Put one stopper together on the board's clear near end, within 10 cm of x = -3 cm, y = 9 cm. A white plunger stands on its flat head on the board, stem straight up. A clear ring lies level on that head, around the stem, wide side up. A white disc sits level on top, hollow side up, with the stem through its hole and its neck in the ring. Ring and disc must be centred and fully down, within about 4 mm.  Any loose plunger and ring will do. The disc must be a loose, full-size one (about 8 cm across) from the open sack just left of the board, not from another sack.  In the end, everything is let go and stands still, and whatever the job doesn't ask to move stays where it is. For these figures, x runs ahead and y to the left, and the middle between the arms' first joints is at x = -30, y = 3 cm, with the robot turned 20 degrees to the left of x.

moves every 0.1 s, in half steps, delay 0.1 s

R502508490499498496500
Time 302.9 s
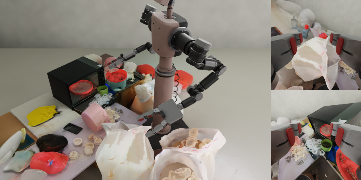C534 R437768735412537469481532593105e578697766 L511769532413536468457471585105e640698597

R505512474498496493500
R510522455498494487500
R513534441499494480500
R514546420496492475495
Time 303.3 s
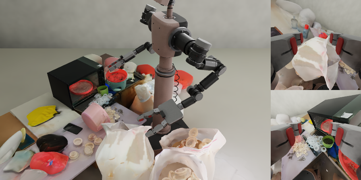C534 R439774730417545467482534592105e577699767 L511769532413536468457471585104e640697597

R517556406496490469495
R520562392496486464500e434556546
R520564386494486464500e406568548
R522568387496484464494
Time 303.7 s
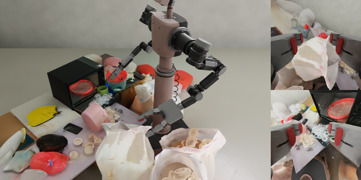C534 R443788710434564461486541590100e566708771 L511769532413536468457471585104e640697597

R520566388496486464493
R519570385497486463500
R519568384495486462500
R521568395499490468492
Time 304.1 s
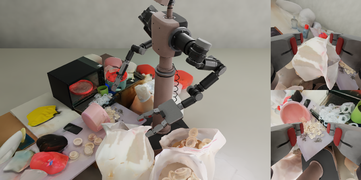C534 R450807683463580453492548587089e540722767 L511769532413536468457471585105e640697597

R523566402501492473500
R532566414514498486500
R531560426523502500492
R538550431521502501494
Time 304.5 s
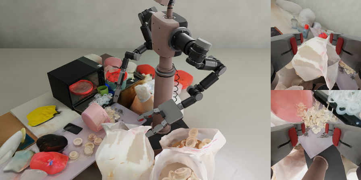C534 R455820668474587459496542591075e527726753 L511769532413536468457471585104e640697597

R531542445518502502500
R523528461512500502500
R514516473508500503500e479498482
R504506489e480502501
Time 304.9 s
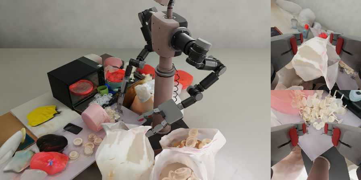C534 R462828658473591470498531595073e528723737 L511769532413536468457471585105e640697597

hold
hold
hold
hold
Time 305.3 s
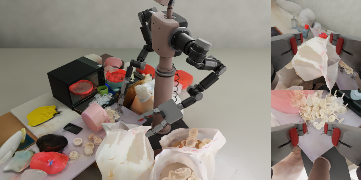C534 R462829657473592471498529596069e525724737 L511769532413536468457471585105e640697597

R501498498500498500505
hold
hold
R498500499500500500506
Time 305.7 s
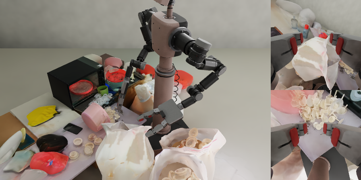C534 R462828657472592471497529596071e525724737 L511769532413536468457471585105e640697597

hold
hold
R500500500500500500507
hold
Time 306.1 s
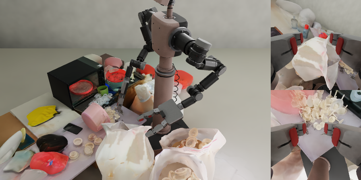C534 R462828657472592471497529596069e525724737 L511769532413536468457471585105e640697597

hold
R500500500500500500505
hold
hold
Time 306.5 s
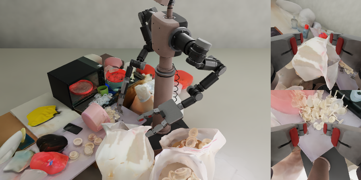C534 R462828657472592471497529596068e525724737 L511769532413536468457471585105e640697597

hold
hold
R500500500500500500505
hold
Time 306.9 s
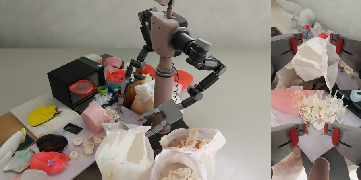C534 R462828657472592471497529596070e525724737 L511769532413536468457471585105e640697597

hold
R500500500500500500506
hold
hold
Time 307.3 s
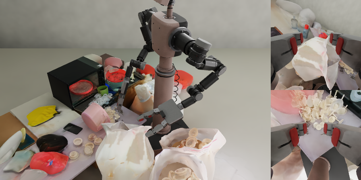C534 R462828657472592471497529596065e525724737 L511769532413536468457471585105e640697597

R500500500500500500507
hold
hold
R500500500500500500505
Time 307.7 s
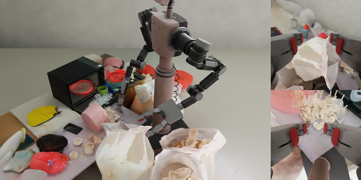C534 R462828657472592471497529596070e525724737 L511769532413536468457471585105e640697597

hold
hold
hold
hold
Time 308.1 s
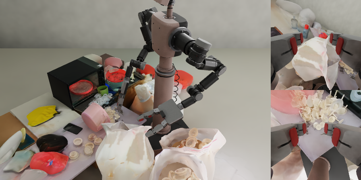C534 R462828657472592471497529596065e525724737 L511769532413536468457471585105e640697597

hold
hold
hold
R500500500500500500505
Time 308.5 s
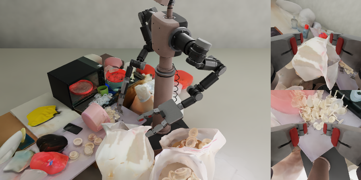C534 R462828657472592471497529596069e525724737 L511769532413536468457471585105e640697597

hold
hold
R500500500500500500507
hold
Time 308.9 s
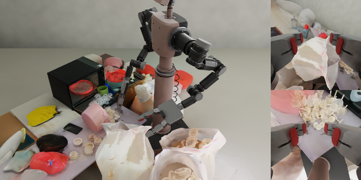C534 R462828657472592471497529596070e525724737 L511769532413536468457471585105e640697597

hold
R500500500500500500506
hold
hold
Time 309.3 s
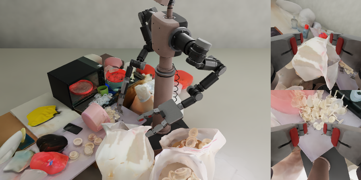C534 R462828657472592471497529596067e525724737 L511769532413536468457471585105e640697597

hold
hold
R500500500500500500506
hold
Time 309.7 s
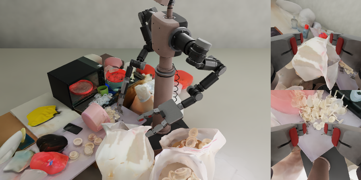C534 R462828657472592471497529596070e525724737 L511769532413536468457471585105e640697597

hold
R500500500500500500507
hold
hold
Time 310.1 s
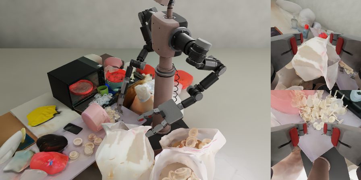C534 R462828657472592471497529596067e525724737 L511769532413536468457471585105e640697597

R502500501500500500505
hold
hold
R500500500500500500505
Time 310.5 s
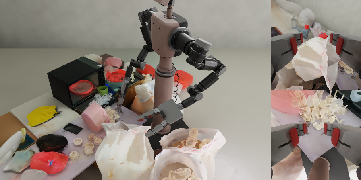C534 R462828657472592471497529596069e525724737 L511769532413536468457471585105e640697597

hold
hold
hold
hold
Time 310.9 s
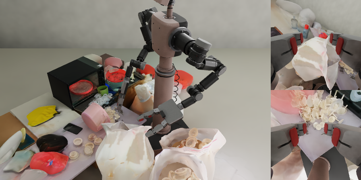C534 R462828657472592471497529596067e525724737 L511769532413536468457471585105e640697597

R500500500500500500506
hold
hold
R500502500500500500506
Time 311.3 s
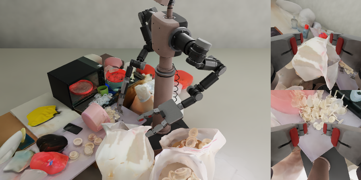C534 R462828657472592471497529596068e525724737 L511769532413536468457471585105e640697597

hold
hold
R500500500500500500507
hold
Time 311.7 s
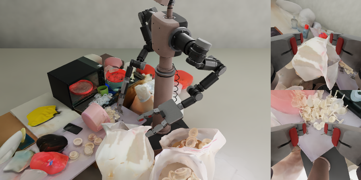C534 R462828657472592471497529595070e525724737 L511769532413536468457471585105e640697597

hold
R500500500500500500507
hold
hold
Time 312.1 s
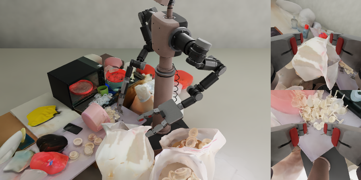C534 R462828657472592471497529595066e525724737 L511769532413536468457471585105e640697597

R499500502500500500507
hold
hold
R500500500500500500505
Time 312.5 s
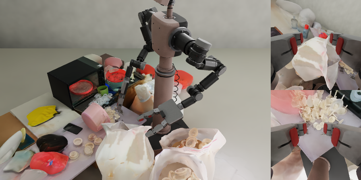C534 R462828657472592471497529596069e525724737 L511769532413536468457471585105e640697597

hold
hold
hold
hold
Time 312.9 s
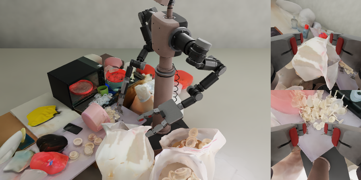C534 R462828657472592471497529596069e525724737 L511769532413536468457471585105e640697597

hold
hold
hold
R500500500500500500505
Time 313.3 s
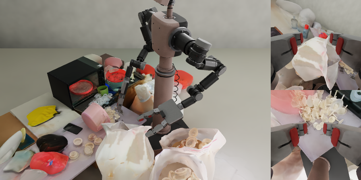C534 R462828657472592471497529596068e525724737 L511769532413536468457471585105e640697597

hold
hold
R500500500500500500506
hold
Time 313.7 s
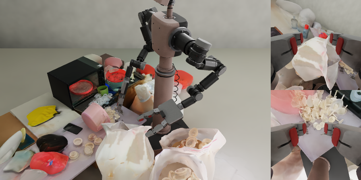C534 R462828657472592471497529596070e525724737 L511769532413536468457471585105e640697597

hold
R502500501500500500508
hold
hold
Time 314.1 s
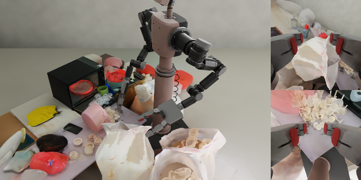C534 R462828657472592471497529596066e525724737 L511769532413536468457471585105e640697597

R500500500500500500506
hold
hold
R500500500500500500506
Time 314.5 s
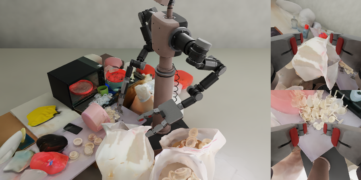C534 R462828657472592471497529596069e525724737 L511769532413536468457471585105e640697597

hold
hold
hold
hold
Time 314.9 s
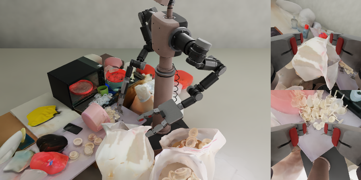C534 R462828657472592471497529596069e525724737 L511769532413536468457471585105e640697597

hold
R500500500500500500505
hold
hold
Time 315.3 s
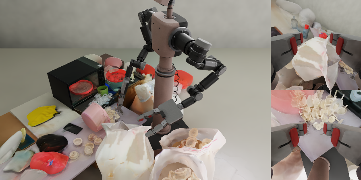C534 R462828657472592471497529596070e525724737 L511769532413536468457471585105e640697597

hold
hold
hold
hold
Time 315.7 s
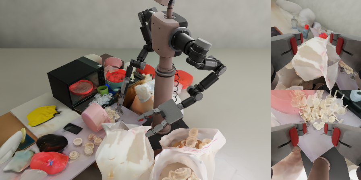C534 R462828657472592471497529596071e525724737 L511769532413536468457471585105e640697597

hold
R501500498500500500505
hold
hold
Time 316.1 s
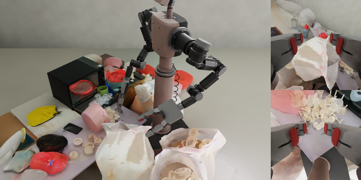C534 R462828657472592471497529596064e525724737 L511769532413536468457471585105e640697597

R499500502500500500507
hold
hold
R500500500500500500507
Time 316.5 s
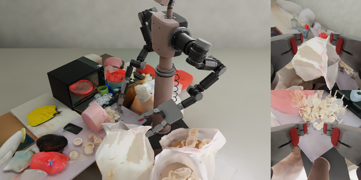C534 R462828657472592471497529596068e525724737 L511769532413536468457471585105e640697597

hold
hold
R500500500500500500507
hold
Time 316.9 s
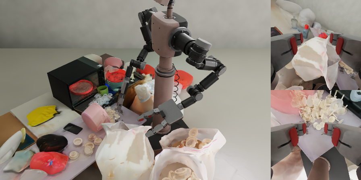C534 R462828657472592471497529596069e525724737 L511769532413536468457471585105e640697597

hold
hold
hold
hold
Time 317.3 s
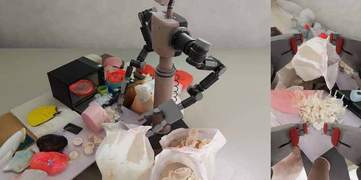C534 R462828657472592471497529596067e525724737 L511769532413536468457471585105e640697597

R500500500500500500505
hold
hold
R500500500500500500505
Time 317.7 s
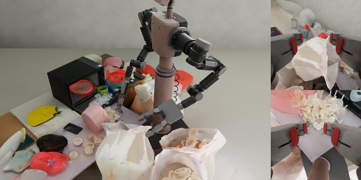C534 R462828657472592471497529596069e525724737 L511769532413536468457471585105e640697597

hold
hold
hold
hold
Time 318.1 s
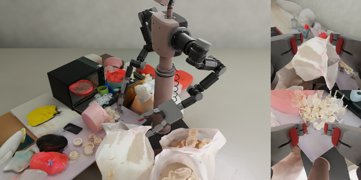C534 R462828657472592471497529596068e525724737 L511769532413536468457471585105e640697597

hold
R500500500500500500505
hold
hold
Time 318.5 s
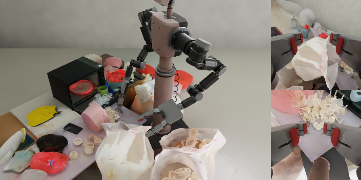C534 R462828657472592471497529596068e525724737 L511769532413536468457471585105e640697597

R501512498500500500491
R501522496500500500489
R503532497501500498490
R503538492500500500481e470500502
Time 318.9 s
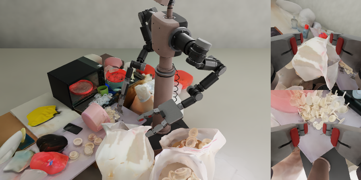C534 R462832657473592471497530595050e524724737 L511769532413536468457471585105e640697597

R500540494500498500489e469500504
R498538499500496500488
R498528499
R500522500
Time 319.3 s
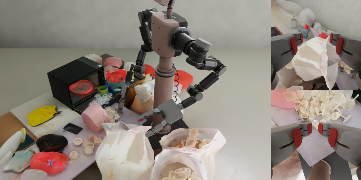C534 R463840656473591470496530595023e519723736 L511769532413536468457471585105e640697597

R500520500500500500506
R500520500
R502518501e477498500
R500516500500500500507e477498500
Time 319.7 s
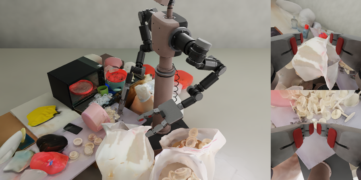C534 R463844655473591470496530595023e517723735 L511769532413536468457471585105e640697597

R497510503
hold
R500500500500500500491
R500500500500500500488
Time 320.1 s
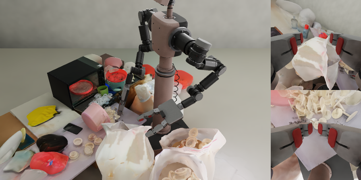C534 R463845655473591470496530595020e515723735 L511769532413536468457471585105e640697597

hold
R500498500500500500506
R504488501
R506478500
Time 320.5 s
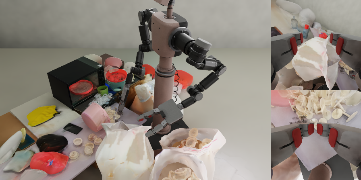C534 R462844655473591470496531595012e515723736 L511769532413536468457471585105e640697597

R526472503e516510525
R540470506e528510529
R536480507
R525486503
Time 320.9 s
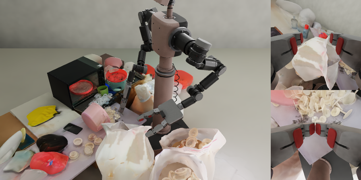C534 R468839656473591470496530595011e519724740 L511769532413536468457471585105e640697597

R513492500
R506498502
hold
hold
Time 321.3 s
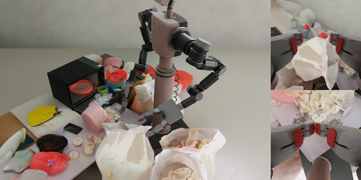C534 R470838657473591470496531595011e521725741 L511769532413536468457471585105e640697597

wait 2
R490502498502502501507
R477504498502502501507
R468506495500502500509
R465510498500502500511
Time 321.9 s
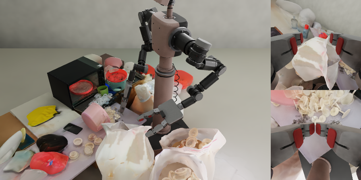C534 R466839657472592471497529596023e519724739 L511769532413536468457471585105e640697597

R475514499
R489518500500500500505
R498520499
R498520499
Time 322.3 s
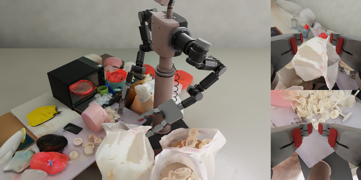C534 R463842656473592471497529596023e516724737 L511769532413536468457471585105e640697597

R500518500
R499516502
R499510502
R500502500
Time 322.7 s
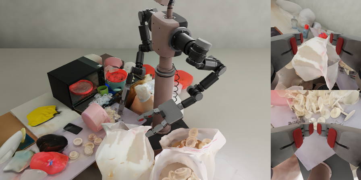C534 R463845656472592471497529596022e514723736 L511769532413536468457471585105e640697597

R499498497500500500490
R498500499500500500485
hold
Re489500507
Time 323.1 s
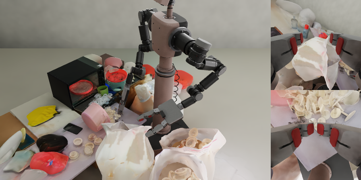C534 R463845656472592471497529596011e514723736 L511769532413536468457471585105e640697597

R504488501e496504511
R506476502
R525472503
R541470504
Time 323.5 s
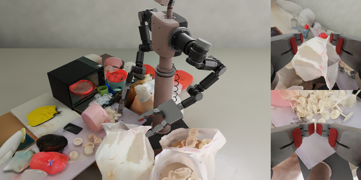C534 R463842656472591471497530596011e515724738 L511769532413536468457471585105e640697597

R538480506
R527488501
R515494501
R507498498e510500497
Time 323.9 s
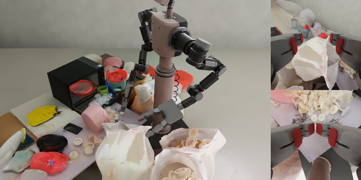C534 R470838657472592471498530595011e521725741 L511769532413536468457471585105e640697597

Re508500495
R503500497
hold
hold
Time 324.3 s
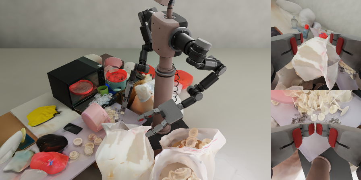C534 R470838658472592471497529596011e522725741 L511769532413536468457471585105e640697597

hold
hold
R510500495500494500500
R519500490500488500500
R536498483500476500500
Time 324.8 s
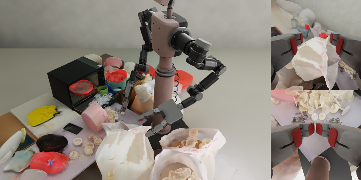C534 R471838657473592470494529595011e522725742 L511769532413536468457471585105e640697597

R551496478500466500500
R565496473500456500500e511502510
R576494468500450500500e512500502
R573496469498452499500
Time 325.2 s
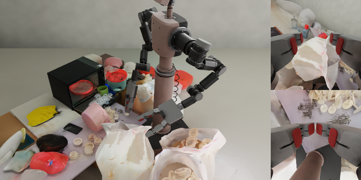C534 R483837652482592464467529590011e522725744 L511769532413536468457471585105e640697597

R569496468498452499500
R553510477500468500500e510496478
R541522477500486500500e532494465
R530526483
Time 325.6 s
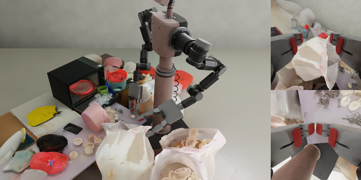C534 R496838646493591460443530577011e522725742 L511769532413536468457471585105e640697597

R516526491
R505522498
R502518501
R500510500
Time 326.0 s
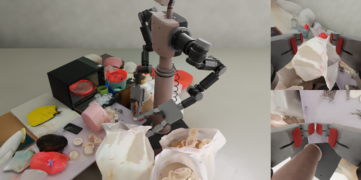C534 R500843644494591460443530576011e523724739 L511769532413536468457471585105e640697597

hold
R500500500500500500523
R500500500500500500523
R500500500500500500507e510498495
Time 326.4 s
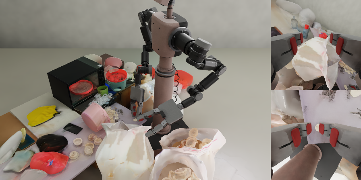C534 R500844644494592460443530576031e523724738 L511769532413536468457471585105e640697597

Re508498495
hold
R500500500500500500508
hold
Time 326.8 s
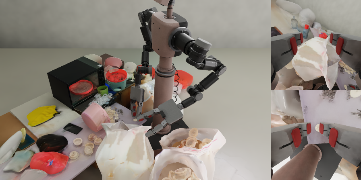C534 R500844644494591460443530576034e524724738 L511769532413536468457471585105e640697597

hold
R500500500500500500509
hold
hold
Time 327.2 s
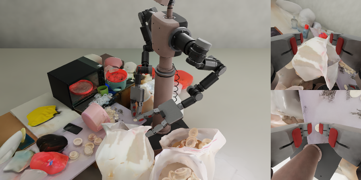C534 R500844644494592460443530577028e524724738 L511769532413536468457471585105e640697597

R500500500500498500508
hold
hold
R500500500500500500508
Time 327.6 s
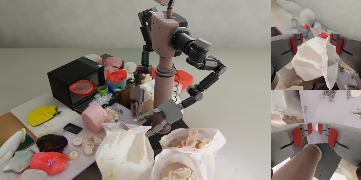C534 R500844644495592460443530576031e524724737 L511769532413536468457471585105e640697597

hold
hold
R500500500500500500508
hold
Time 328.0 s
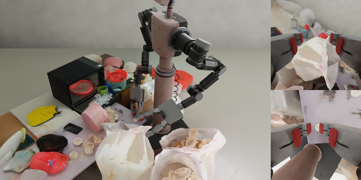C534 R500844644495592460443530576032e524724737 L511769532413536468457471585105e640697597

hold
R500500500500500500506
hold
hold
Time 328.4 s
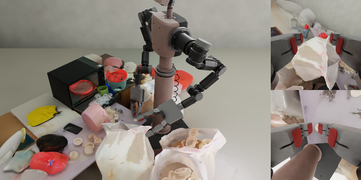C534 R500844644495592460443530576028e524724737 L511769532413536468457471585105e640697597

R500500500500500500506
hold
hold
R500500500500500500507
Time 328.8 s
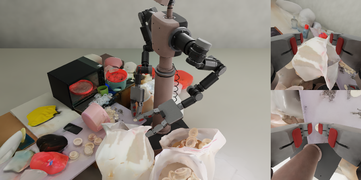C534 R500844644495592460443530576031e524724737 L511769532413536468457471585105e640697597

hold
hold
R500488506500500500509
R502476511
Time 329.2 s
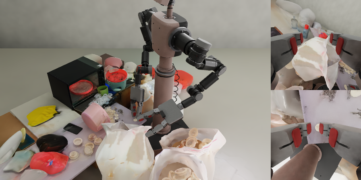C534 R500843644494591460443530576033e524724738 L511769532413536468457471585105e640697597

R500456523500500500511
R497442533500500500515
R473452556508500503500e525504530
R447464574512498507507e517500519
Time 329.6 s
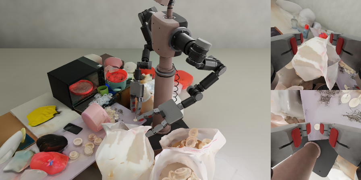C534 R498834651494592461442528577042e527726745 L511769532413536468457471585105e640697597

R428472586516500508500
R416478597518500509500
R410478599518498509508
R408478600518498509500
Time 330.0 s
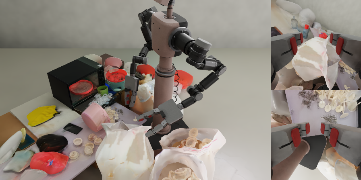C534 R483829670489596473440515579043e525726750 L511769532413536468457471585105e640697597

R408478600519498511500
R411478597519498511507
R414482594518498509500
R419488587516498508500
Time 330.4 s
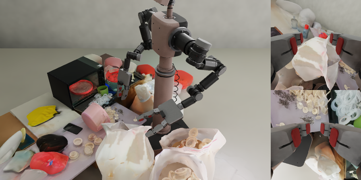C534 R464824691482598487438500579040e516726754 L511769532413536468457471585105e640697597

R427500578518510498517e421484505
R431508571522520487511e400476476
R434510559520522486511
R443514545516522487511
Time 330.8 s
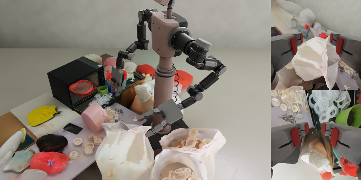C534 R450825708486599503445490583056e501722753 L511769532413536468457471585105e640697597

R462512533512516490506
R472504518508510495507
R489502507e474486495
R495500502500500500507e489494507
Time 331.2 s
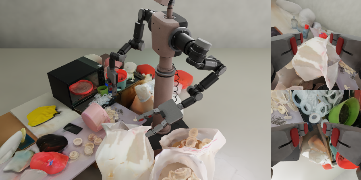C534 R443827714494599512453487587063e491717746 L511769532413536468457471585105e640697597

hold
hold
hold
hold
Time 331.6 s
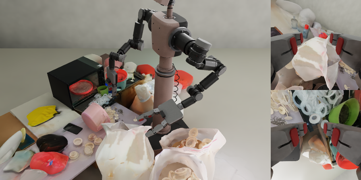C534 R443827714494599511453488587062e489716747 L511769532413536468457471585105e640697597

R500500500500500500506
hold
hold
R500500500500500500506
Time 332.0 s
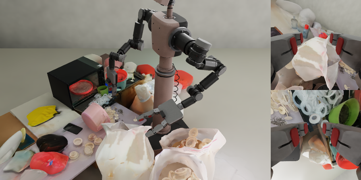C534 R443827714494599511453488587063e489716747 L511769532413536468457471585105e640697597

hold
hold
R500500500500500500508
hold
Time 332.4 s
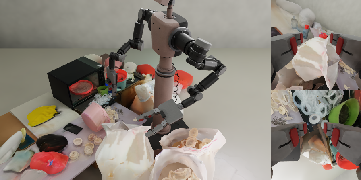C534 R443827714494599511453488587064e489716747 L511769532413536468457471585105e640697597

hold
R502500501500500500507
hold
hold
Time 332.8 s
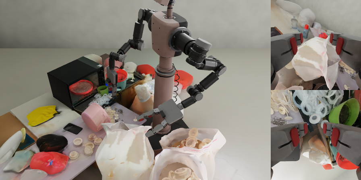C534 R443827713494599511453488587061e489716747 L511769532413536468457471585105e640697597

R500500500500500500507
hold
hold
R500500500500500500507
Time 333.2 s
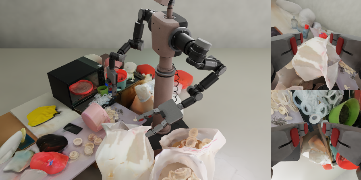C534 R443827713494599511453488587063e489716747 L511769532413536468457471585105e640697597

hold
hold
R500500500500500500506
hold
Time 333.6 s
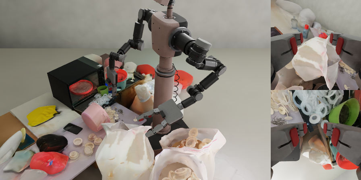C534 R443827713494599511453488587063e489716747 L511769532413536468457471585105e640697597

hold
R500500500500500500506
hold
hold
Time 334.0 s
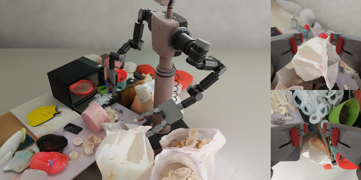C534 R443827713494599511453488587061e489716747 L511769532413536468457471585105e640697597

R500500500500500500505
hold
hold
R500500500500500500508
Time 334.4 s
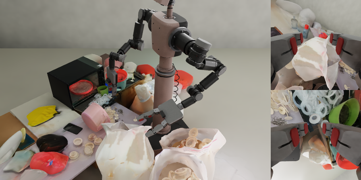C534 R443827713494599511453488587062e489716747 L511769532413536468457471585105e640697597

hold
hold
R500500500500500500506
hold
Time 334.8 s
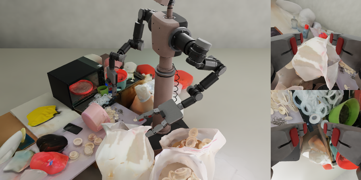C534 R443827713494599511453488587063e489716747 L511769532413536468457471585105e640697597

hold
hold
hold
R498498499500500500505
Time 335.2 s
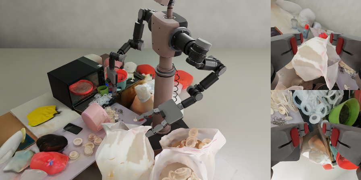C534 R443827713494599511453488587062e489716747 L511769532413536468457471585105e640697597

hold
hold
R500500500500500500506
hold
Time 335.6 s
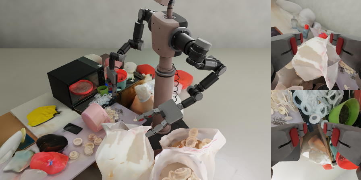C534 R443827713494599511453488587066e489716747 L511769532413536468457471585105e640697597

hold
R500500500500500500505
hold
hold
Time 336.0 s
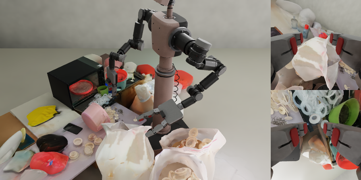C534 R443827714494599511453488587062e489716747 L511769532413536468457471585105e640697597

R500500500500500500506
hold
hold
R500500500500500500508
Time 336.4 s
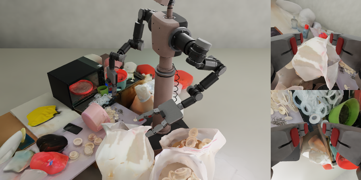C534 R443827714494599511453488587063e489716747 L511769532413536468457471585105e640697597

hold
hold
R500500500500500500507
hold
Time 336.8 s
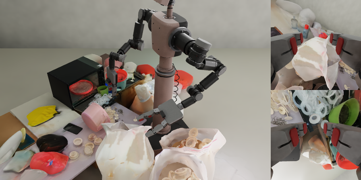C534 R443827714494599511453488587065e489716747 L511769532413536468457471585105e640697597

hold
R500500500500500500506
hold
hold
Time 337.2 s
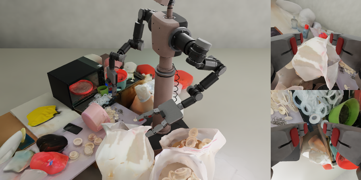C534 R443827714494599511453488587061e489716747 L511769532413536468457471585105e640697597

R500500500500500500508
hold
hold
R501500498500500500507
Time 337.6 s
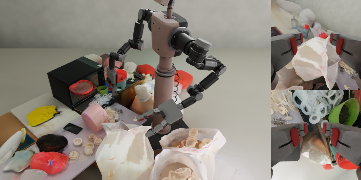C534 R443827714494599511453488587063e489716747 L511769532413536468457471585105e640697597

hold
hold
hold
hold
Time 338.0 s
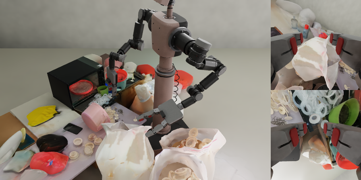C534 R443827714494599511453488587064e489716747 L511769532413536468457471585105e640697597

hold
R500500500500500500505
hold
hold
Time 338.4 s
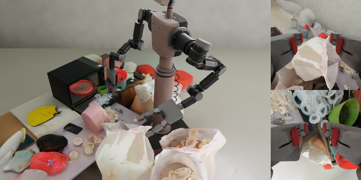C534 R443827714494599511453488587062e489716747 L511769532413536468457471585105e640697597

hold
hold
R500500500500500500505
hold
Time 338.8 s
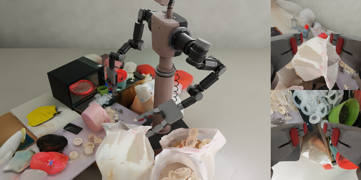C534 R443827714494599511453488587065e489716747 L511769532413536468457471585105e640697597

hold
R500500500500500500506
hold
hold
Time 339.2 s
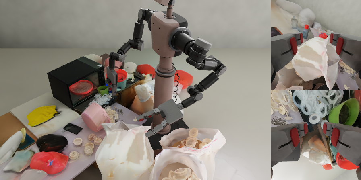C534 R443827714494599511453488587060e489716747 L511769532413536468457471585105e640697597

R500500500500500500507
hold
hold
R498500499500500500506
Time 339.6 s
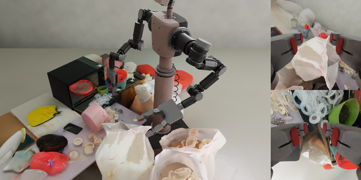C534 R443827714494599511453488587064e489716747 L511769532413536468457471585105e640697597

hold
hold
hold
hold
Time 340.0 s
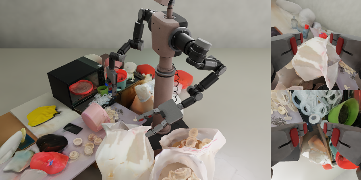C534 R443827714494599511453487587063e489716747 L511769532413536468457471585105e640697597

R500500500500500500505
hold
hold
R500500500500500500506
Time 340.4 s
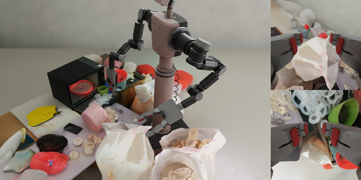C534 R443827714494599511453487587063e489716747 L511769532413536468457471585105e640697597

hold
hold
R500500500500500500507
hold
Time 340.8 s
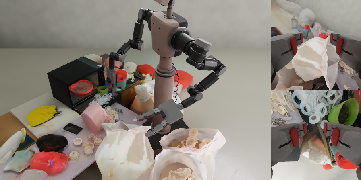C534 R443827714494599511453487587065e489716747 L511769532413536468457471585105e640697597

hold
R500500500500500500507
hold
hold
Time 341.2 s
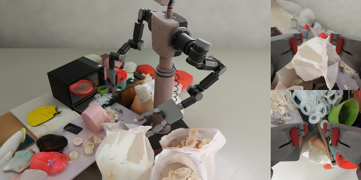C534 R443827714494599511453487587061e489716747 L511769532413536468457471585105e640697597

R500500500500500500507
hold
hold
R500500500500500500508
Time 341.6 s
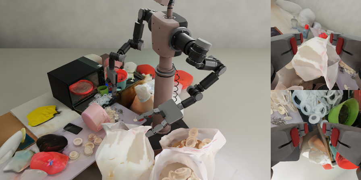C534 R443827714494599511453487587063e489716747 L511769532413536468457471585105e640697597

hold
hold
R500500500500500500506
hold
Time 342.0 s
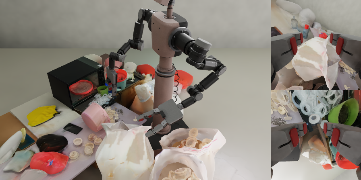C534 R443827714494599511453487587064e489716747 L511769532413536468457471585105e640697597

hold
R500500500500500500506
hold
hold
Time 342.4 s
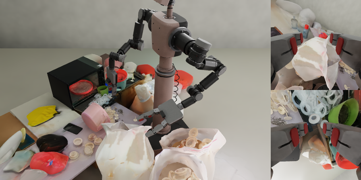C534 R443827714494599511453487587061e489716747 L511769532413536468457471585105e640697597

R499500502500500500505
hold
hold
R500500500500500500507
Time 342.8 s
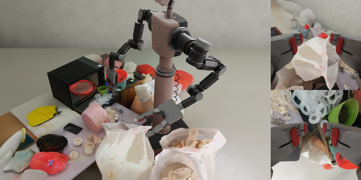C534 R443827714494599511453487587063e489716747 L511769532413536468457471585105e640697597

hold
R500504500494502498500
R500510500489502496500
R494520504480502491500
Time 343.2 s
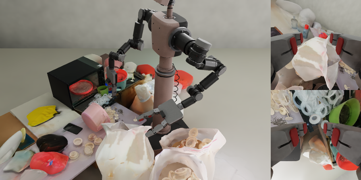C534 R443828713495600508453490588063e489716749 L511769532413536468457471585105e640697597

R494528504473504488500
R492528510471506487500e471480568
R493528508471506487500e462472563
R487520512481504493506
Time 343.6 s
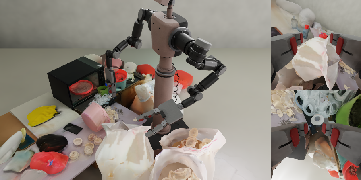C534 R442834714506599485455516588067e484713759 L511769532413536468457471585105e640697597

R490516505491504497500
R492514497
R487512500500500500507e463472497
R492506497e475480497
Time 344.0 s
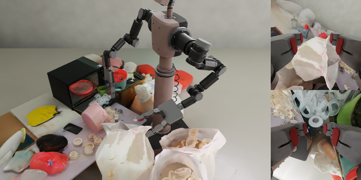C534 R441837712507598480457521588065e479710762 L511769532413536468457471585105e640697597

R496500505
R499500502500500500507
hold
hold
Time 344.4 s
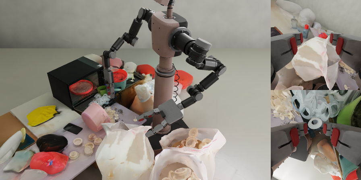C534 R440837713507598480457521588061e477707762 L511769532413536468457471585105e640697597

R500500500500500500508
hold
hold
R500500500500500500507
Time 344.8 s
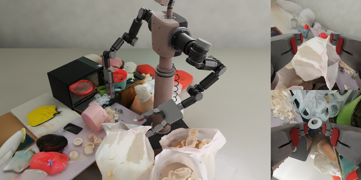C534 R440837713507598480457521588063e477707762 L511769532413536468457471585105e640697597

hold
hold
R500500500500500500507
hold
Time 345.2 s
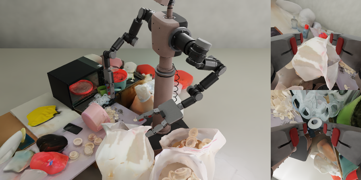C534 R440837713507598480457521588064e477707762 L511769532413536468457471585105e640697597

hold
R500500500500500500507
hold
hold
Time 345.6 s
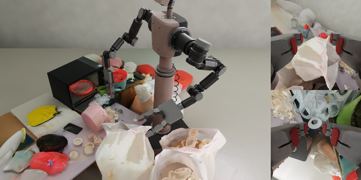C534 R440837713507598480457521588061e477707762 L511769532413536468457471585105e640697597

R500500500500500500506
hold
hold
hold
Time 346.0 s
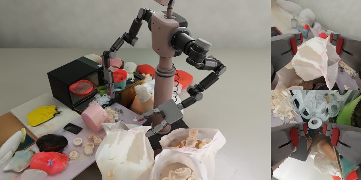C534 R440837713507598480457521588065e477707762 L511769532413536468457471585105e640697597

hold
hold
hold
hold
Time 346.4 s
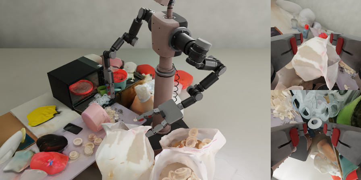C534 R440837713507598480457521588061e477707762 L511769532413536468457471585105e640697597

hold
hold
hold
hold
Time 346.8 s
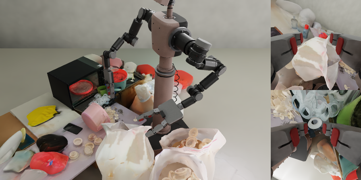C534 R440837713507598480457521588062e477707762 L511769532413536468457471585105e640697597

hold
hold
hold
hold
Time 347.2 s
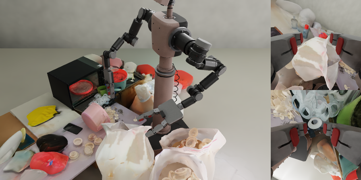C534 R440837713507598480457521588065e477707762 L511769532413536468457471585105e640697597

hold
hold
hold
hold
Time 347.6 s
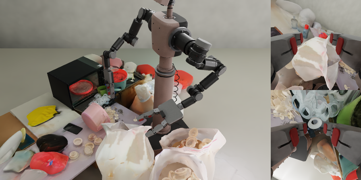C534 R440837713507598480457521588063e477707762 L511769532413536468457471585105e640697597

hold
hold
hold
hold
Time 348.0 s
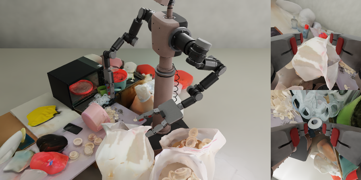C534 R440837713507598480457521588063e477707762 L511769532413536468457471585105e640697597

hold
hold
R500500500500500500506
hold
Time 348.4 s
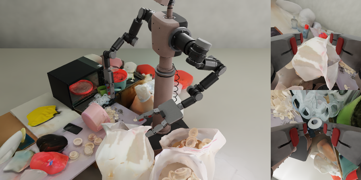C534 R440837713507598480457521588066e477707762 L511769532413536468457471585105e640697597

hold
R500500500500500500506
hold
hold
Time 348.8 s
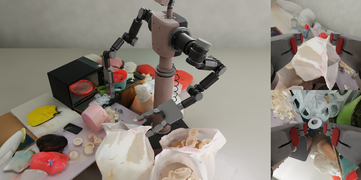C534 R440837713507598480457521588062e477707762 L511769532413536468457471585105e640697597

R500500500500500500506
hold
hold
R500500500500500500507
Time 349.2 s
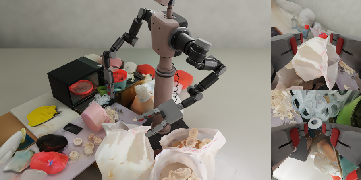C534 R440837713507598480457521588062e477707762 L511769532413536468457471585105e640697597

hold
hold
R500500500500500500507
hold
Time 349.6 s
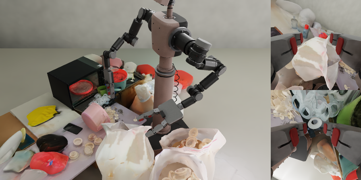C534 R440837713507598480457521588065e477707762 L511769532413536468457471585105e640697597

hold
R500500500500500500508
hold
hold
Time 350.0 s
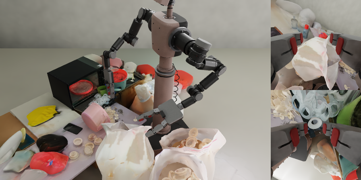C534 R440837713507598480457521588062e477707762 L511769532413536468457471585105e640697597

R500500500500500500505
hold
hold
hold
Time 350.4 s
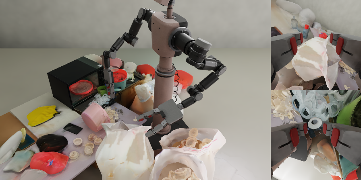C534 R440837713507598480457521588065e477707762 L511769532413536468457471585105e640697597

hold
hold
hold
hold
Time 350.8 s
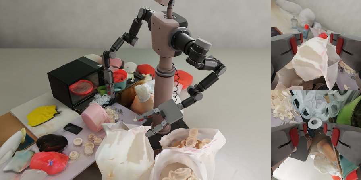C534 R440837713507598480457521588063e477707762 L511769532413536468457471585105e640697597

R500500500500500500505
hold
hold
R500500500500500500507
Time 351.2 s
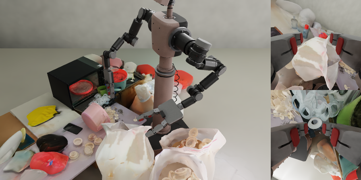C534 R440837713507598480457521588063e477707762 L511769532413536468457471585105e640697597

hold
hold
R500500500500500500507
hold
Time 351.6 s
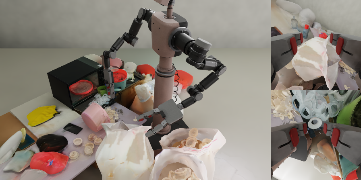C534 R440837713507598480457521588061e477707762 L511769532413536468457471585105e640697597

hold
R502500501500500500506
hold
hold
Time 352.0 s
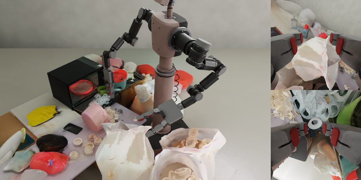C534 R440837712507598480457521588062e477707763 L511769532413536468457471585105e640697597

hold
hold
hold
hold
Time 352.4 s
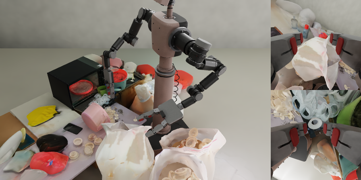C534 R440837712507598480457521588066e477707763 L511769532413536468457471585105e640697597

hold
R499500502500500500505
hold
hold
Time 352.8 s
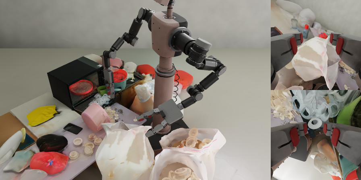C534 R440837713507598480457521588062e477707763 L511769532413536468457471585105e640697597

R500500500500500500506
hold
hold
R498500499500500500507
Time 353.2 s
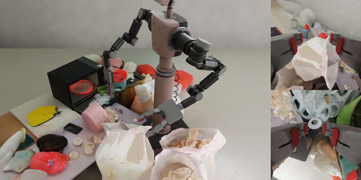C534 R440837713507598480457521588063e477707763 L511769532413536468457471585105e640697597

hold
hold
R500500500500500500506
hold
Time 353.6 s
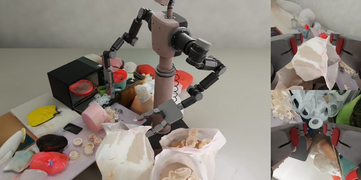C534 R440838713507598480457521588064e477707763 L511769532413536468457471585105e640697597

hold
R500500500500500500507
hold
hold
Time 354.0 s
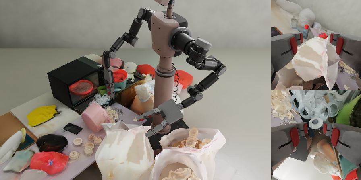C534 R440838713507598480457521588061e477707763 L511769532413536468457471585105e640697597

R500500500500500500507
hold
hold
R500500500500500500508
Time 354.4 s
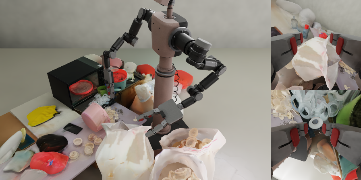C534 R440838713507598480457521588063e477707763 L511769532413536468457471585105e640697597

hold
hold
hold
hold
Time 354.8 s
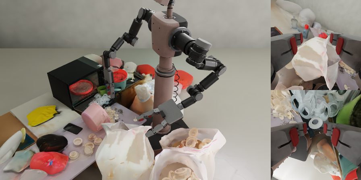C534 R440838713507598480457521588064e477707763 L511769532413536468457471585105e640697597

hold
hold
hold
hold
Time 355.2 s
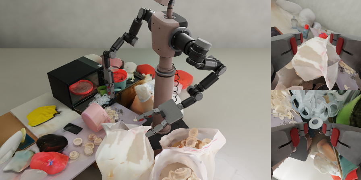C534 R440838713507598480457521588063e477707763 L511769532413536468457471585105e640697597

hold
hold
hold
hold
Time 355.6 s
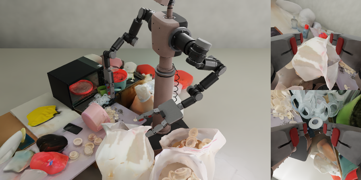C534 R440838713507598480457521588066e477707763 L511769532413536468457471585105e640697597

hold
hold
hold
hold
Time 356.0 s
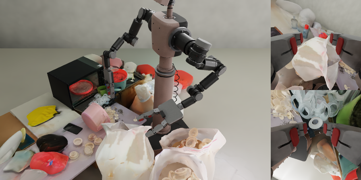C534 R440838713507598480457521588060e477707763 L511769532413536468457471585105e640697597

hold
hold
hold
R500500500500500500506
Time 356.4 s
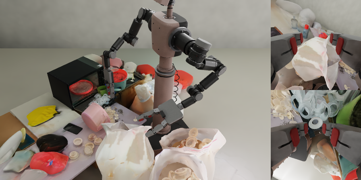C534 R440838713507598480457521588063e477707763 L511769532413536468457471585105e640697597

hold
hold
R500500500500500500508
hold
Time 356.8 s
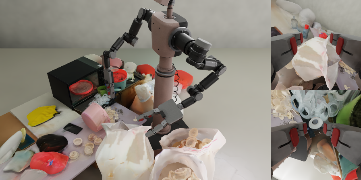C534 R440838713507598480457521588064e477707763 L511769532413536468457471585105e640697597

hold
R500500500500500500505
hold
hold
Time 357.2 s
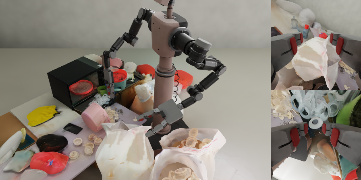C534 R440838713507598480457521588065e477707763 L511769532413536468457471585105e640697597

hold
hold
R500500500500500500505
hold
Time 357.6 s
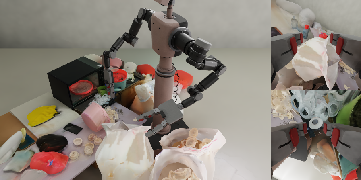C534 R440838713507598480457521588064e477707763 L511769532413536468457471585106e640697597

hold
R500500500500500500508
hold
hold
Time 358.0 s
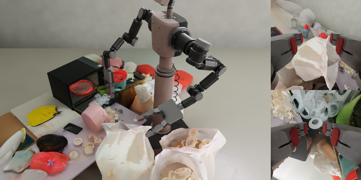C534 R440838713507598480457521588061e477707763 L511769532413536468457471585106e640697597

R500500500500500500507
hold
hold
R500500500500500500505
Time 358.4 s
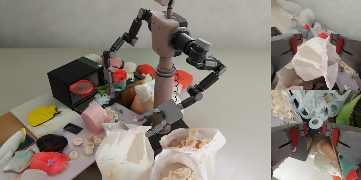C534 R440838713507598480457521588064e477707763 L511769532413536468457471585106e640697597

hold
hold
hold
hold
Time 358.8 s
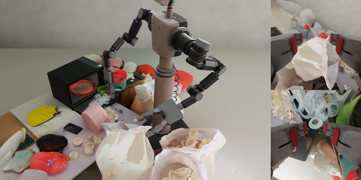C534 R440838713507598480457521588063e477707763 L511769532413536468457471585106e640697597

hold
hold
hold
R500500500500500500506
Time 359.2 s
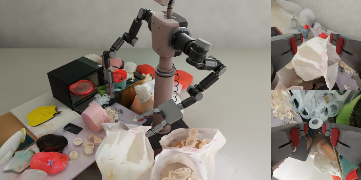C534 R440838713507598480457521588063e477707763 L511769532413536468457471585106e640697597

hold
hold
R500500500500500500506
hold
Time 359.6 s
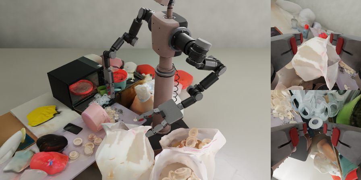C534 R440838713507598480457521588065e477707763 L511769532413536468457471585106e640697597

hold
R500500500500500500508
hold
hold
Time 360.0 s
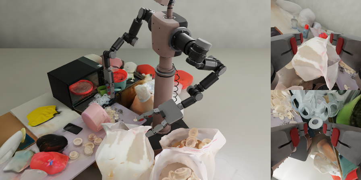C534 R440838713507598480457521588061e477707763 L511769532413536468457471585106e640697597

R500500500500500500507
hold
hold
R500500500500500500507
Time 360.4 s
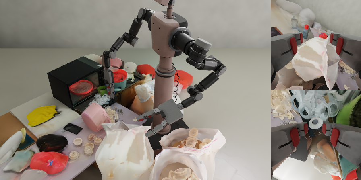C534 R440838713507598480457521588063e477707763 L511769532413536468457471585106e640697597

hold
hold
R500500500500500500507
hold
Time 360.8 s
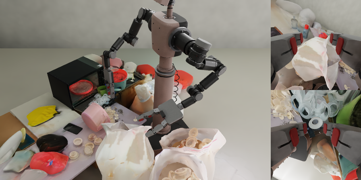C534 R440838713507598480457521588063e477707763 L511769532413536468457471585106e640697597

hold
R500500500500500500506
hold
hold
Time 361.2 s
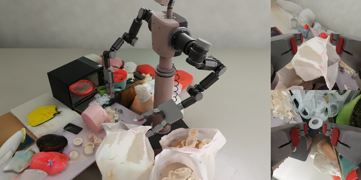C534 R440837713507598480457521588062e477707762 L511769532413536468457471585106e640697597

R499504497
R495508496
R495506496
R496504499
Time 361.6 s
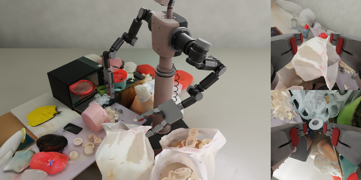C534 R439838712507598480457521588066e475706761 L511769532413536468457471585106e640697597

R500502500500498500480
R500502500500498500484
R499500502502500501511
R500500500
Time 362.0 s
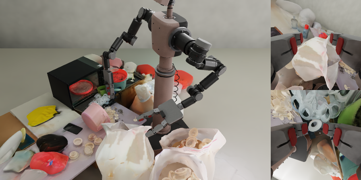C534 R439839712507598480457521588045e474705761 L511769532413536468457471585106e640697597

hold
R500502500500500500505
R504490501
R508478503
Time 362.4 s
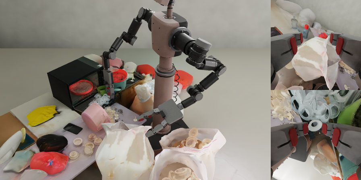C534 R439838711507598480457521588044e474704763 L511769532413536468457471585106e640697597

R515470501e499492538
R518466498
R523462489
R528460487
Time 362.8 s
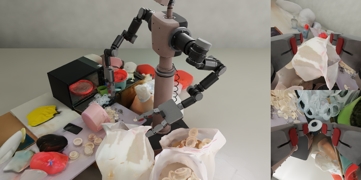C534 R442832711507598480457521588044e474704769 L511769532413536468457471585106e640697597

R523470489
R515482495e514510509
R507492498e513512500
R504498495
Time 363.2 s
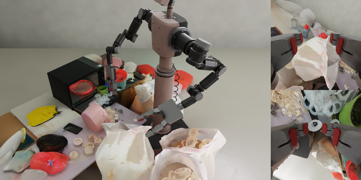C534 R446826710507598481457520588044e476704774 L511769532413536468457471585106e640698597

hold
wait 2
R503500492498508499500 L492498510499504497500
R507500486497514497500 L482494521497508497500
R515498476495526496500 L467488539492514493490
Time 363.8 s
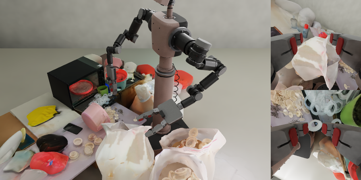C534 R447826709506598480460521589044e477705774 L510769533412537469458472586106e640698596

R519496465492538497500 L455486552489518490490
R527496455491546497500e557540512 L438478571488524487493
R531494450489554496500e572548507 L426474586485530482488
R536494443487558495500 L417468593483534483500
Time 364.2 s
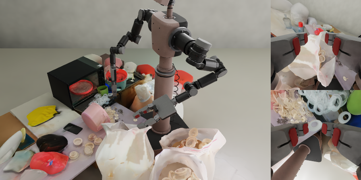C534 R450825701501596473490527596044e486711775 L500766546413544479469483594078e639701588

R538494444487558495500 L413468598483536483488e446570216
R538494442487558495500 L421486593482536480477e331552136
R540496444489558496500 L425498590479536475487e254532218
R541500447489558494500 L454526568498506470510e303560451
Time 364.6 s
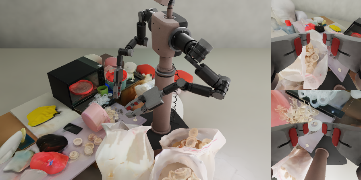C534 R456823689489593466533536587044e504721772 L483763565417555495489493599057e624714549

R544500444488560493500 L479546535515472465500e371580619
R557506438487554484500 L492560533531458467506
R568512431486548474500 L497566526531456469506
R568518431486546469500 L503576514529456466505e425512630
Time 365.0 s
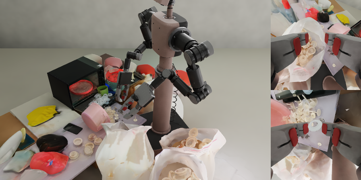C534 R466824677483592464569537562044e525726760 L480775572435575489468487594068e593725556

R572522433486544469500e555492431 L503576516529456466500e429498623
R575524436486544469500e555488437 L510582514529454466506
R575522434484544469500 L506578513529456468500
R574524438486544469500 L505566510523464472500
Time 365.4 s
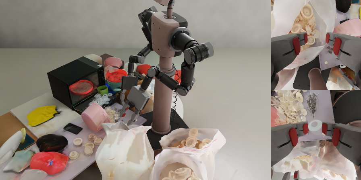C534 R481829663491590458592524531044e535724746 L482793575461591489436481574075e577724576

R574524438486544469500 L503554510519470477500
R565520445489536472500e517492483 L502536505514480486500
R555518454491532478500e507498494 L501520503508488490500e473492475
R534512470494520487500 L499510502504494495500e484498469
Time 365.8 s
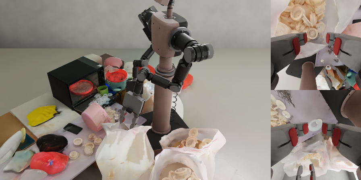C534 R495834650496587451600503497044e541722739 L483804577478597496419484557076e566720579

R526508482495512490500 L498502495
R510502491498506495500
R503500499e492504510
Re491506512 L500500500500500500505
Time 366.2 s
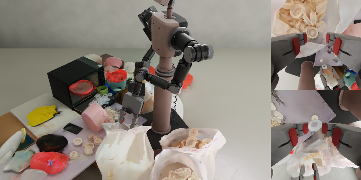C534 R499835648497586450600499492044e542721739 L483804576478597496419484557076e564720576

L500500500500500500505
hold
hold
hold
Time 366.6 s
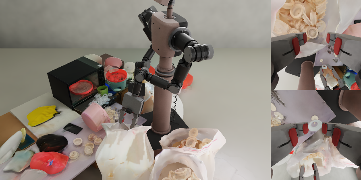C534 R499835648497587450600499492044e541722740 L483804576478597495419484557080e564720576

hold
R500504494
R500508487
R502508484
R501508481e472508507
R500510487e469512514
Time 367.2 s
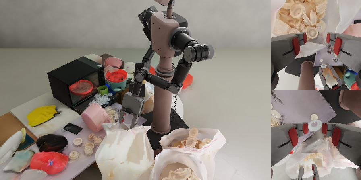C534 R499836645497586450600498492044e540722738 L483804576478597495419484557080e564720576

R499516497
R498524499
R501530498
R500534500e470504500
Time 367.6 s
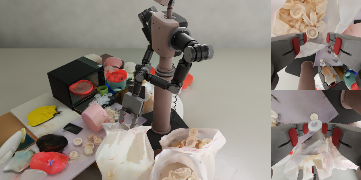C534 R499841644497586450600498492044e535723739 L483804576478597495419484557080e564720576

R499536502e468504501
R499528504
R499514502
R500504500
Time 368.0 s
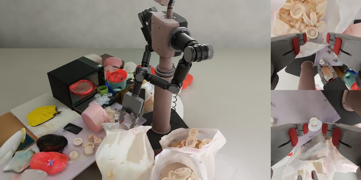C534 R499847644497587450600498492044e530724738 L483804576478597495419484557080e564720576

hold
hold
hold
R497504501
R497504501
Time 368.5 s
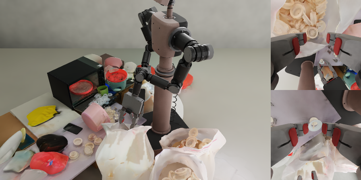C534 R499847644497587450600499492044e530724738 L483804576478597495419484557080e564720576

hold
R499504502
R497506501e484504509
R498504499e483504511
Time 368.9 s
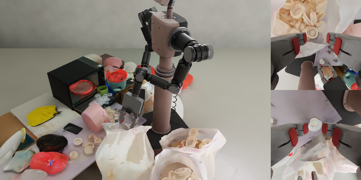C534 R499848644497586450600498491044e529724738 L483804576478597495419484557080e564720576

hold
hold
hold
hold
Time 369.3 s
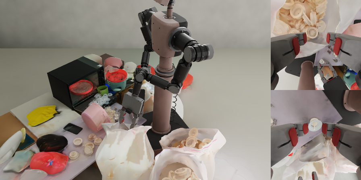C534 R498848644497587450600498492044e527724739 L483804576478597495419484557080e564720576

R500500500500500500517 L496512499499500502491
R500502500500500500517 L490522498499500502491
R500486511500500500513 L484542498499500502488
R501468520500500500514 L476556495499500502481
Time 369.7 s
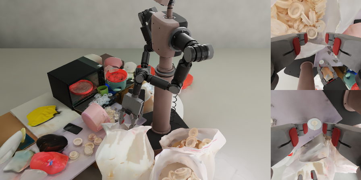C534 R498848644497586450600499492061e527724741 L481808577477597496419483557056e564720575

R504460531489498500513 L479562494499500502496e492498476
R501458539478498501513 L478562496499500504485e492498476
R501464556467498503519 L481566493499500502508
R501466560456496503516 L482570496
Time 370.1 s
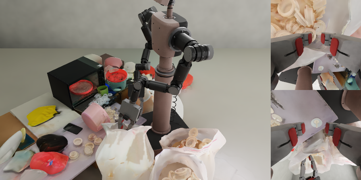C534 R498838650497579439600499493082e528726756 L476821576474597495420481557037e563720571

R501476562463496503516 L489556496
R496484558471496504510 L495542496
R500488536480496501507 L496532499
R500500530491498501500 L501524498500500500506
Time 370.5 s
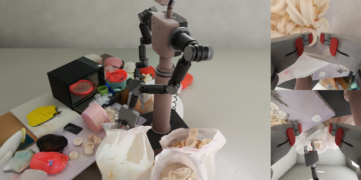C534 R498832660497560420600499496105e516723777 L474832575474597495420482557037e559718570

R500498511 L500512500
R501502504
L498500499500500500506
hold
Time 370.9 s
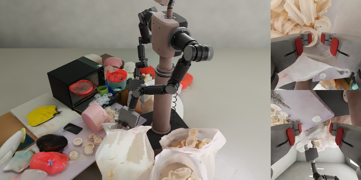C534 R498832662497557418600500496106e513722778 L474835575474597495420482557038e558717570

hold
hold
hold
hold
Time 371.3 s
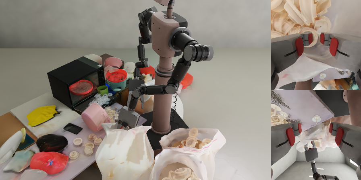C534 R498832662497557418600500496106e513722778 L474835575474597495420482557037e558717570

hold
hold
L500500500500500500506
hold
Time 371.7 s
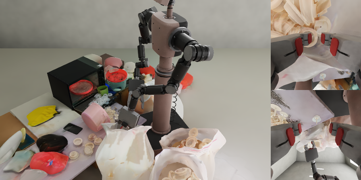C534 R498832662497557418600500496106e513722778 L474835575474597495420482557038e558717570

hold
hold
hold
hold
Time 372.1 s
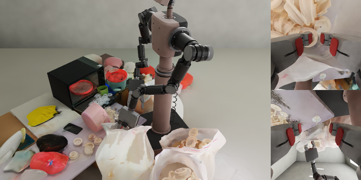C534 R498832662497557418600500496106e513722778 L474835575474597495420482557038e558717570

hold
hold
L500500500500500500505
hold
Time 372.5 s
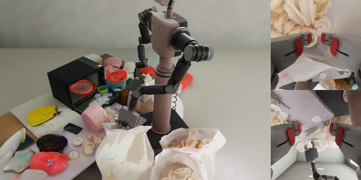C534 R498832662497557418600500496106e513722778 L474835575474597495420482557039e558717570

hold
hold
hold
hold
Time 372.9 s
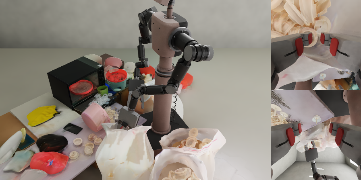C534 R498832662497557418600500496106e513722778 L474835575474597495420482557037e558717570

hold
hold
hold
hold
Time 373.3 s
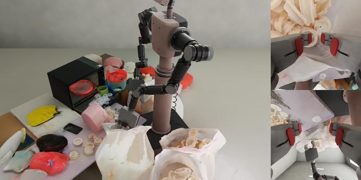C534 R498832662497557418600500496106e513722778 L474835575474597495420482557039e558717570

hold
L500500500500500500506
hold
hold
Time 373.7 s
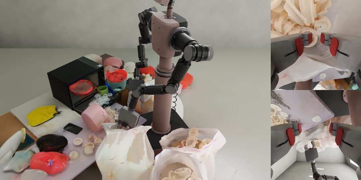C534 R498832662497557418600500496106e513722778 L474835575474597495420482557037e558717570

hold
hold
hold
hold
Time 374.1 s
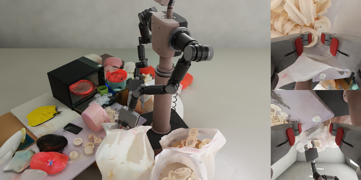C534 R498832662497557418600500496106e513722778 L474835575474597495420482557040e558717570

hold
hold
hold
hold
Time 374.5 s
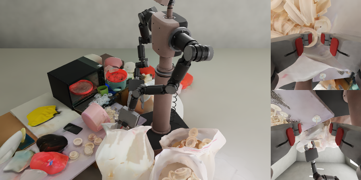C534 R498832662497557418600500496106e513722778 L474835575474597495420482557037e558717570

L502500501500500500505
hold
hold
hold
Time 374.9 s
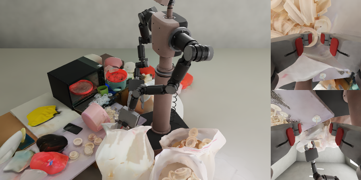C534 R498832662497557418600500496106e513722778 L474835575474597495420482557038e558717570

hold
L498500499500500500505
hold
hold
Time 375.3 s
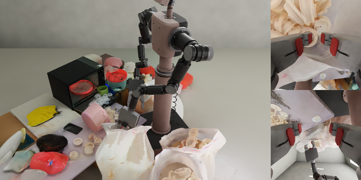C534 R498832662497557418600500496106e513722778 L474835575474597495420482557037e558717570

L500500500500500500506
hold
hold
hold
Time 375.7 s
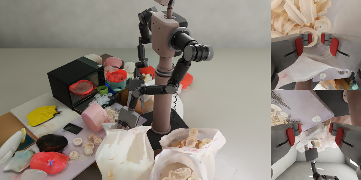C534 R498832662497557418600500496106e513722778 L474835575474597495420482557040e558717570

hold
hold
hold
hold
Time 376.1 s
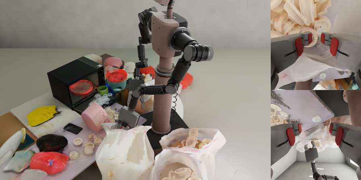C534 R498832662497557418600500496106e513722778 L474835575474597495420482557037e558717570

L500500500500500500505
hold
hold
hold
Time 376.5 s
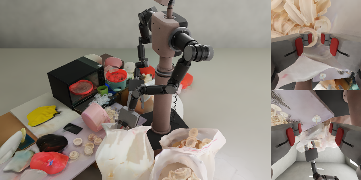C534 R498832662497557418600500496106e513722778 L474835575474597495420482557039e558717570

hold
L500500500500500500505
hold
hold
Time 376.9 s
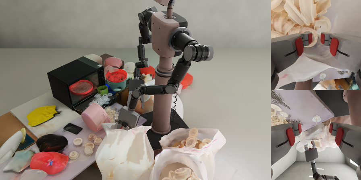C534 R498832662497557418600500496106e513722778 L474835575474597495420482557037e558717570

hold
hold
L502510501
L504522499
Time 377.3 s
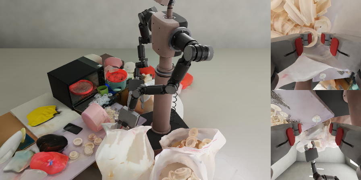C534 R498832662497557418600500496106e513722778 L474835575474597495420482557039e558717570

L504522499
L503520499501500498506
L500514500501500498495
L499508497
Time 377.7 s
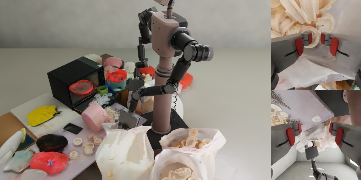C534 R498832662497557418600500496106e513722778 L475839575475597495420482557031e556716570

L500506500500500500507
L500506500
L500506500
L500504500
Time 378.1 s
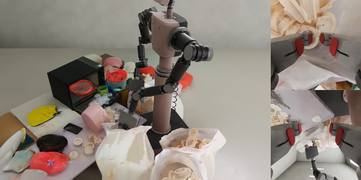C534 R498832662497557418600500496106e513722778 L475841575475597496420482557033e555715570

L500504500500500500492
L500504500500500500491
L500502500500500500495e498500489
L499502502500500500492e496500488
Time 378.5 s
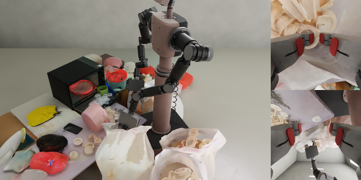C534 R498832662497557418600500496106e513722778 L475842576475597496419481556021e554715570

L500504500
hold
L501500503
hold
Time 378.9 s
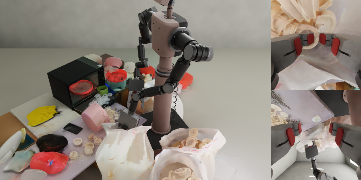C534 R498832662497557418600500496106e513722778 L474842576475597496420482556016e553715569

hold
hold
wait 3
L500500506
L500498511
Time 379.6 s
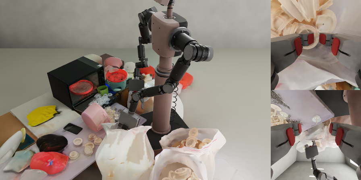C534 R498832662497557418600500496106e513722778 L474842576475597496419482556016e554715569

L500496511
L501496509
L501492504
L499488502
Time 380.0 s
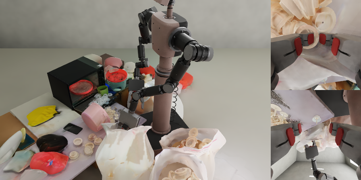C534 R498832662497557418600500496106e513722778 L475841577475597496419482556016e554715570

L499478502
L499468502
L498454499
L499444497
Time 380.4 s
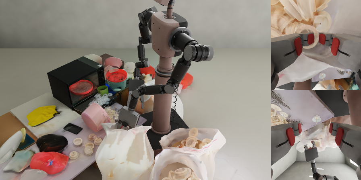C534 R498832662497557418600500496106e513722778 L474835578475597496419482556016e557717569

L497442497
L499444497
L498468499
L497492501
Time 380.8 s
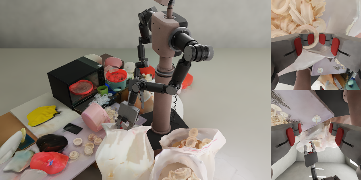C534 R498832662497557418600500496106e513722778 L474824577475597496419482556016e559718569

hold
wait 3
L498488499
L499476497
L495456496
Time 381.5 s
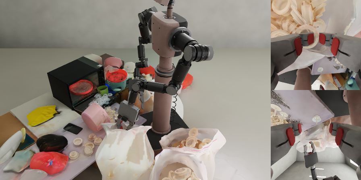C534 R498832662497557418600500496106e513722778 L474822577475597496419482556016e559718568

L493440495
L489420496
L490408498
L496414528499518502500
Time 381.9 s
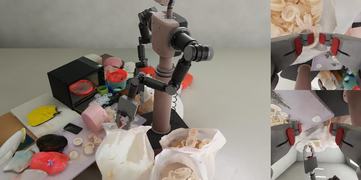C534 R498832662497557418600500496106e513722778 L473808575476597495419483556016e558717568

L505426557501534504500
L520458573501544504500
L531484577501550504500
L536506560501552504500
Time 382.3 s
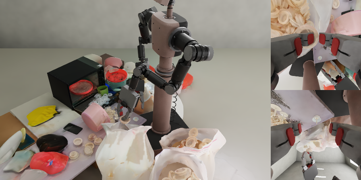C534 R498832662497557418600500496106e513722778 L475795588472596503437480575016e558717568

L528514544501552504500
L532524535499552504500
L531526537499552504500e524510486
L536530536499552504500e522508493
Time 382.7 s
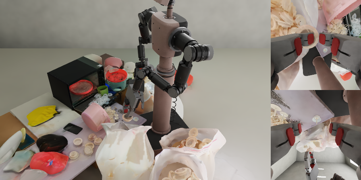C534 R498832662497557418600500496106e513722778 L482799598473595513473479594016e562719562

L534530540501550503500
L536532536499552502500
L536530536501552504500
L534530536501550504500e506502500
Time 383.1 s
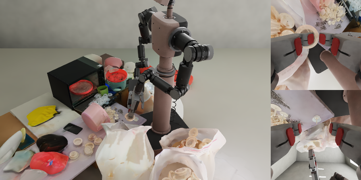C534 R498832662497557418600500496106e513722778 L489805607478595524513479597016e565720559

L534532536499550504500e500502513
L537538550499534502500
L542546554500518500500
L549552563500508500500
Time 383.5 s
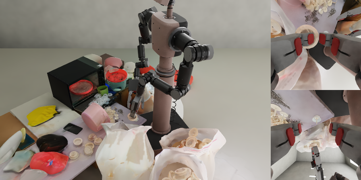C534 R498832662497557418600500496106e513722778 L497813616484594529542480588016e567721561

L551554565e549522569
L549552565e551518576
L545548563
L537544543
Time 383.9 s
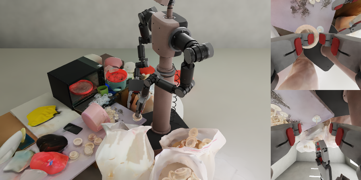C534 R498832662497557418600500496106e513722778 L506824629484594529544480588016e575724572

L527538531
L517528517e522500538
L512522509e520498537
L509512505
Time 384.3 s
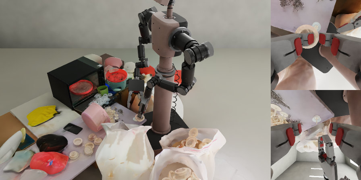C534 R498832662497557418600500496106e513722778 L511831635484594529544480587016e579725578

L504502501
hold
hold
hold
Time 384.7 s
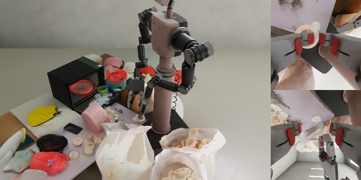C534 R498832662497557418600500496106e513722778 L512832635484594530544480587016e580725580

hold
L494502511
L490504522502500501500
L482504536503500503500
L478504547501500504500
L476504553500502506500e483488541
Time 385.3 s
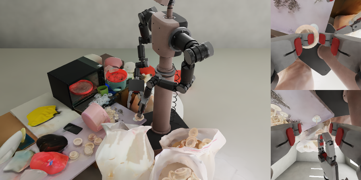C534 R498832662497557418600500496106e513722778 L509833641483594530544480587016e578724583

L476504555502502507500
L482506543
L486508531
L489512517
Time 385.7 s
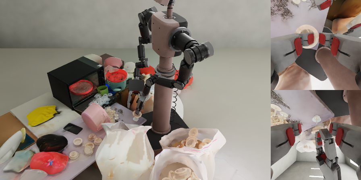C534 R498832662497557418600500496106e513722778 L505834651480593531546481587016e574721589

L496516505499500496500
L500508500
L496498501
hold
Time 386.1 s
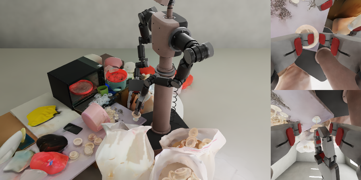C534 R498832662497558418600500496106e513722778 L503836652482593531546481587016e570720591

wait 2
L499504504
L500508506501498498500
L499508502
L498508499499500497500
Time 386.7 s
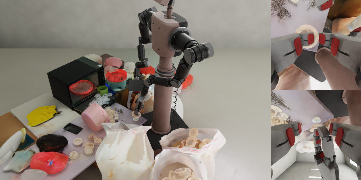C534 R498833663497558419600500496106e513722778 L503838652482593531545480587016e569719591

L500506500
hold
hold
hold
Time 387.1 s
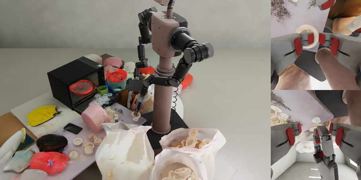C534 R498833663497558419600500496106e513722779 L503838652483594530545480587016e567718592

R500494511
R501490522
R501486532
R500482540
R502486535
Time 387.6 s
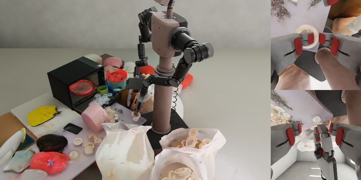C534 R498829667497557418600499496106e513720783 L503838652483594530545480587016e567718592

R502490524
R502496511
R501500504
hold
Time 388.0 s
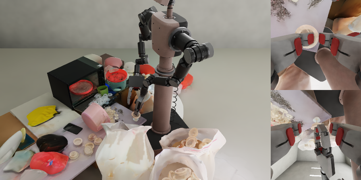C534 R498827671497557418600499496106e514718787 L503838652483594530545480587016e567718592

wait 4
L502500501
L502502501501498498500
L503502503
L500500500
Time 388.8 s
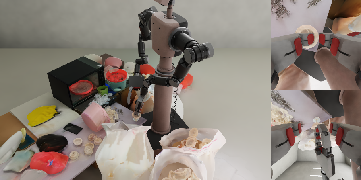C534 R498827671497557418600499496106e514718787 L504839652484594530544479587016e567718592

L500500500
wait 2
L500502500
L498502499498502499500
hold
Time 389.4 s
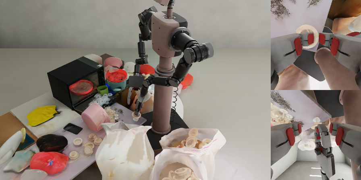C534 R498827671497557418600499496106e514718787 L504839652484594530544480587016e567718592

L496500499
L500504500
L500506500e483496494
L501508498499502497500e481494493
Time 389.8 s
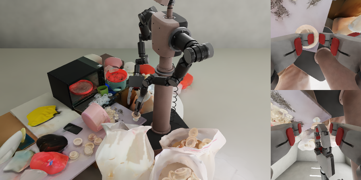C534 R498827671497557418600499496106e514718787 L503839653484594530544479587016e565717592

L499508496
L498506499
L498506499
hold
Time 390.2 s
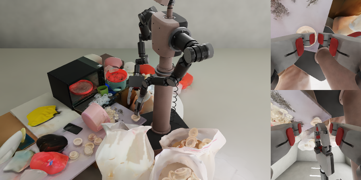C534 R498827671497557418600499496106e514718787 L503840652485594530545480587016e563717591

hold
hold
hold
hold
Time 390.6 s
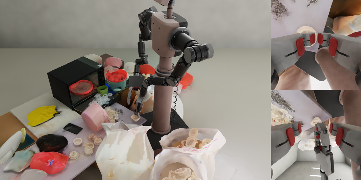C534 R498827671497557418600499496106e514718787 L503841652485594530545480587016e563716591

hold
hold
L501488498
L502476494
L505462493
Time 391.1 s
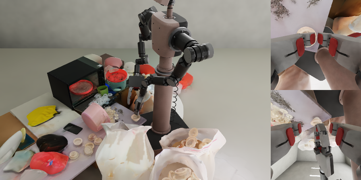C534 R498827671497557418600499496106e514718788 L503839652485594530544479587016e564717591

L508454490
L506452489503500499524
L507454488503500499524
L506452483500500500527
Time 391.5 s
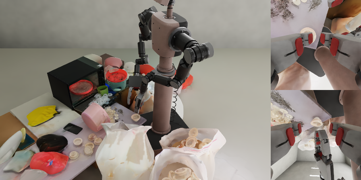C534 R498827671497557418600499496106e514718788 L504829650486594530544479587036e569720589

L508452484500500500519
L507454486500500500526
L507454486499500502519
L504464489499500502515
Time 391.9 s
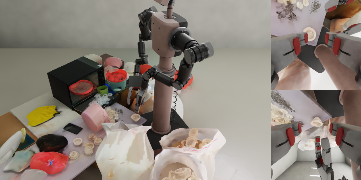C534 R498827671497557418600499496106e514718788 L506819647486594530544478587074e573722588

L503476492500500500508
L501488496
hold
hold
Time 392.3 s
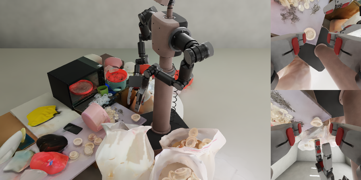C534 R498827671497557418600499496106e514718788 L506814645485594530544479587085e574722588

hold
hold
hold
hold
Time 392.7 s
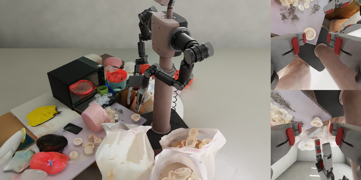C534 R498827671497557418600499496106e514718788 L506814645485594530544479587085e574722588

hold
hold
hold
hold
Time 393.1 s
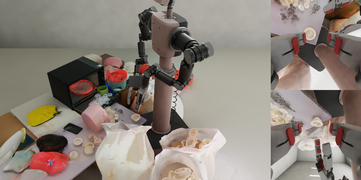C534 R498827671497557418600499496106e514718788 L506814645485594530544479587085e574722588

hold
hold
hold
hold
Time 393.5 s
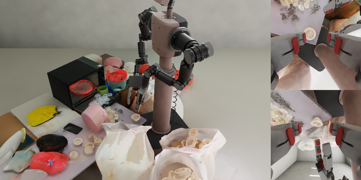C534 R498827671497557418600499496106e514718788 L506814645485594530544479587085e574722588

done
